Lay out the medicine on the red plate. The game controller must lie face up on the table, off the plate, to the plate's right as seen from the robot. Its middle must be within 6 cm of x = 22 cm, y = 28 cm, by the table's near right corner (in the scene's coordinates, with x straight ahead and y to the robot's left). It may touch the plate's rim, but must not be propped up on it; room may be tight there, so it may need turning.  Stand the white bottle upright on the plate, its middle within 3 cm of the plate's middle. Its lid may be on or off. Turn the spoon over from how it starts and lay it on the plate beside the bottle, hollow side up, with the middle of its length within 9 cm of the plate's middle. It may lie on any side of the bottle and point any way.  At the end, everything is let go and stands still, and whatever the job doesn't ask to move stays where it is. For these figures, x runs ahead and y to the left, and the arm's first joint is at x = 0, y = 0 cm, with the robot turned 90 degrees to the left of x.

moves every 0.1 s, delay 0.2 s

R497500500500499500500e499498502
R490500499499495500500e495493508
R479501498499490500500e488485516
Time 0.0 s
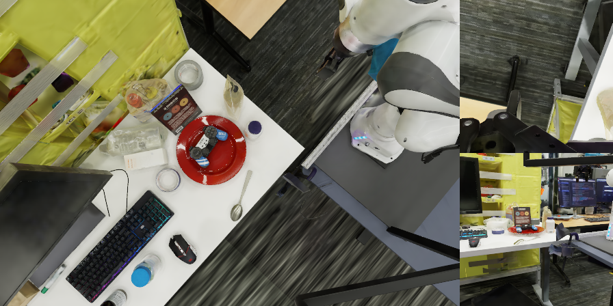C586 R563669324500599512448510415087e670602261

R463501496498483499500e478475527
R447503493497476499500e465466539
R432506490496471498500e451459548
R420512487495467498500e436456555
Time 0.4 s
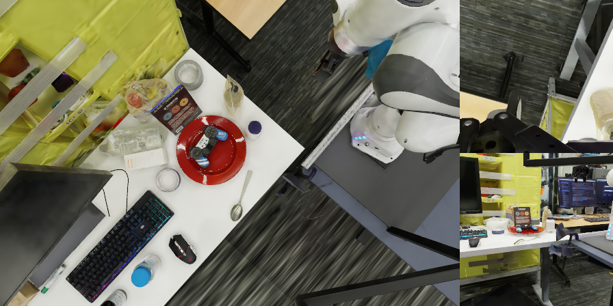C586 R557670323498599512459510409087e666599266

R411520483494463497500e422457558
R404530478494461497500e409462558
R400540472494459496500e397470554
R398550466495458496500e388480547
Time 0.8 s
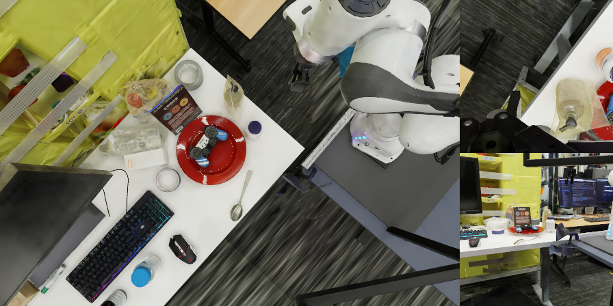C586 R536674317496600508493508401087e651589278

R400560461496458496500e382492538
R404569456497459496500e381504527
R411576453498460497500e383515517
R419580451499461498500e389525507
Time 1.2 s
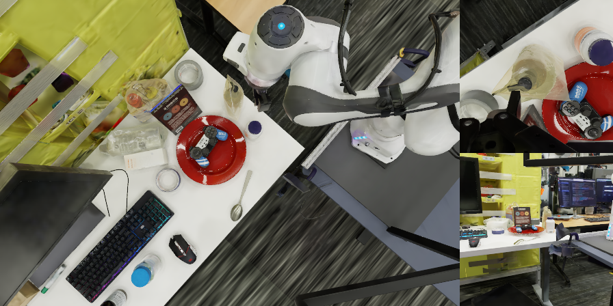C586 R510690305497600502534503406087e624585289

R429581451499463498500e398532498
R440578453500466499500e410537491
R450572458501471499500e424538487
R459561466501475500500e438536486
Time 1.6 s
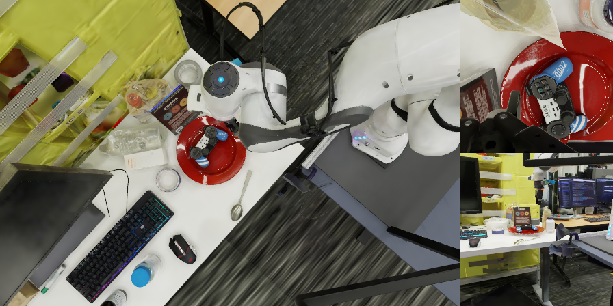C586 R491715289500600499566499425087e596590291

R467548475502480501500e453530487
R474531486502486502500e469522490
R480514495502491502500e483513494
R485502501501495502500
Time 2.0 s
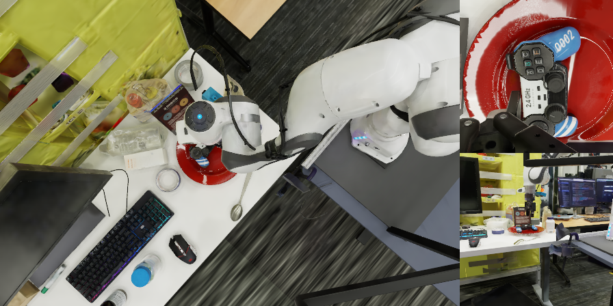C586 R484733278501600499580498440087e580599289

R488496504501497502500
R490494505501498502500
R492496504
R494496504
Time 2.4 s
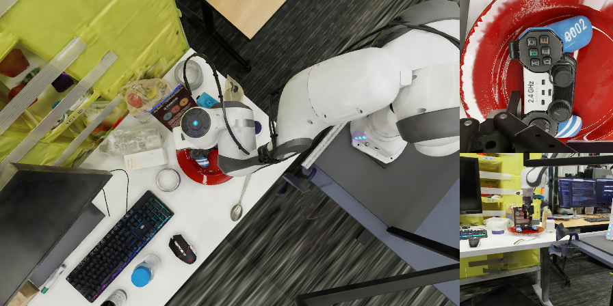C586 R482734277501600499582499442087e577601288

R495497503
R497498502
hold
hold
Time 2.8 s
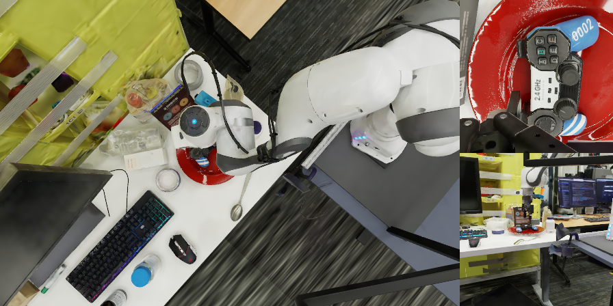C586 R480733278500600500582500443087e577601288

hold
hold
hold
R496506496
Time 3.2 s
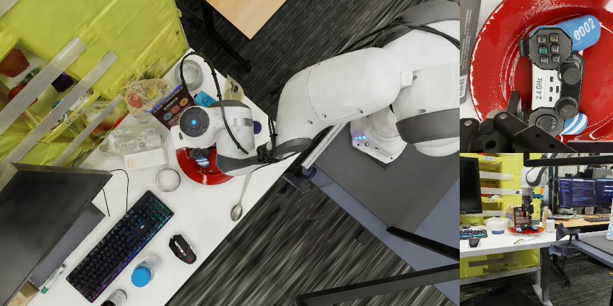C586 R480733278500600500582500443087e576602287

R491511492
R491522492
R491529494
R493531496
R494529498
R495521499
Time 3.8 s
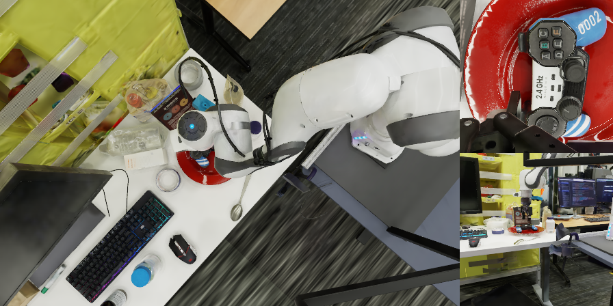C586 R479739276500600500583500444087e573604287

R495516499
R495512499
R496510499
R496510499
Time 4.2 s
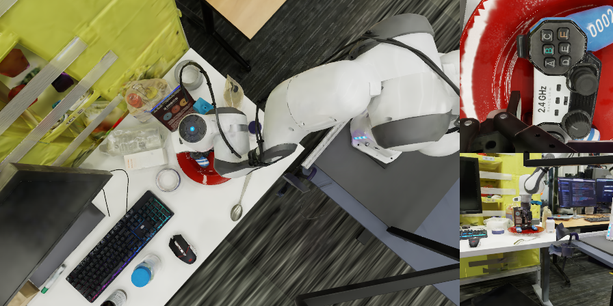C586 R478745276501600500583499444087e570608286

R497510499
R497508499
R497507499
R497506499
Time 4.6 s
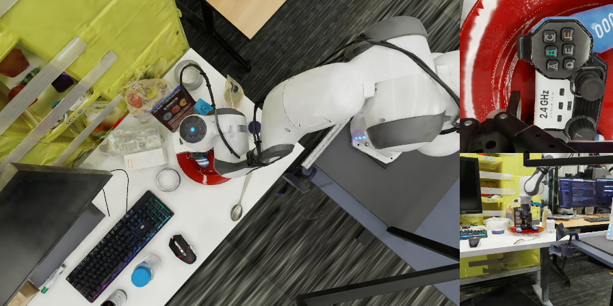C586 R478748276501600500583499444087e569609286

R497504499
R497504499
R497502499500502501460
R497502499500502501460
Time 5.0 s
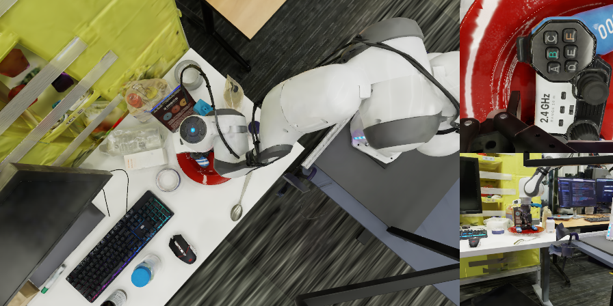C586 R478749276501600500583499444087e568610286

R498501499500502501460
R498501499500502501460
R498501499500502501460
R499501499500502500460
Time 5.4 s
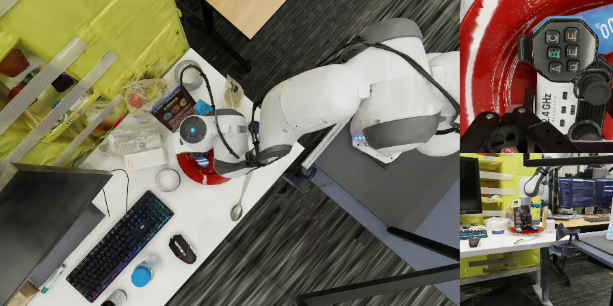C586 R478749276500600500583500444058e568610286

R500501499500502500460
R500501499500501500460
hold
hold
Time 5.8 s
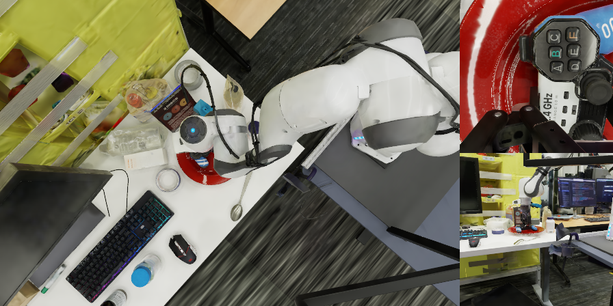C586 R477749276500600500582500443058e568610286

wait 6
R500490500
R500479500
R502458500500501500490
R505438500500502500490
R516422501500506499490
R527413502500508499490
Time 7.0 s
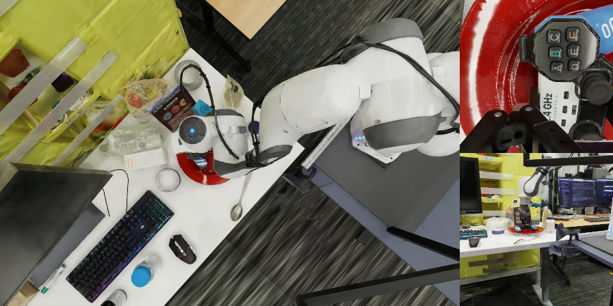C586 R476745275499600500581501442058e570608286

R529432502500507498490
R547442503500508498490
R561451503500509498490
R570462503500510498490
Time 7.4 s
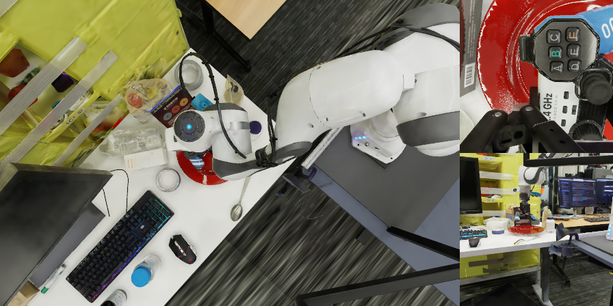C586 R478726275498600500577502436058e580599287

R573467503500509498490
R573471503500509498490
R557477503499506499490
R556481504499506499490
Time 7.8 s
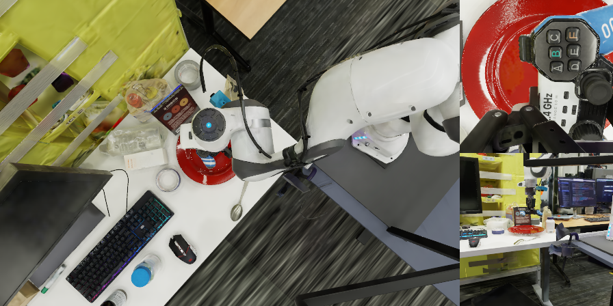C586 R492719275499600501571501430058e592592287

R556483503499506500490
R561485502499508500490
R550486501499506501490
R551487501499506502490
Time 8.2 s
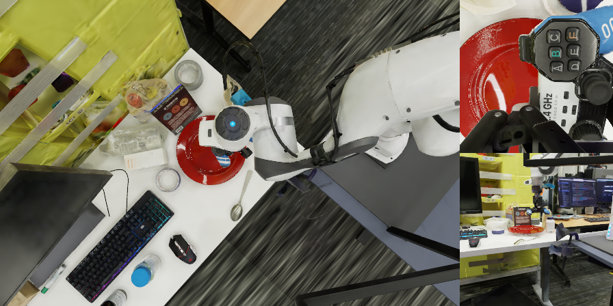C586 R505716275501600501566500425058e603587288

R553488501499506502490
R558490500499507502490
R548491500499506502490
R549493499499506502490
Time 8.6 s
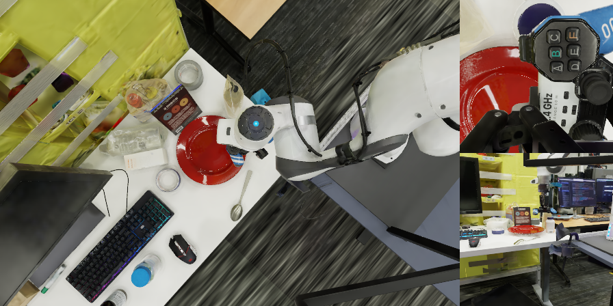C586 R517716275502600501562500421058e613585289

R551495499499507502490
R556497499498507502490
R546496498498506502490
R546501498498504503490
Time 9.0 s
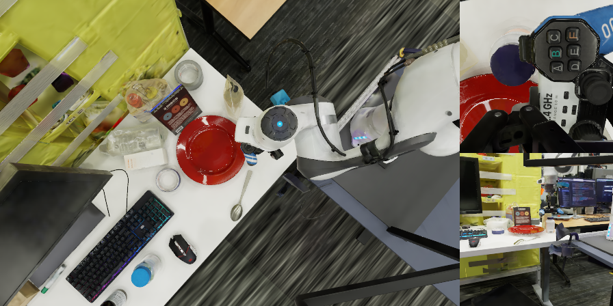C586 R529716275502600502557500418058e623584291

R546507498498504503490
R544509498498503502490
R537521498499502502490
R527530499
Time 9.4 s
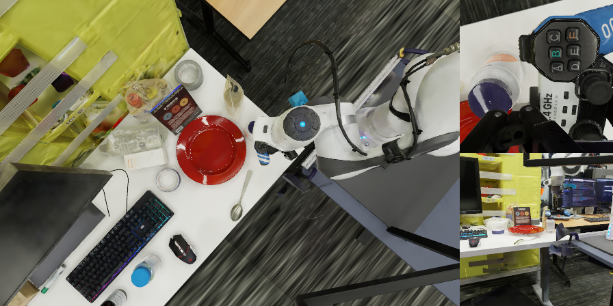C586 R539719275502600501554500416058e630584291

R519530499
R514537499
R509541498
R506543497
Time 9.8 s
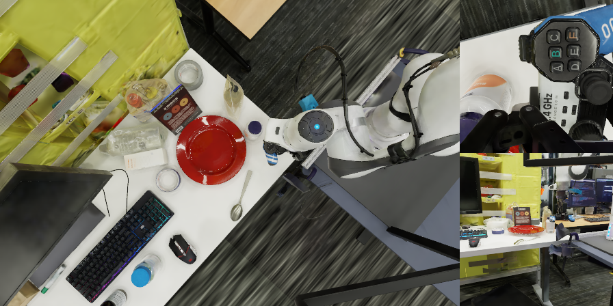C586 R545727275500600501554501416058e629584291

R505535497
R504531498
R503526498
R502522498
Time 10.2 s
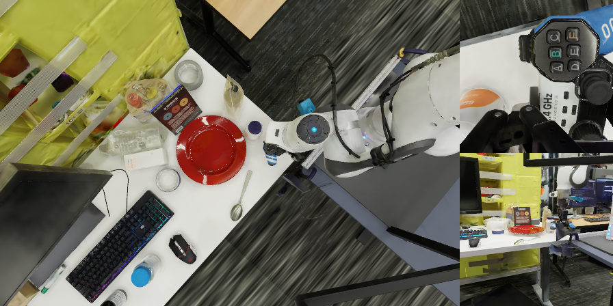C586 R546738275500600501554501416058e617584289

R501516498
R500513498
R500510497
R500509498
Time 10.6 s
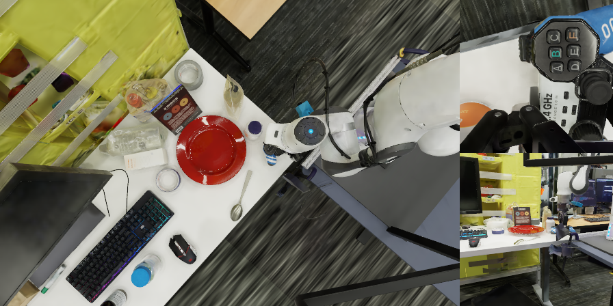C586 R547744275500600501554501416058e608586287

R500506498
R500506498
R500506498
R500504498
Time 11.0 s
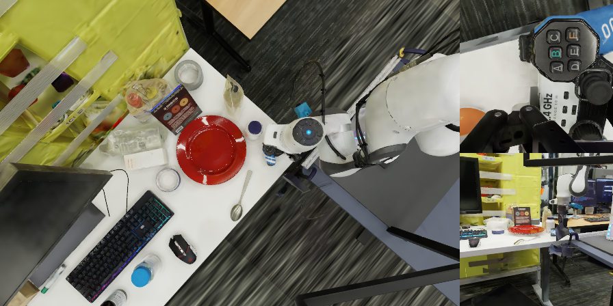C586 R546747275500600501554501416058e604587287

R501504498
R501503498
R501501499
R501500499
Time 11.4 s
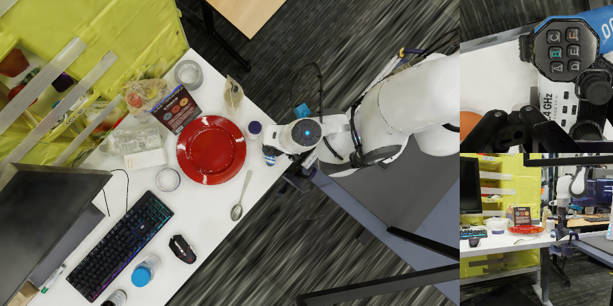C586 R546749275500600501554501416058e602588286

hold
R501498499
R501498499499501500530
R501498499499501500529
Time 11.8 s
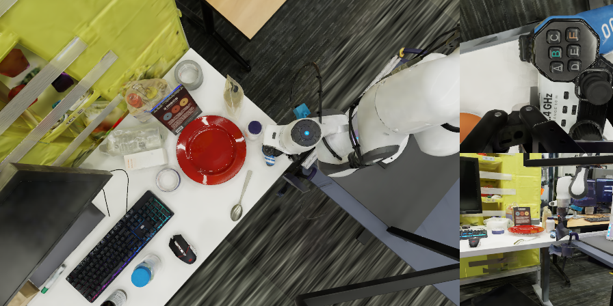C586 R546750275500600501554501416058e601588286

R501498499499501500530
R501498501499500500524
R501499503500499500515
R501499504500499500506
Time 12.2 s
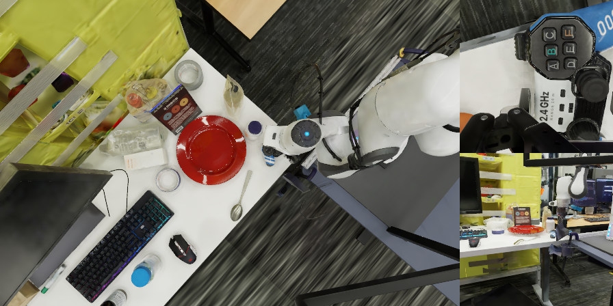C586 R546750274500600500552500414081e601588286

R501499503
R501499502
R502499501
R502499500
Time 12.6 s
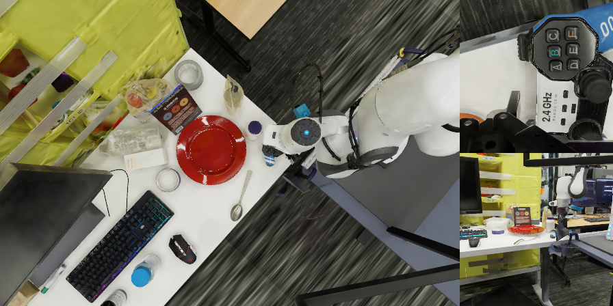C586 R546750275500600500552500415087e601588286

R502499500
R502499500
R502499500
R502499500
R502499500
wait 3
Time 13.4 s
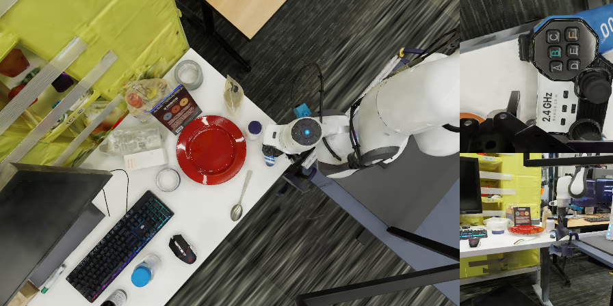C586 R546749275500600500553500415087e601588286

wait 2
R500495500
R500489501
R500483501
R500478501
R501474501
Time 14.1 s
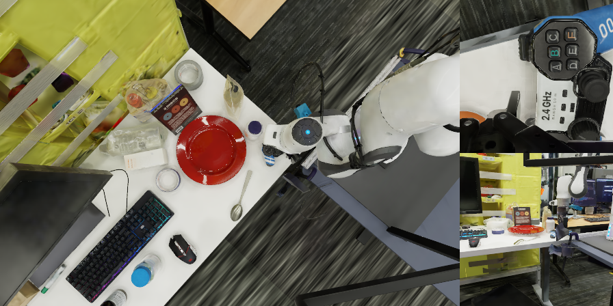C586 R546748274500600500553500415087e604587287

R501471501
R499461496500499500500
R496452492501498499500
R489454481502494498487
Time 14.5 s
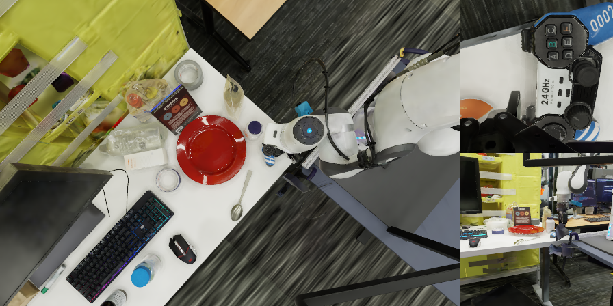C586 R546740274500600500553500415087e614585288

R481458471502491497487
R478467466503491497489
R474478460503490496488
R472487457504489495490
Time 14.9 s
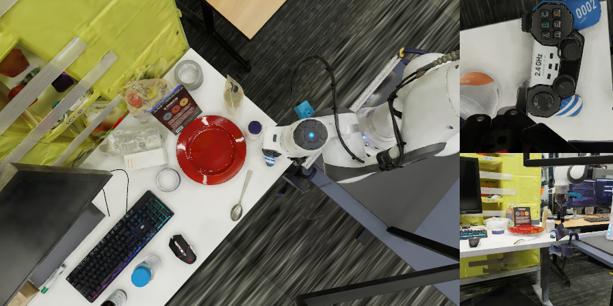C586 R543728269502600502560501420074e624584288

R470493454504489494490
R476499464503493494500
R474503463503493493500
R472505461503492493500
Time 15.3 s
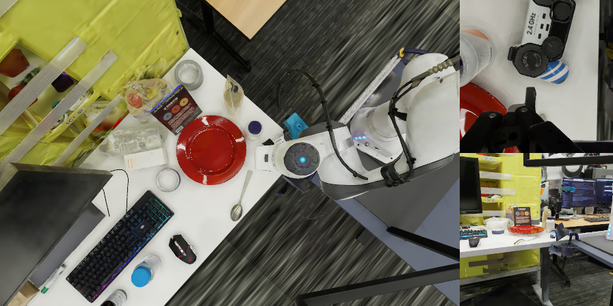C586 R537722259503600507569503428064e622584287

R469505455504490493500
R474506462503493494500
R473508460503493494500
R472509459503492494500
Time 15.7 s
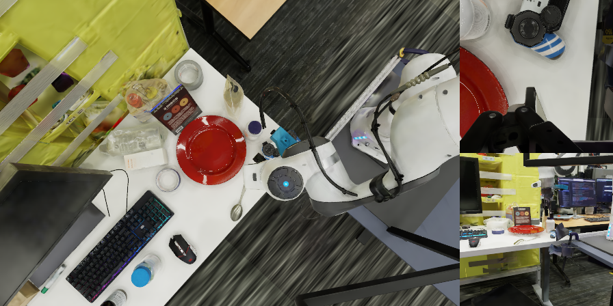C586 R530721250506599511576502435064e613585284

R469508455504490494500
R475508462503493495500
R474510460504492495500
R472512459504492495500
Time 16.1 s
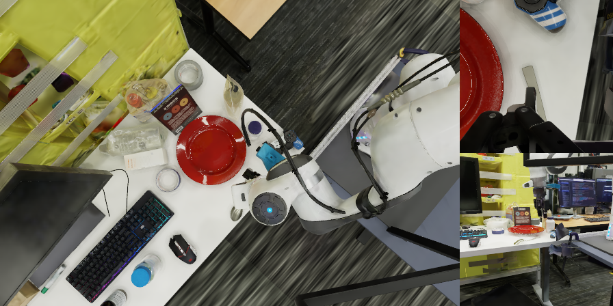C586 R524720241508599514582502443064e604588281

R469512454505490495500
R475512461504493496500
R474515460504493496500
R472517459505492495500
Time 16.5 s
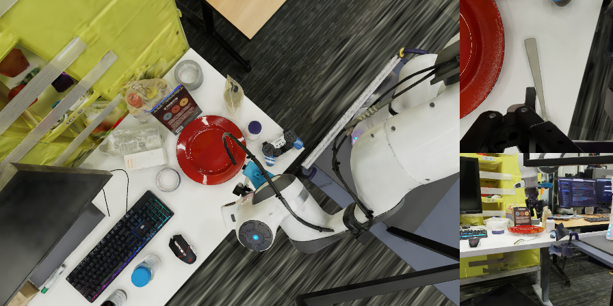C586 R518720232509598519587502451064e595592276

R470518457505491495500
R475517462504493496500
R477523466503493496500
R480525471503494496500
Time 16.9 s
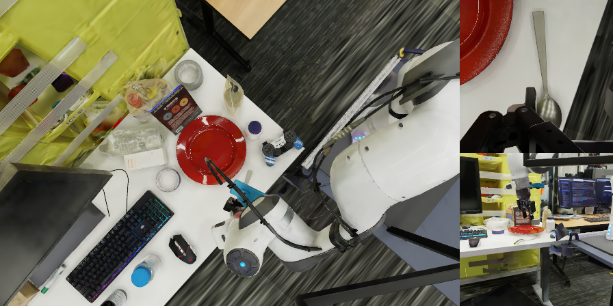C586 R511722222509597524591502459064e587597272

R482526474503494496500
R484525476503495496500
R487522480502495497500
R490521485502497497500
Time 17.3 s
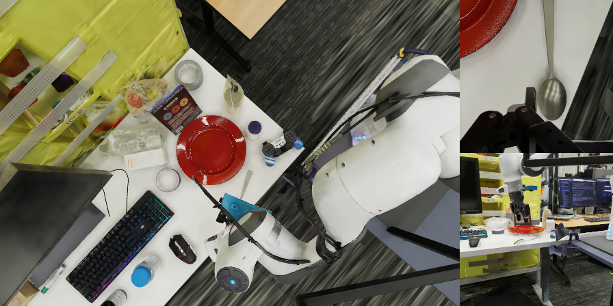C586 R507726217509596527593502464064e581603268

R493521489501497497500
R495520492501498498500
R496521493501498498500
R496521493
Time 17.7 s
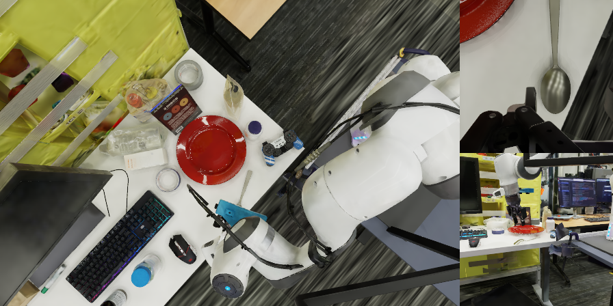C586 R506729215509596528594501465064e578606265

R496521492
R495519492
R495517491
R495514492
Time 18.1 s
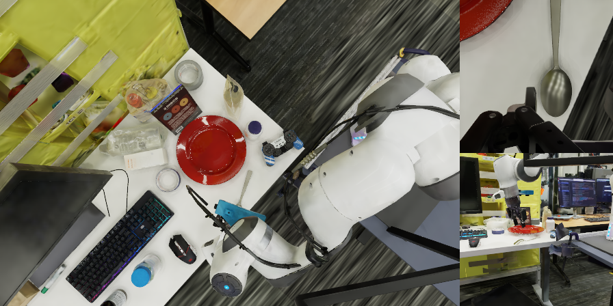C586 R506731215510595529594501466064e577607265

R495513492
R496512492
R496513492
R496512493
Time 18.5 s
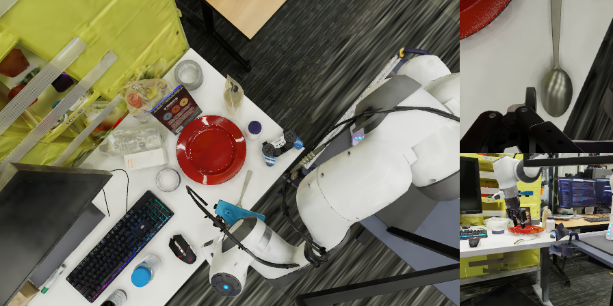C586 R506732214510595529594501466064e576608264

R496509496
R497505498
R498501499
hold
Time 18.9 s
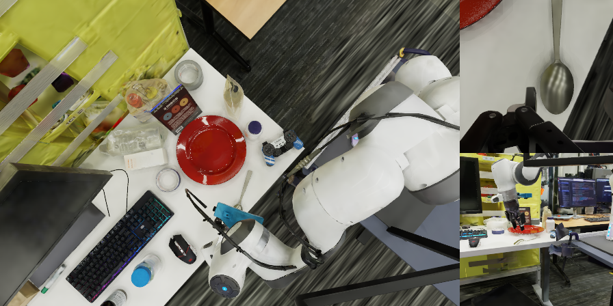C586 R505735213510595529594500467064e575610263

R500497500
R501498500
R502498501
R502499501
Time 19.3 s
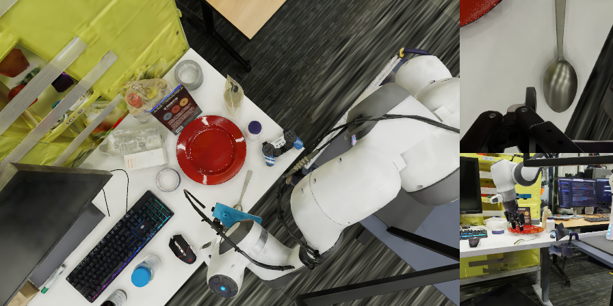C586 R504735212510595529594500467064e574611262

R502499501
R502499501
R502499501
R502499501
R503508502
R503518503
R504528504
R503534505501499499500
R502535504
R501531503
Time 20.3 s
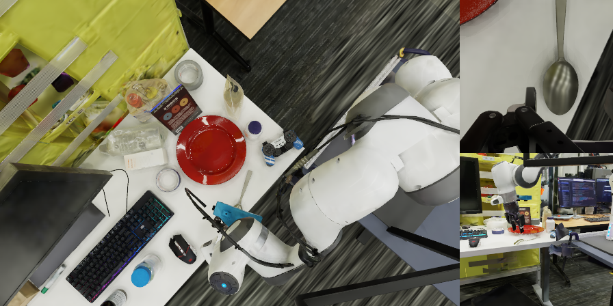C586 R505739213510595528594500467064e573612262

R499525502
R499520501
R498516501
R498515501
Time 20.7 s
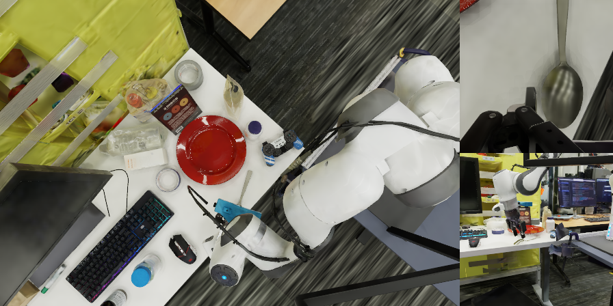C586 R506747214511595529595499468064e571615261

R498515501
R498514501
R498513501
R498511501
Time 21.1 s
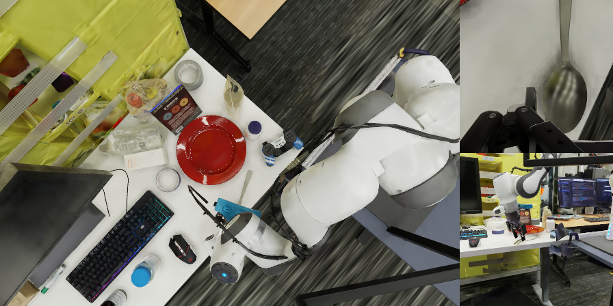C586 R506749214511595529595499468064e570616261

R498510500
R498508500
R498507500
R498506500
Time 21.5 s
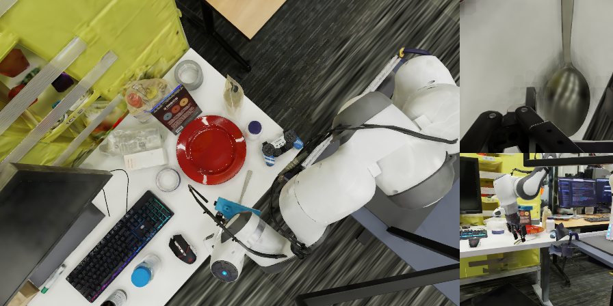C586 R506751214511595529595498468064e570617260

R498506500
R498506500
R499504499
R499502499
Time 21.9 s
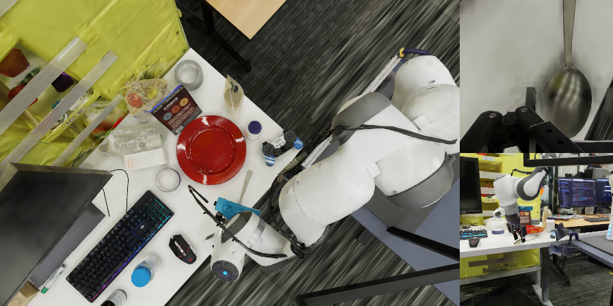C586 R506752215511595529595499469064e569617260

R498500499
R498499499
R498499499
hold
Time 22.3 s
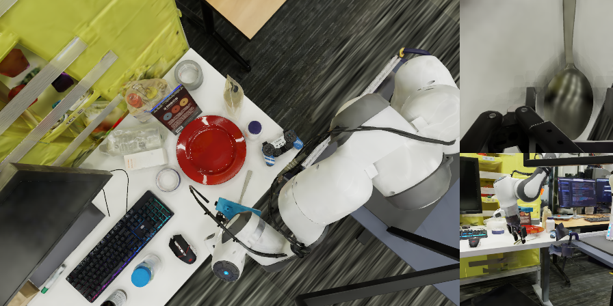C586 R506753215510595530595500468064e569618260

hold
hold
hold
hold
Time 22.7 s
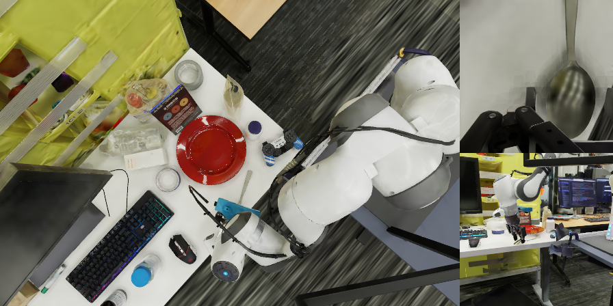C586 R505753214510595529595500468064e569618260

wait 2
R501499500500500500460
R501499500500500500460
R501499500500500500460
R501499500500500500460
R501499501500500500460
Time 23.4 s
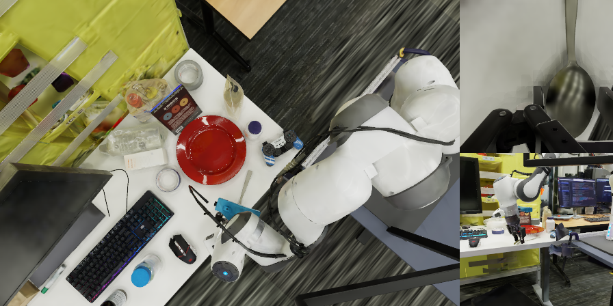C586 R505753214510595529595500468043e569618260

R501499501500500500460
R501499501500500500460
hold
hold
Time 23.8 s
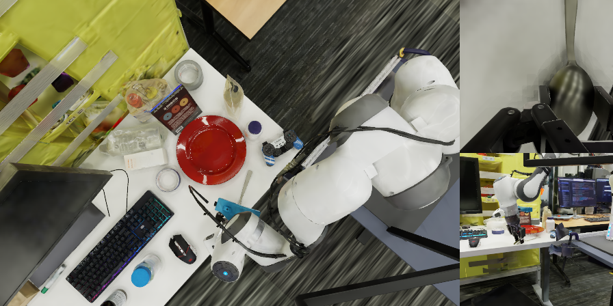C586 R505753214510595529595500468043e569617260

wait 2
R501488501
R501477501
R500461503498505501490
R501449504497510501490
R504449506495517501490
R507455509493522501490
R509465512492525502490
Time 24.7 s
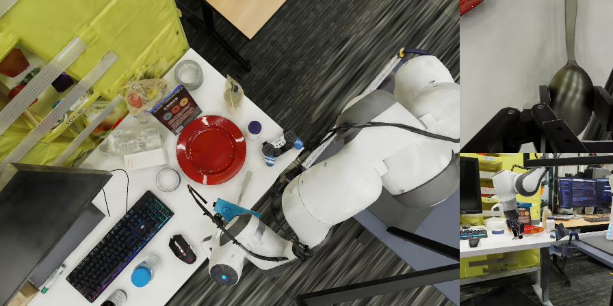C586 R503742214509596527592502461043e572613262

R509472513492527502490
R508477512492527503490
R506478510491527505490
R505479510491527507490
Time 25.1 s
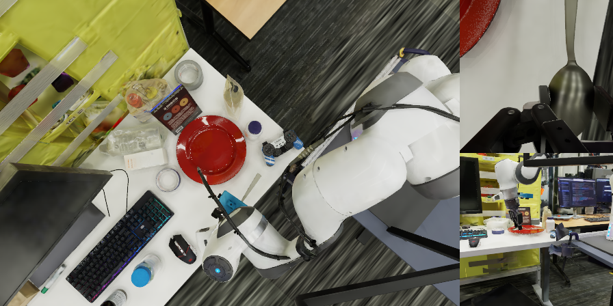C586 R503733216512597519579501439043e577606266

R505478511491527507490
R505477513492527508490
R505477515492527509490
R504477516493527510490
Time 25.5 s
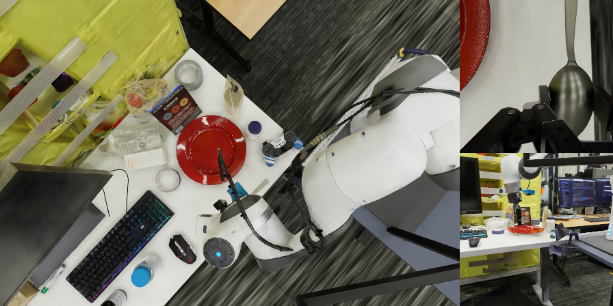C586 R502727218509599509561501420043e582601270

R504478517493526510490
R504479518494526511490
R504479518494526511490
R503480519494526512490
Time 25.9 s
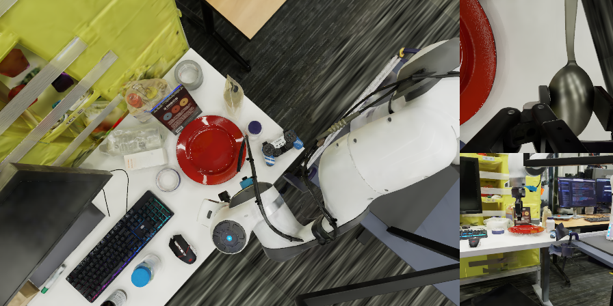C586 R501721222501600503538502407043e588596274

R503480520495526512490
R502481521496525513490
R502481521498525514490
R501482522499524515490
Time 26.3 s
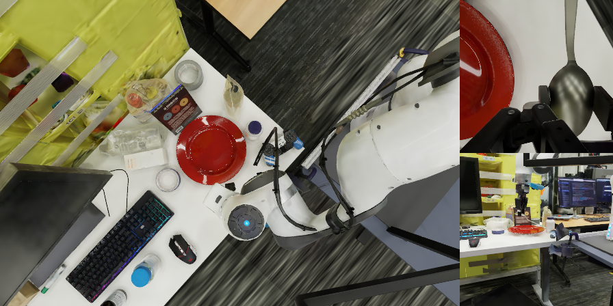C586 R500716227490599499512501401043e595592277

R501483522500524515490
R501484522500523515490
R500485523501523515490
R500486523502523515490
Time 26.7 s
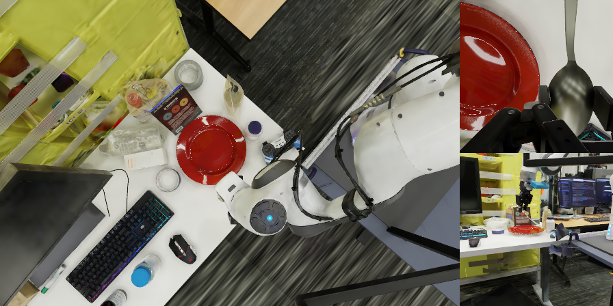C586 R498711234476597505487502401043e601589279

R499487523502523515490
R498487523503522515490
R498488524504522515490
R498489526506522515490
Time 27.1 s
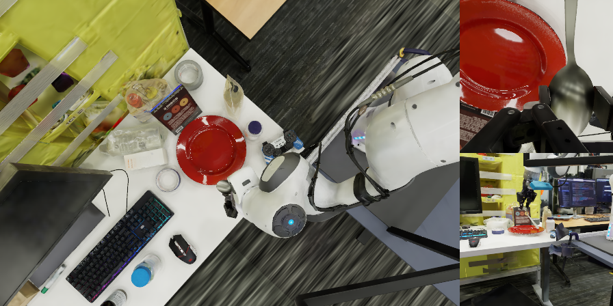C586 R496708240463592516464501407043e605587281

R498489527507522514490
R497490527509522514490
R496490527510522514490
R493490526512521514490
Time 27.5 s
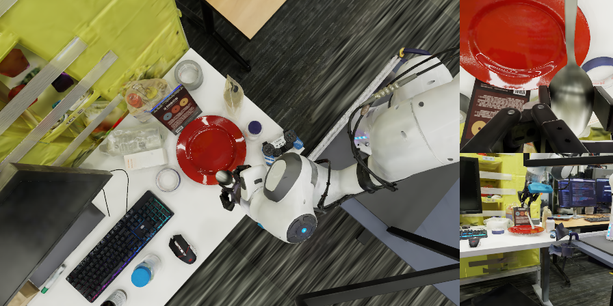C586 R496706248456584531443501418043e606587281

R491490525512521514490
R489493524514520513490
R487497523515519513490
R487501522516519512490
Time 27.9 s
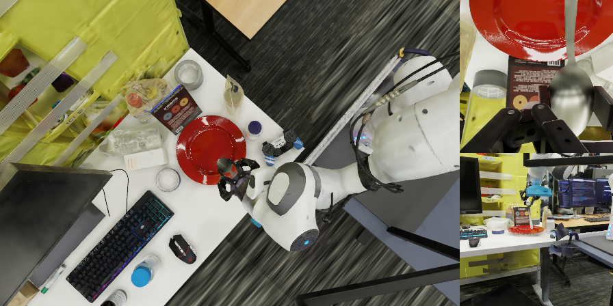C586 R495702258453573551426500432043e605588280

R486503521516519511490
R486505521518518510490
R485505521519518510490
R485507522520517509490
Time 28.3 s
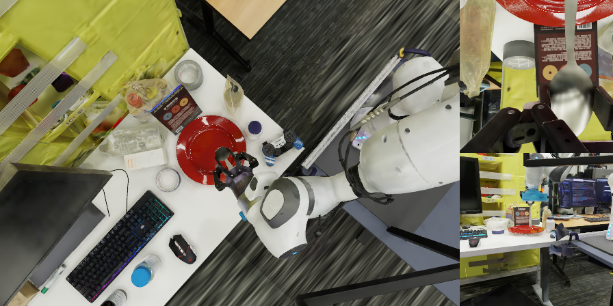C586 R493701266458557570414500448043e599591275

R485509522520517508490
R485512523520516507490
R485513522520515506490
R487512516516512504490
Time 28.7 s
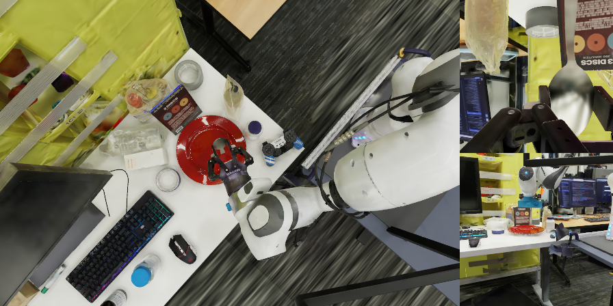C586 R491701274467539586407499464043e589597268

R489514512512508503490
R490513508509506501490
R492511507507504500490
R494510506506503500490
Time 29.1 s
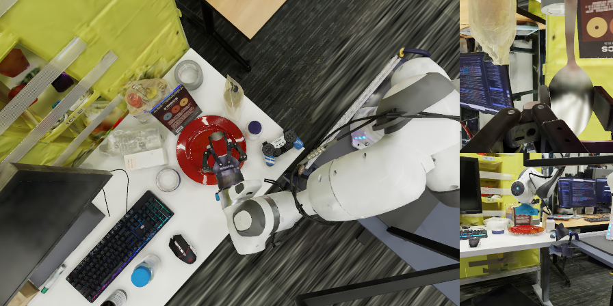C586 R489705280474526593404499474043e581605262

R495509505505503500490
R496509505505503499490
R496510505505503499490
R496509504505502499490
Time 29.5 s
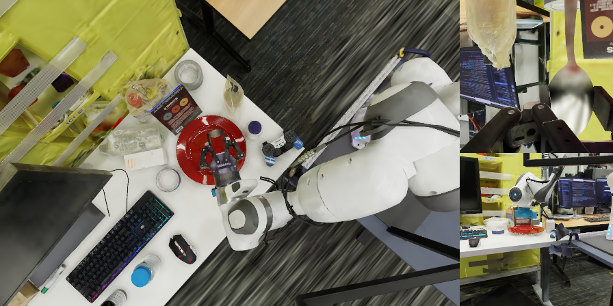C586 R488707282477522595403498476043e578608260

R497508502504502499490
R497506500503501499490
R498504499502501498490
R498502499
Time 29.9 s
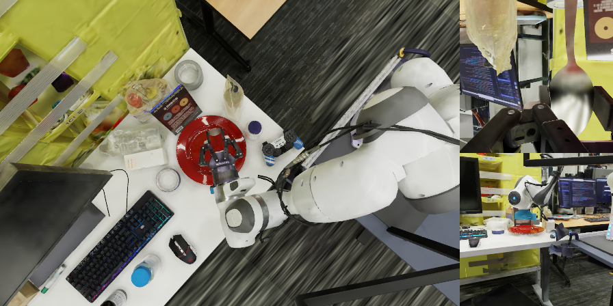C586 R487708283478519596402498478043e576610259

R499502499
R499502500
R500503500
hold
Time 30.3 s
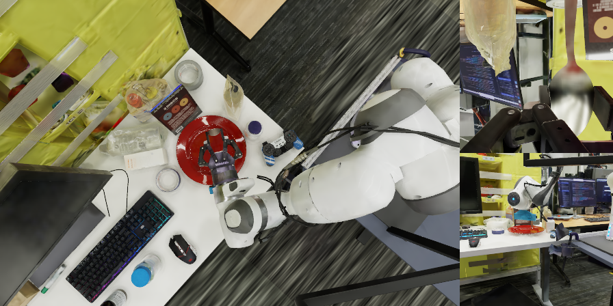C586 R487709283478519596402498478043e576611259

hold
hold
hold
hold
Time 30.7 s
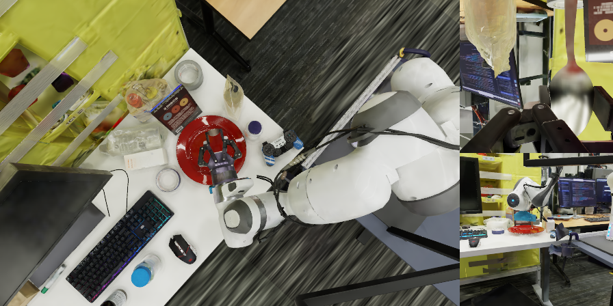C586 R486709283479518596402500478043e575612258

hold
hold
R503506497
R503512493
R504514488
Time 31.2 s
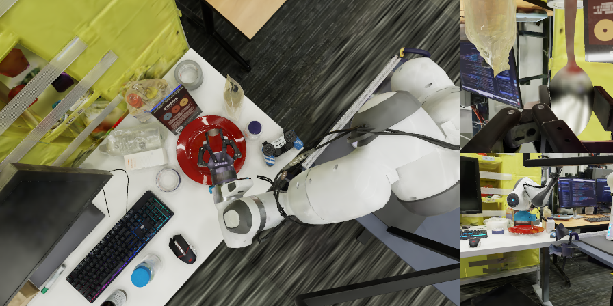C586 R486709283479518596402501478043e575612258

R504515484
R503514481
R503513480
R504512479
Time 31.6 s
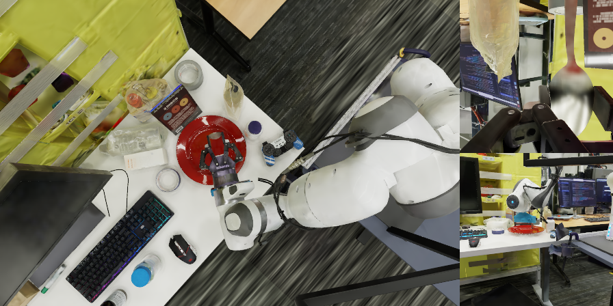C586 R488712279479519596402502478043e575614256

R504511478
R505512477493501501490
R505514476486501499490
R505516477478501497490
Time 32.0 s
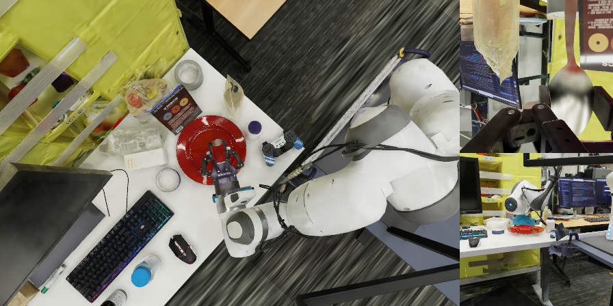C586 R489714274479518596402502478043e575616254

R505517478472500495490
R504518479468499494490
R504518482466499494490
R506519484466499494490
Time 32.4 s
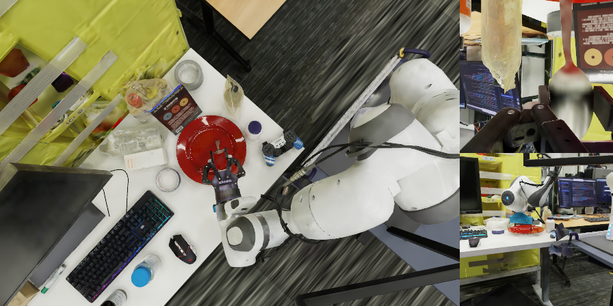C586 R490716267482535592402502480043e576613256

R509520484467499494490
R510521484467498494490
R511522484467498494490
R512522485468499494490
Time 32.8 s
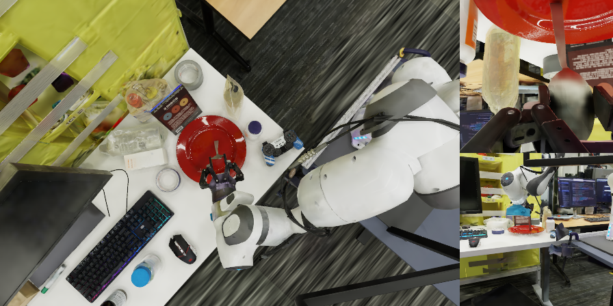C586 R489718262485561578402501480043e579606264

R513521486468499494490
R514520487469500494490
R514519487469500494490
R514517487470500494490
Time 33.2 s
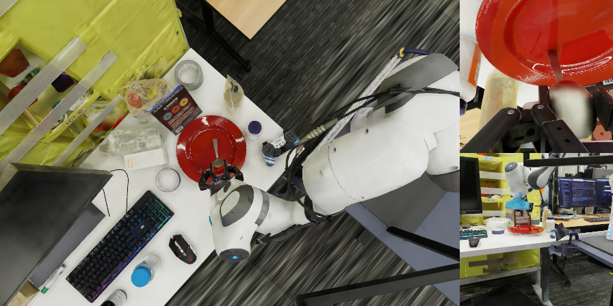C586 R490723257489582556402501479043e581601271

R514516487470500494490
R513515488470500495490
R513515488471500495490
R512514489471500495490
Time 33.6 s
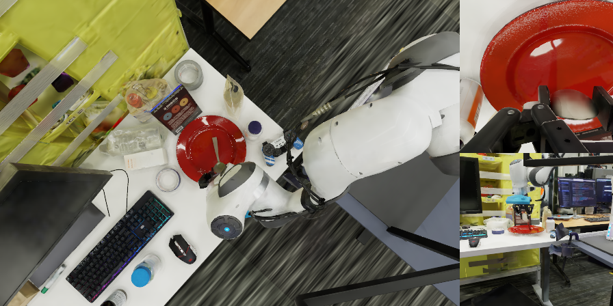C586 R491728252495595530402502479043e582599277

R512514489472500496490
R511514490472500496490
R510514490472501496490
R508517491477501497490
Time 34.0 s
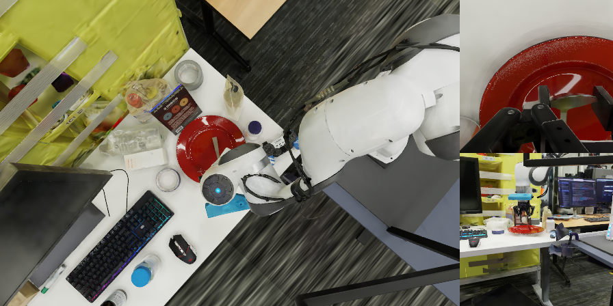C586 R493732249502600502403502478043e581598283

R506521493481501498490
R504522505496501501490
R503521516508501503490
R502519525518501506490
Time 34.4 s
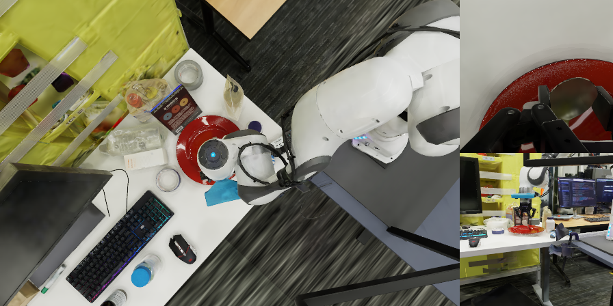C586 R494736248506598483403502477043e579599287

R501516530523502507490
R501511521518503507490
R500510518516503507490
R499510518515503507490
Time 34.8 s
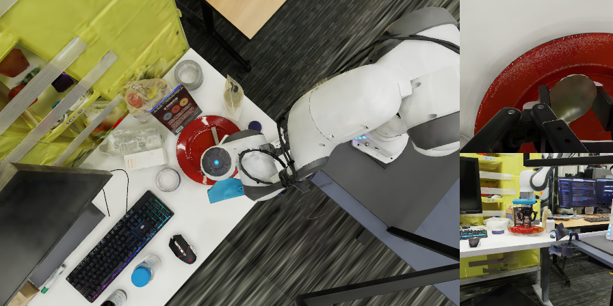C586 R494741256502600502403503475043e578601285

R499511519515503506490
R500510514511503505490
R501511509507503504490
R500510507504503503490
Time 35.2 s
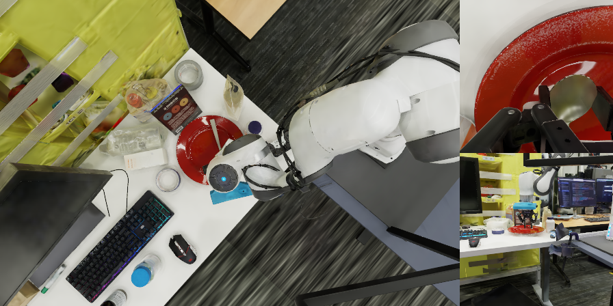C586 R494744260498599516403502476043e577602280

R500510507502503503490
R499510506501502503490
R498510505501502503490
R498511504501502503490
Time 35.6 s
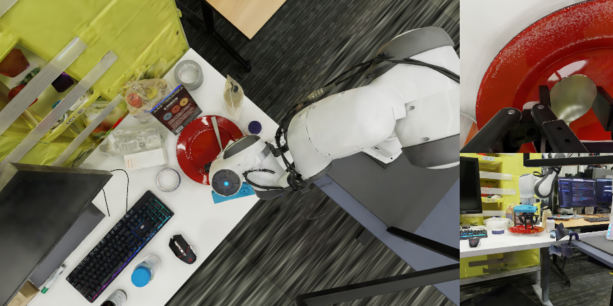C586 R494746262498598520403503477042e576603279

R498509502500502503490
R498507501500502503490
R498506500500502503490
R498505500500502503490
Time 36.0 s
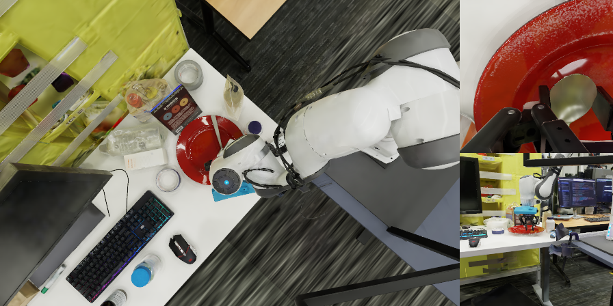C586 R494748263498598521403503477042e576603279

R498504500500502502490
R498504500500502502490
R499504500
R500503500
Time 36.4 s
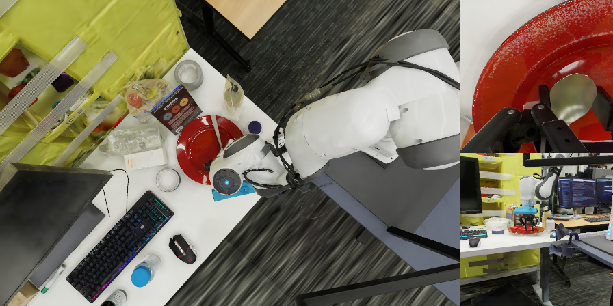C586 R494748263497598521403502477042e575604278

R500502500
hold
hold
hold
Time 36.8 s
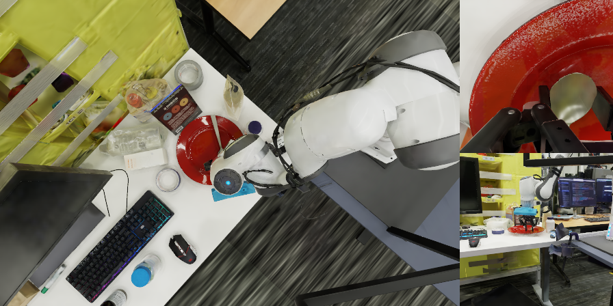C586 R493749263496598521402501478042e575604278

hold
R501499500500500500514
R501499500500500500508
R501499500500500500508
hold
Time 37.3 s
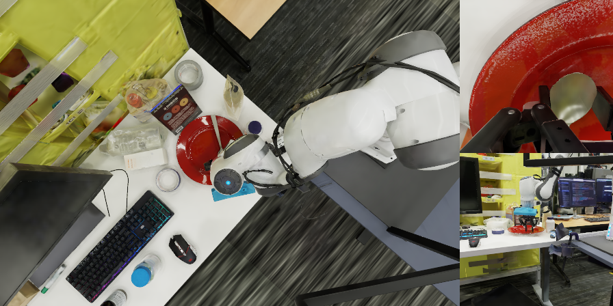C586 R493749263496598521402501479047e575604278

hold
hold
hold
hold
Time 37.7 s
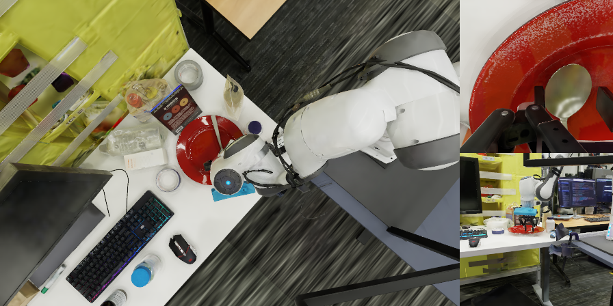C586 R493749263496598521402501479050e575604278

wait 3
R501489499
R501479499
R503459498498500500500
R506441498497500499500
R515430502494499497518
R523425508493499496518
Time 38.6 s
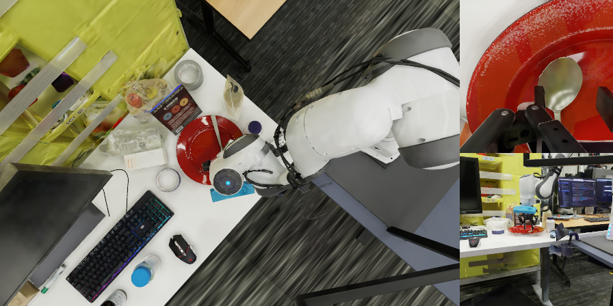C586 R492743263494598520402499479050e579601280

R533437519492499496531
R540452527492498496522
R542467528493498496514
R545479530493498496508
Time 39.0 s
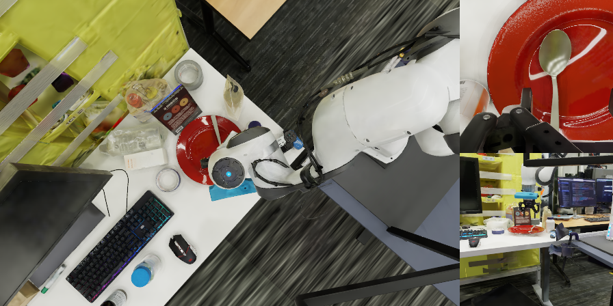C586 R495724266495599514402498480078e591593284

R545486531493498496500
R544489531493498497500
R533492523495498498500
R529493521495498499500
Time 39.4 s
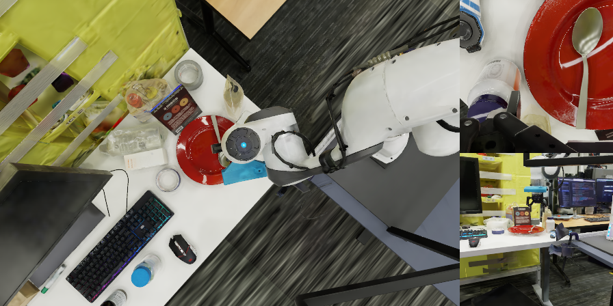C586 R506719276499600508402500480087e602588288

R525495518495498499500
R523497517495499500500
R519498516495499500500
R516498514495499501500
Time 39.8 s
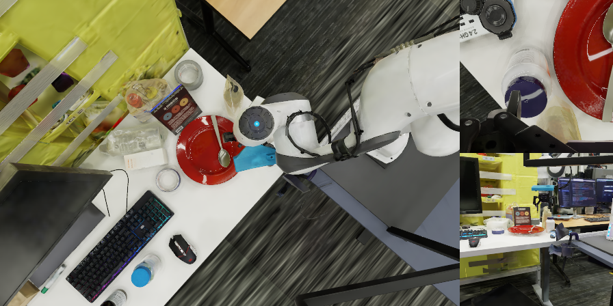C586 R514719282501600505402502479087e609586290

R512497509496498501500
R510498507496498501500
R508499506497498501500
R507501506497499501500
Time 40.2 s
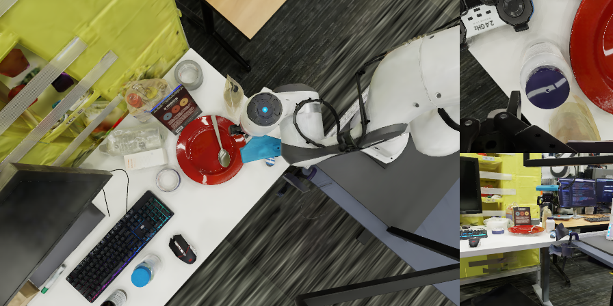C586 R518719286501600503402502479087e612585291

R507502506
R507502506
R505501505
R503499503
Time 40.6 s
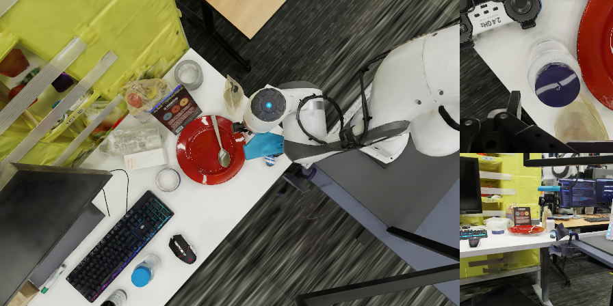C586 R520720287501600502402501479087e613585291

R501498501
R501497501
R500497500
R501497501
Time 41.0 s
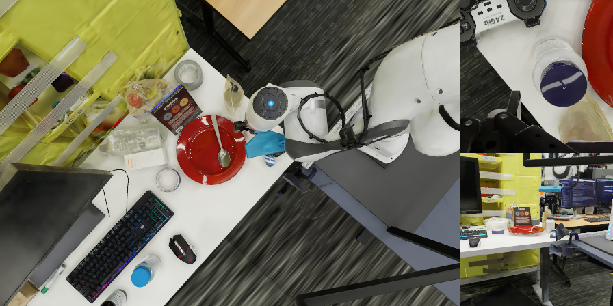C586 R520721288501600502402501479087e614585291

R501498501
hold
hold
hold
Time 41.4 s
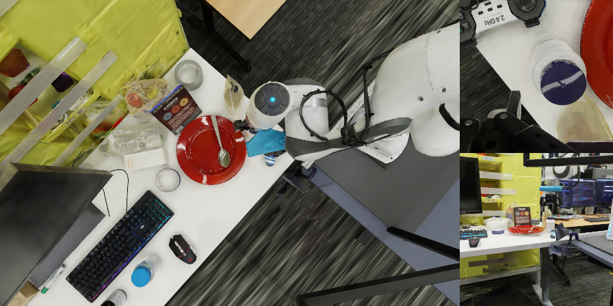C586 R520720288500600500402500478087e615584291

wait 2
R500511499
R501521500
R501532500
R501537500
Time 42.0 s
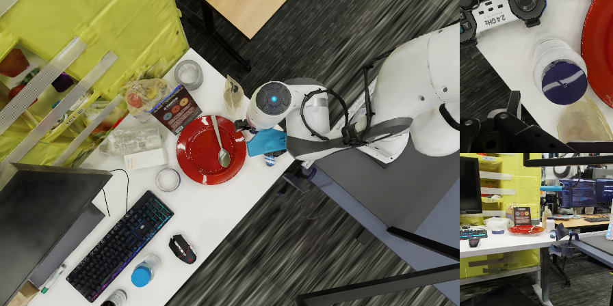C586 R521721288499600500402499478087e614585291

R499537500
R498533500
R497527500
R496522500
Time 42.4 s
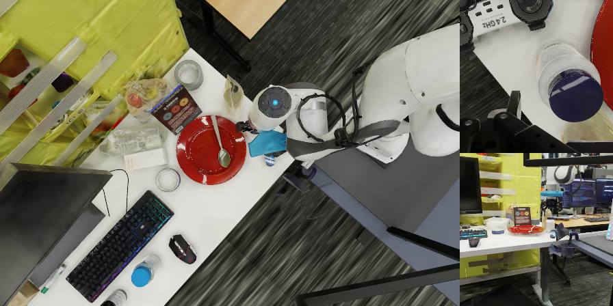C586 R522730288499600500402499478087e608586291

R496518500
R496516500
R496515500
R496514500
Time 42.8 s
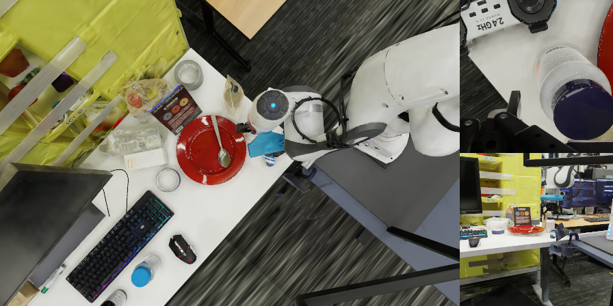C586 R522735288499600500402499478087e603587291

R496513500
R496512500
R496510500
R496508500
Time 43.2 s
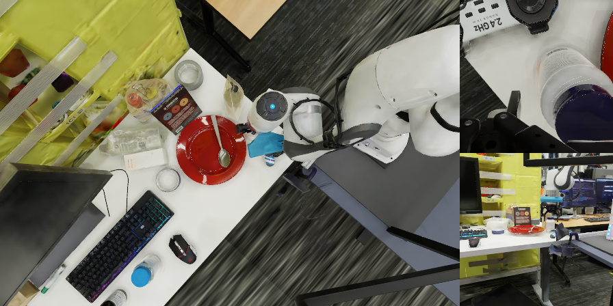C586 R522737288499600500402499478087e601588291

R496506500
R496505500
R496505499
R496505499
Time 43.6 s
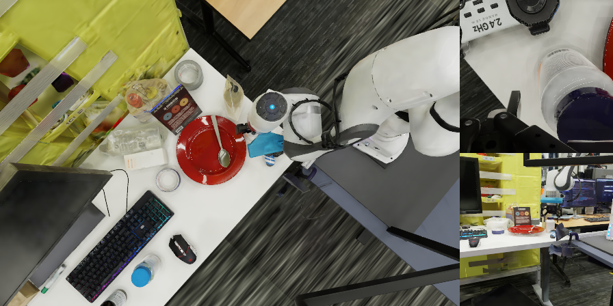C586 R522738288499600500402499478087e600588291

R496504499
R496502499
R497501499
hold
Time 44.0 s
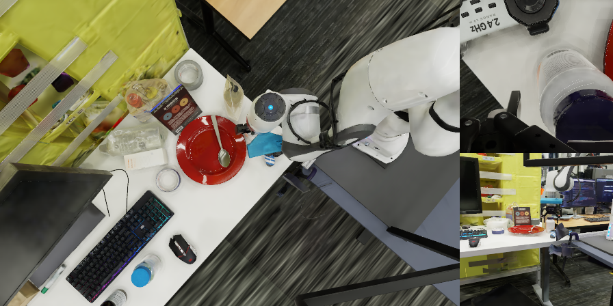C586 R522739288500600500402500478087e599589291

hold
hold
hold
R502499500
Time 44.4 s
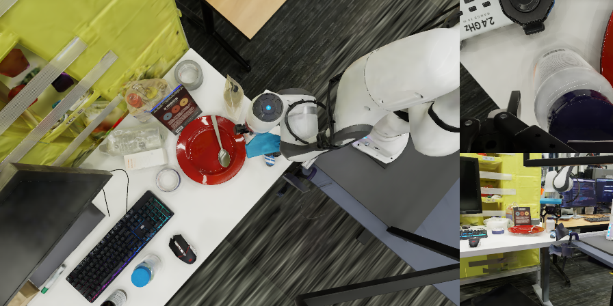C586 R521739288500600500402500478087e598589291

R502499500
R502499500
R502499500
R502499500
R502499500
R502499500500500500460
R502499500500500500460
R502499500500500500460
R502499500500500500460
R502499500500500500460
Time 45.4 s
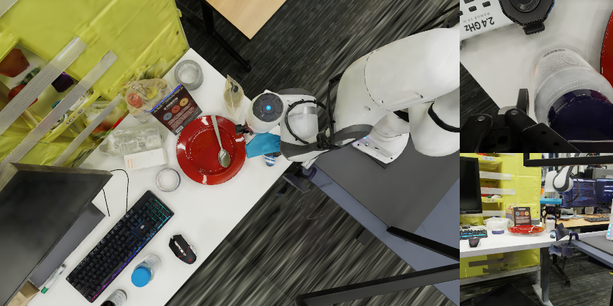C586 R521739288500600500402500478066e598589291

R502499500500500499460
R502499500500500499460
R502499500500500499460
hold
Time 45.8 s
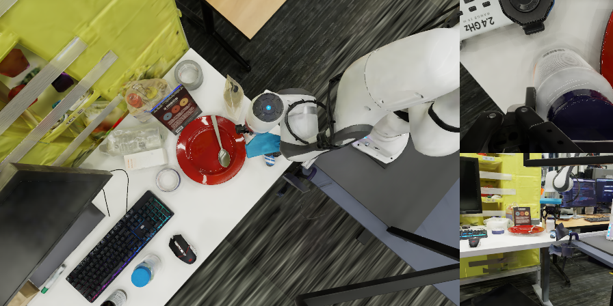C586 R521739288500600500402500478064e598589291

hold
hold
hold
R499489500
R499479500
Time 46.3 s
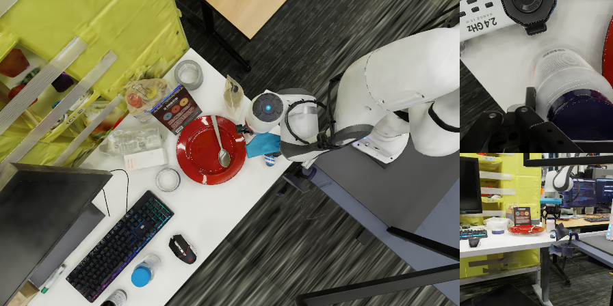C586 R521739288501600500402501478064e599589291

R491465497
R483455494500499502490
R469459489500498502490
R459466485
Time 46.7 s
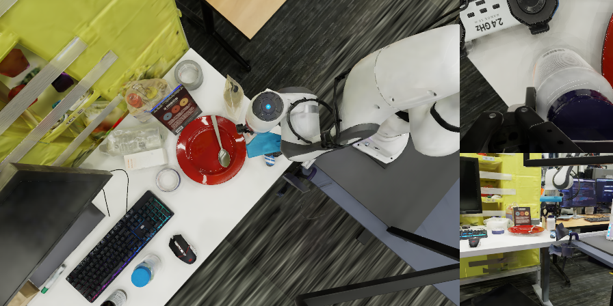C586 R521733288502600500402502478064e602587291

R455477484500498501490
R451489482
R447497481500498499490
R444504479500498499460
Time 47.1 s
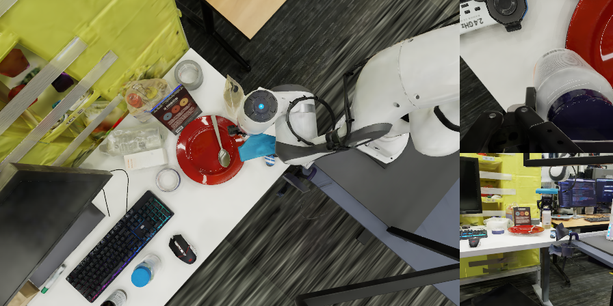C586 R512722285499600500403499476058e605587290

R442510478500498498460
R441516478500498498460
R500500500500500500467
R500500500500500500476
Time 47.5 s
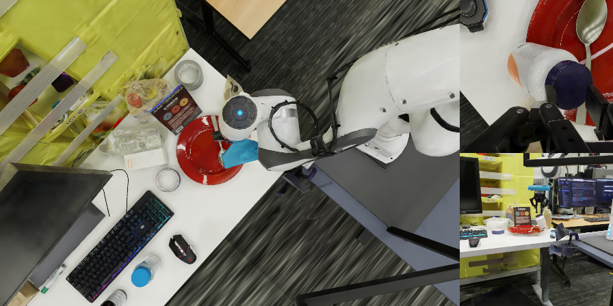C586 R499720279499600500404499473023e600588289

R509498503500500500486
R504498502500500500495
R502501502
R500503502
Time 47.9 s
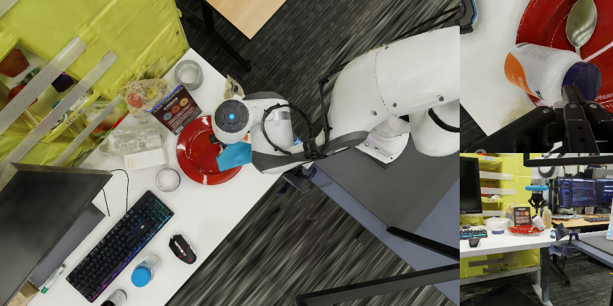C586 R499719279499600500404499472000e598589289

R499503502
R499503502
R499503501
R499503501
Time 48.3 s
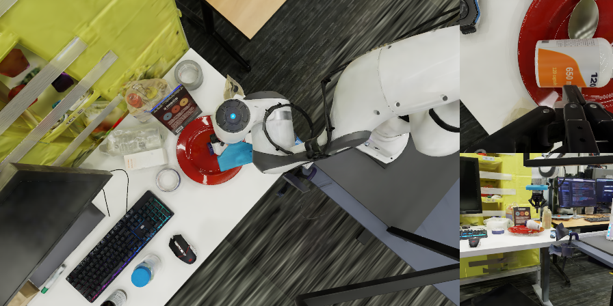C586 R500719279499600500404499472000e598589289

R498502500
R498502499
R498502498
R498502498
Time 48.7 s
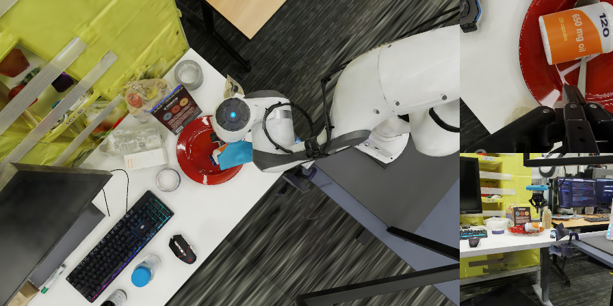C586 R500719280500600500404500473000e598589289

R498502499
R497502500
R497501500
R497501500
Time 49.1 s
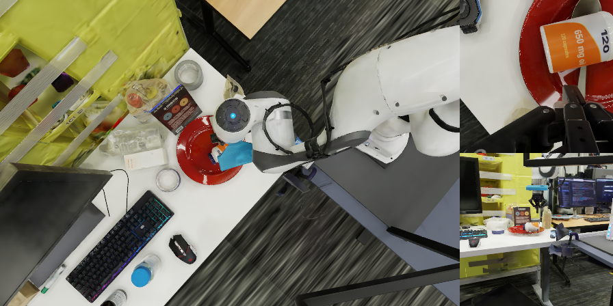C586 R500720279500600500404500472000e598589289

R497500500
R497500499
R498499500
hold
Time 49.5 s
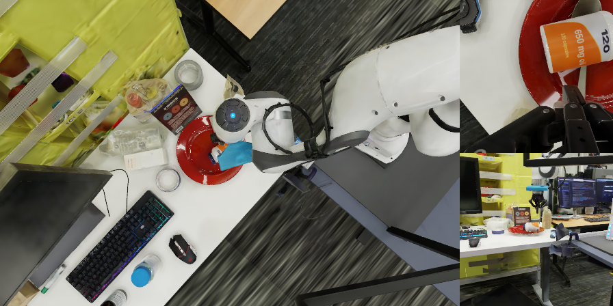C586 R500720279500600500404500472000e598589289

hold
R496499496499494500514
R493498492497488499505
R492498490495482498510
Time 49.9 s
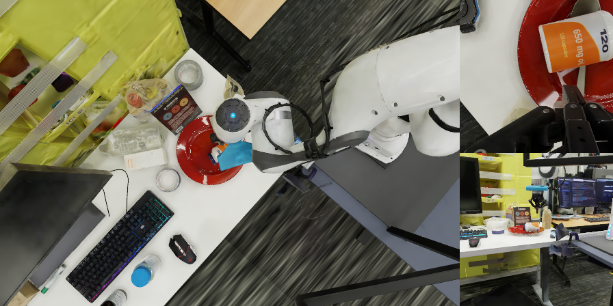C586 R499720279499600500404499471001e598589289

R492499490495478497500
R495500490495476495512
R496500491495474494506
R496500491494474493511
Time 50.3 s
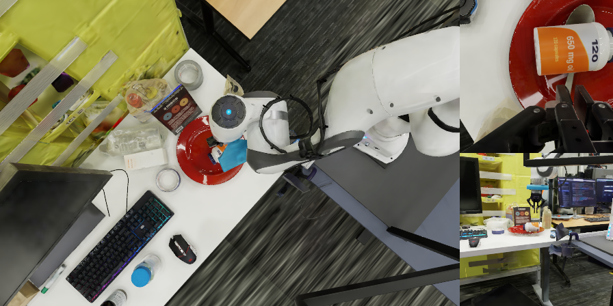C586 R497719277500600495412497453012e596590289

R496500492494474493506
R496500493495474493513
R496500493495474493509
R496499492496474492513
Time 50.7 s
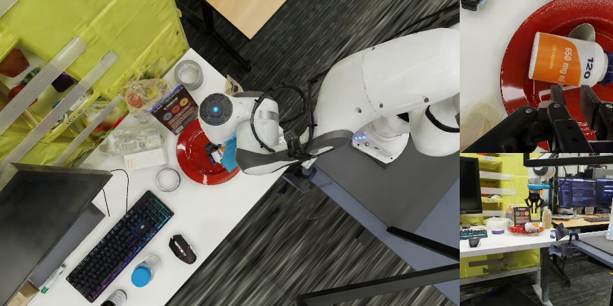C586 R495719274506599491427498431024e592592289

R495499492496474491507
R495499492496474491512
R494499494497473491507
R494500495497473491512
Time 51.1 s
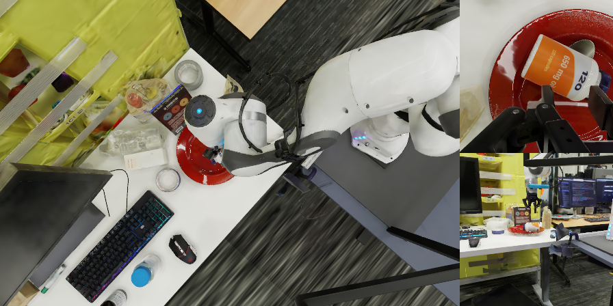C586 R494719272515598489448499415038e587594289

R494500497499473491507
R494500498500473491511
R494500498500473491506
R494500498501474491512
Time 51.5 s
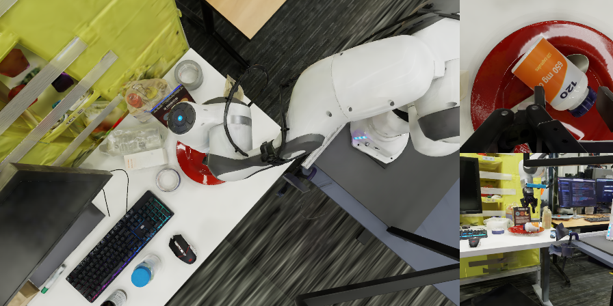C586 R493720269524597491473498404051e581598288

R493500499501474491507
R493500500502474491512
R493501500503473491506
R493502500504473492512
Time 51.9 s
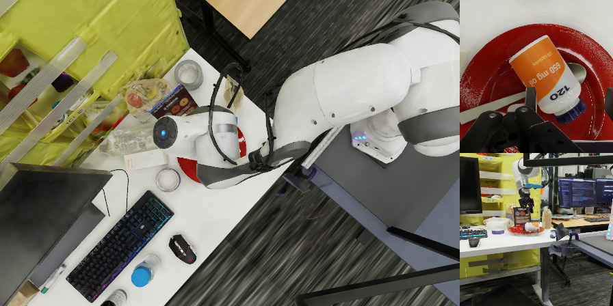C586 R491721267532595498499498400064e575603287

R493503499504473492507
R495503500505473492512
R495504502505474492506
R496504504505478493510
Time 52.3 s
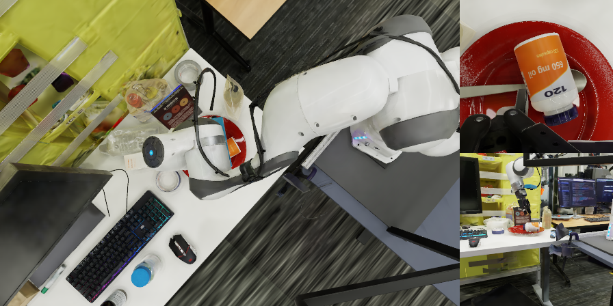C586 R490722265538592509526498403077e570608285

R497505506505482495505
R498504507505485496500
R499501508504490497500
R499497507504494497500
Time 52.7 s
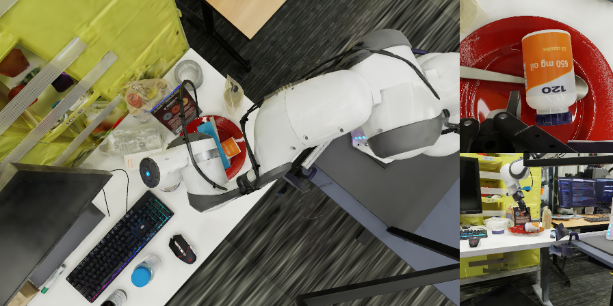C586 R490726265539590518545499411087e567611283

R499494507503497498500
R498493507503498499500
R498493507503499499500
R499493507504499499500
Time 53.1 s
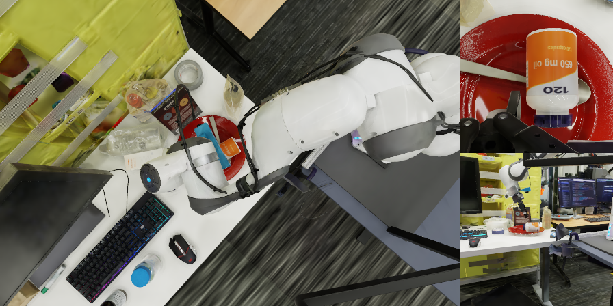C586 R489727265540589520549498413087e566613282

R499494505
R500497503
hold
hold
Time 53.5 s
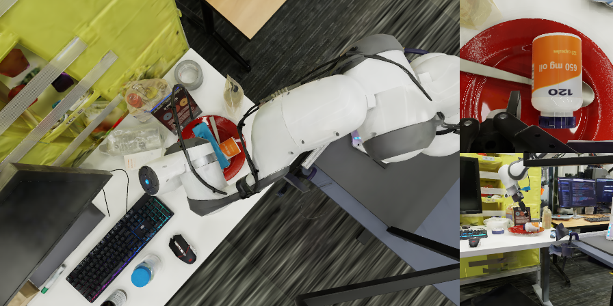C586 R489725266540588524551500414087e565613282

hold
hold
hold
hold
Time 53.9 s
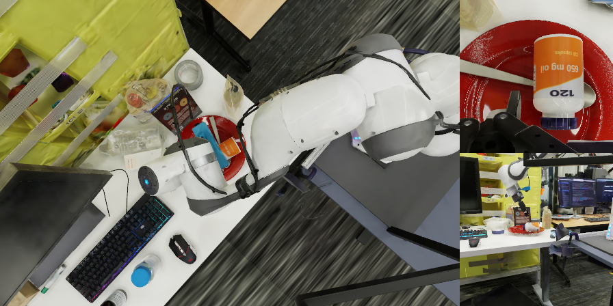C586 R489725267541588524550500413087e565613282

hold
hold
hold
hold
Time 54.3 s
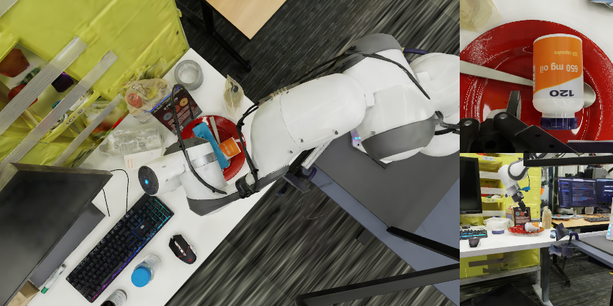C586 R489725266541588524550500413087e565614282

R502511502
R505522504500501500500
R507534505
R508540506
R508540506
R507534506
R505526506
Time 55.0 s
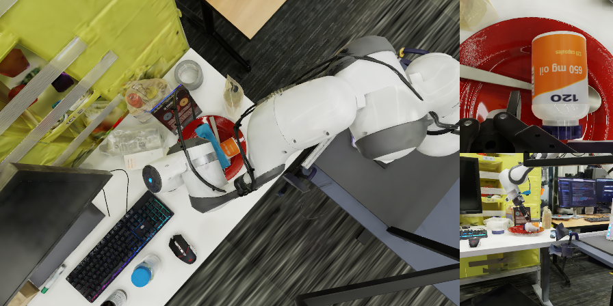C586 R491734267542587524549500413087e563616283

R504520505
R503516505
R503514505
R503513505
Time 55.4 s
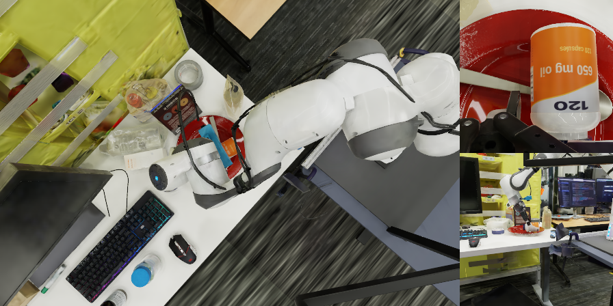C586 R493741268543587523549499413087e561618283

R503514505
R502512505
R502511505
R502509505
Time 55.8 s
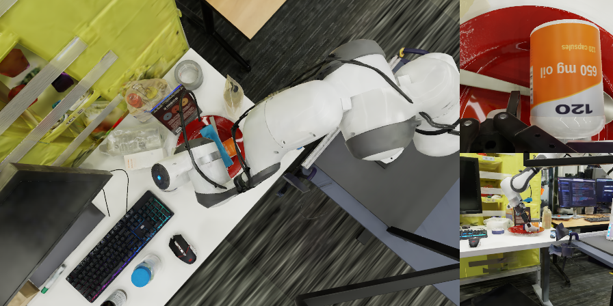C586 R493743268543587523549499413087e561619283

R501508505
R501507505
R501506504500501503460
R501505504500501503460
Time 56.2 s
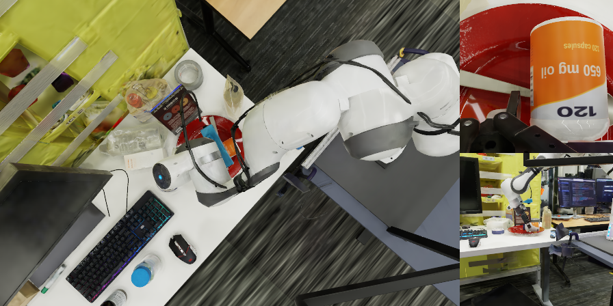C586 R493745268543587523549499413087e560619283

R502504504500500503460
R502504504500500502460
R502503504500500502460
R502503504500500502460
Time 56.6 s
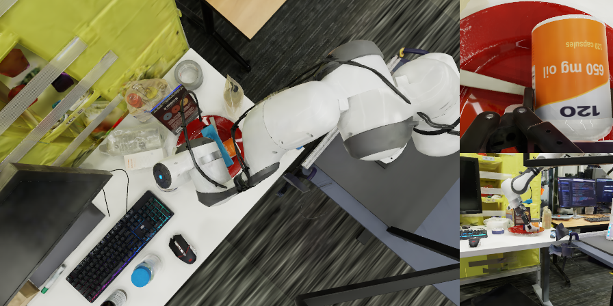C586 R493745268542588523548500413064e560619283

R502503504500500502460
R503503504500500502460
R503503504
R503503503
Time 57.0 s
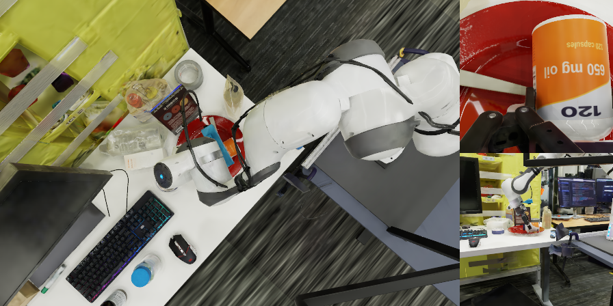C586 R493745268541588523548500413064e561619283

R503503502
R503503501
R503503501
R503503501
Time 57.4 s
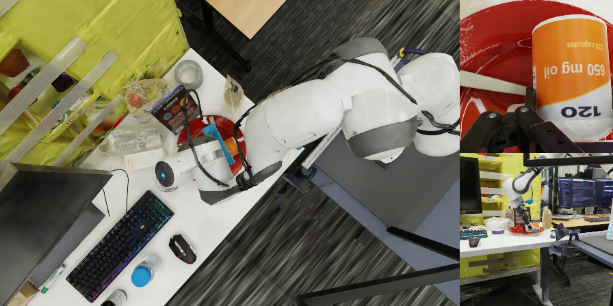C586 R493745269540589523548501413064e561618283

R503503501
R503503501
R503503501
R503503501
R503503500
R503503500
R503503500
R503503500
R503503500
R503503500
R503503500
R503492500
R503480500
R502470499498505501490
R501461498497510503490
R500459496496516507490
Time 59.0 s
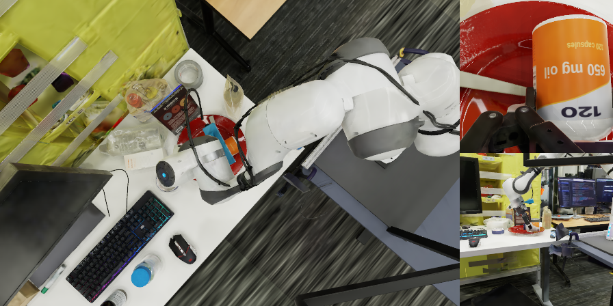C586 R493744270540589523548501412063e563616283

R500461495495521510490
R501467496494523512490
R502471496494524513490
R502473496495524514490
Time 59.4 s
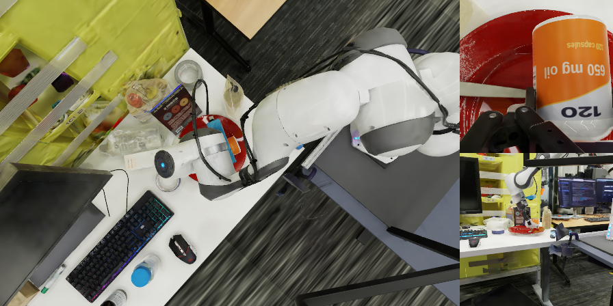C586 R492737270535593513532502405063e567611285

R502474496496524514490
R502473495497524515490
R501472495498524516490
R500472495499523516490
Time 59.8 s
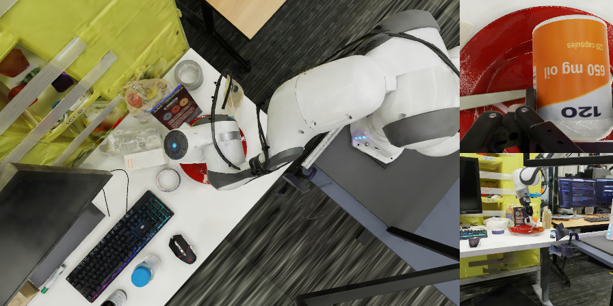C586 R491734270523597503507501400063e574603287

R500472495500523517490
R499472495501522517490
R498473495502522518490
R496474495503521518490
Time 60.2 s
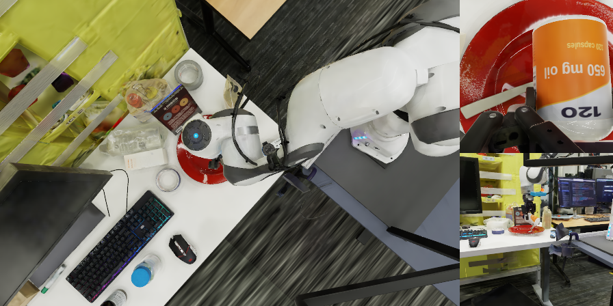C586 R490730271507600500483501401063e582597287

R495474496505520518490
R493476498507519518490
R491477498508519518490
R488479499508518518490
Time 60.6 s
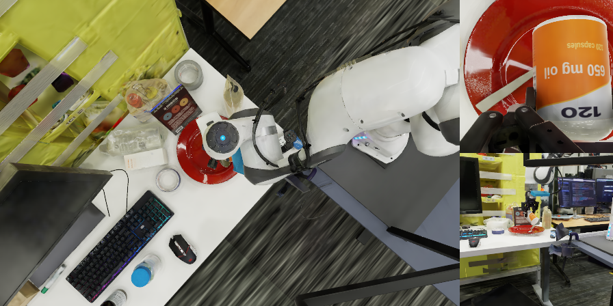C586 R489726271489599505462500408063e589593286

R486481499509518518490
R484483500510518518490
R482485501511518519490
R481487501513518519490
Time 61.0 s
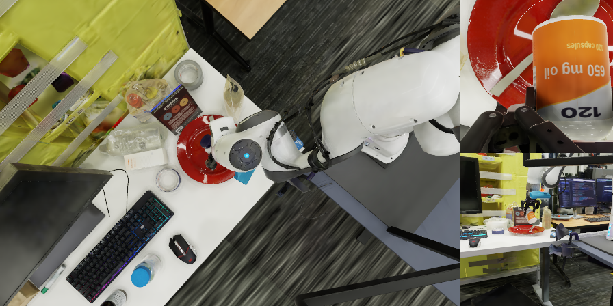C586 R487723272474595518445501417063e592592284

R479489502514517519490
R477492504516517518490
R473494505518517518490
R470495505520517518490
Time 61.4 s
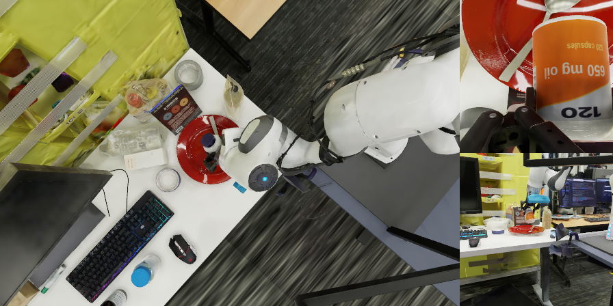C586 R486723273463587534432499427063e592593280

R468496503521517519490
R469497502523516519490
R470497500524515519490
R471499499524514518490
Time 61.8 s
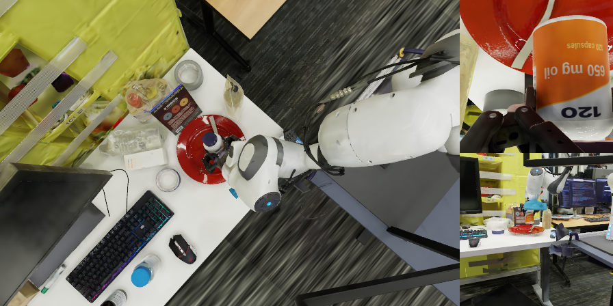C586 R485725276459574554420500440063e588596273

R472500498525513517490
R473506497520509514490
R474510496516506512490
R475507496511503509490
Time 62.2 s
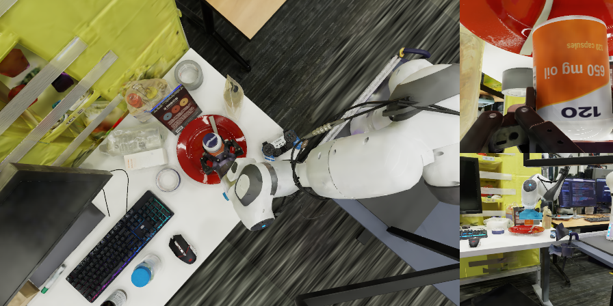C586 R483729277460555573413501451063e583604263

R477504496508502507490
R478501495506501505490
R481502494504500504490
R484502494504500504490
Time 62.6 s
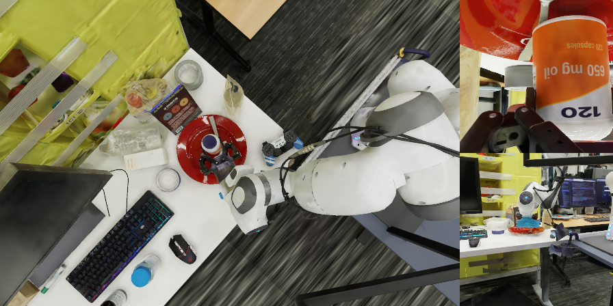C586 R481734277460549577411500454063e578610257

R485505494503500503490
R486508494503500503490
R487511494503500503490
R488512494502500503490
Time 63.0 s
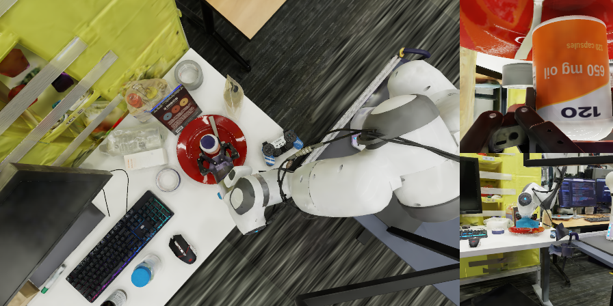C586 R480734277459548578411500454063e577612256

R489512494502500503490
R486506492502500503490
R483498491502499503490
R484498490502499502490
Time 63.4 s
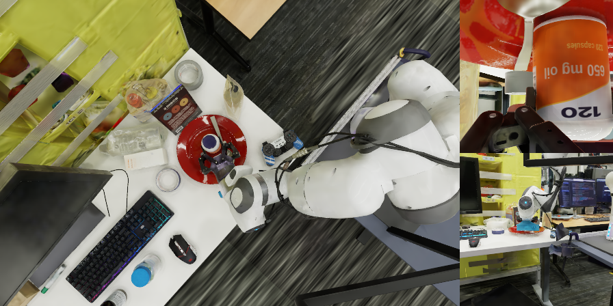C586 R481738278460547579411500454063e576614255

R485498490
R485498490
R485498490
R485498490
R487498491
R490498493
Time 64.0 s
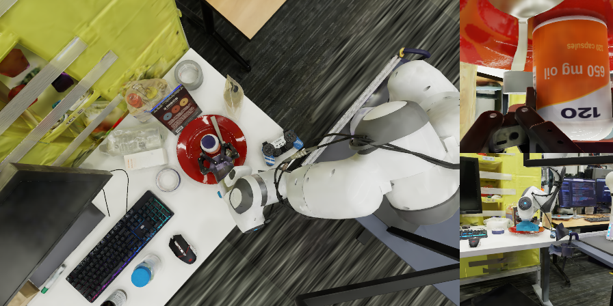C586 R480738277459547579411499454063e575615254

R495498496
R498498498
R500498500
R501498501
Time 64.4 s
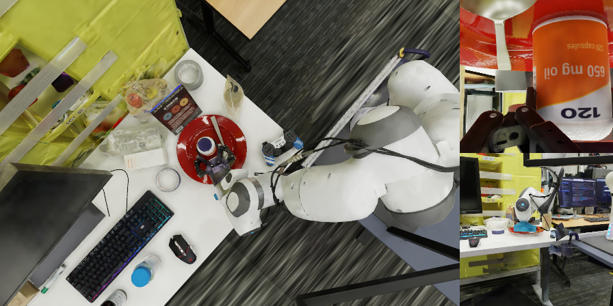C586 R477738275458545579411499454063e574617253

R502498502
R502498502
R502498502
R502498502
R502498502
R502498502
R502498502
R502498502
R502498501
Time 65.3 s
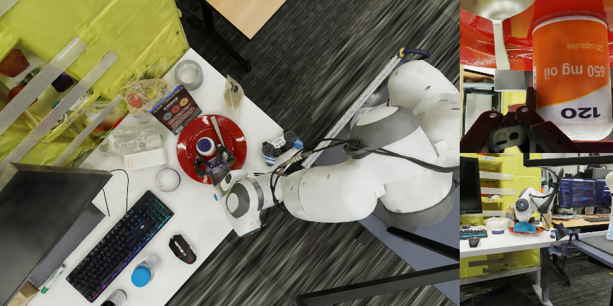C586 R477738275458545579411499454063e574617253

R502498501
R502498500
R502498500
R502498500499500501524
R501498500500500501524
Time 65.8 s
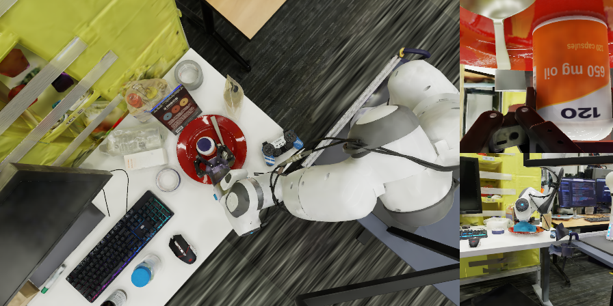C586 R477738276459545579411500454063e574617253

R500499500500500501524
R500500499500500501519
R500501499500500500510
R500502500
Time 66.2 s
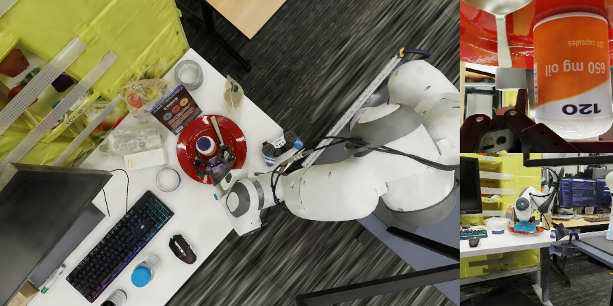C586 R477737276458545579411499454085e575616254

R500502500
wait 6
R502494495
R504487491
R508471484
R512456480
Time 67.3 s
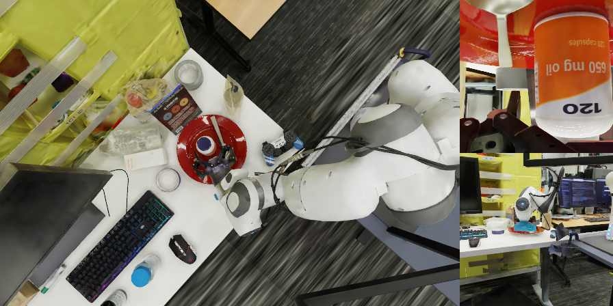C586 R477737275458545579411499453087e576615254

R514445480
R516441484
R515448491499501497500
R513458497499502497500
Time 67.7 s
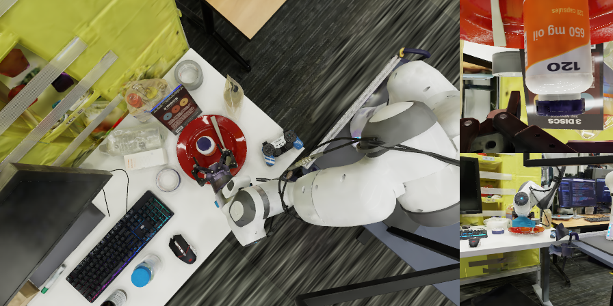C586 R478725269456543579412498453087e580610255

R511475501499502497500
R510488503500502497500
R509496502500501497500
R508500502500501497500
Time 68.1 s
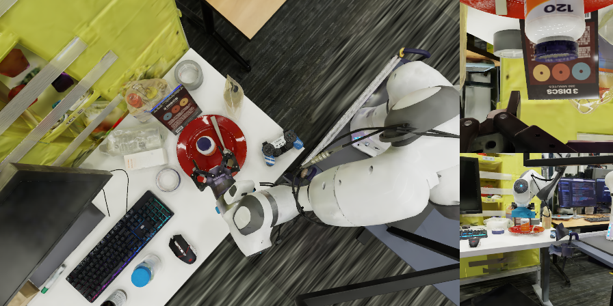C586 R479714268457544579412498453087e585604258

R507499501
R505498500
R504497499
R503497499
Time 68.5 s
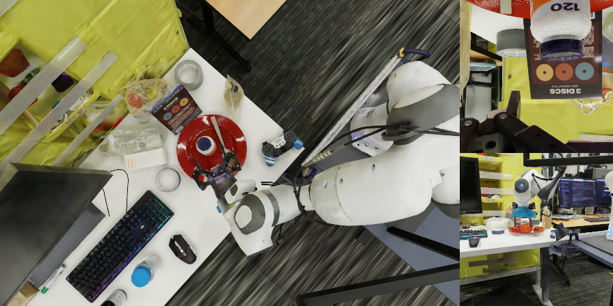C586 R481715268458544579412499453087e585604258

R502498500
hold
hold
hold
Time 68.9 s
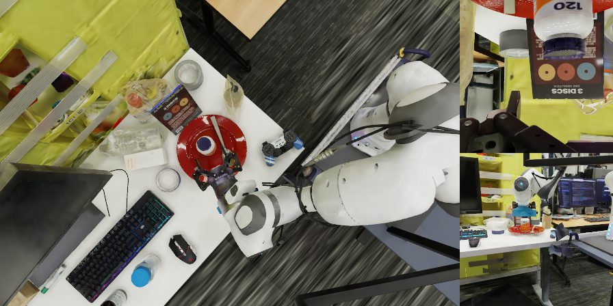C586 R481714268459545579411500454087e586603259

hold
hold
hold
hold
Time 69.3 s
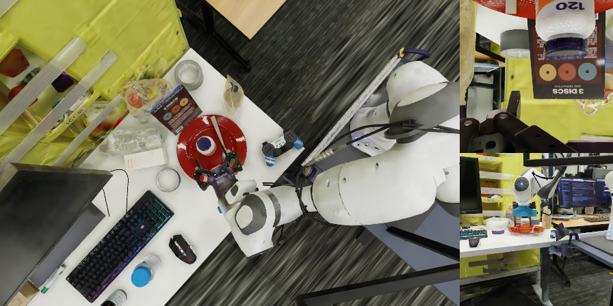C586 R482714268459545579411500454087e586603259

hold
hold
hold
hold
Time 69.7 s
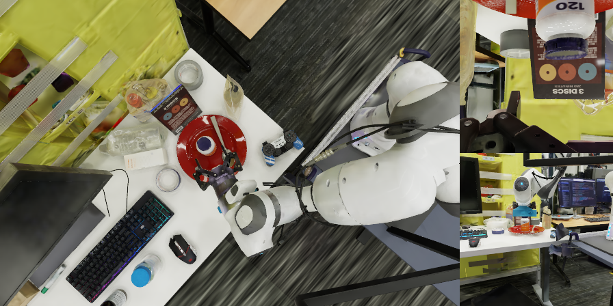C586 R482714268459545579411500454087e586603259

hold
hold
hold
hold
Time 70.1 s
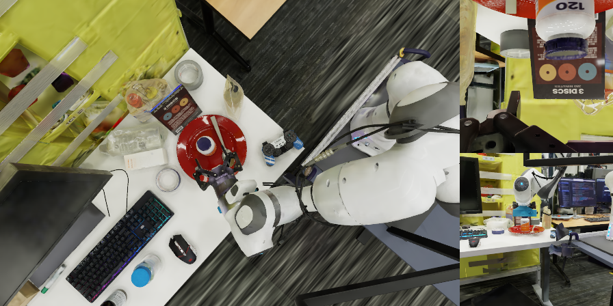C586 R482714268459545579411500454087e586603259

done
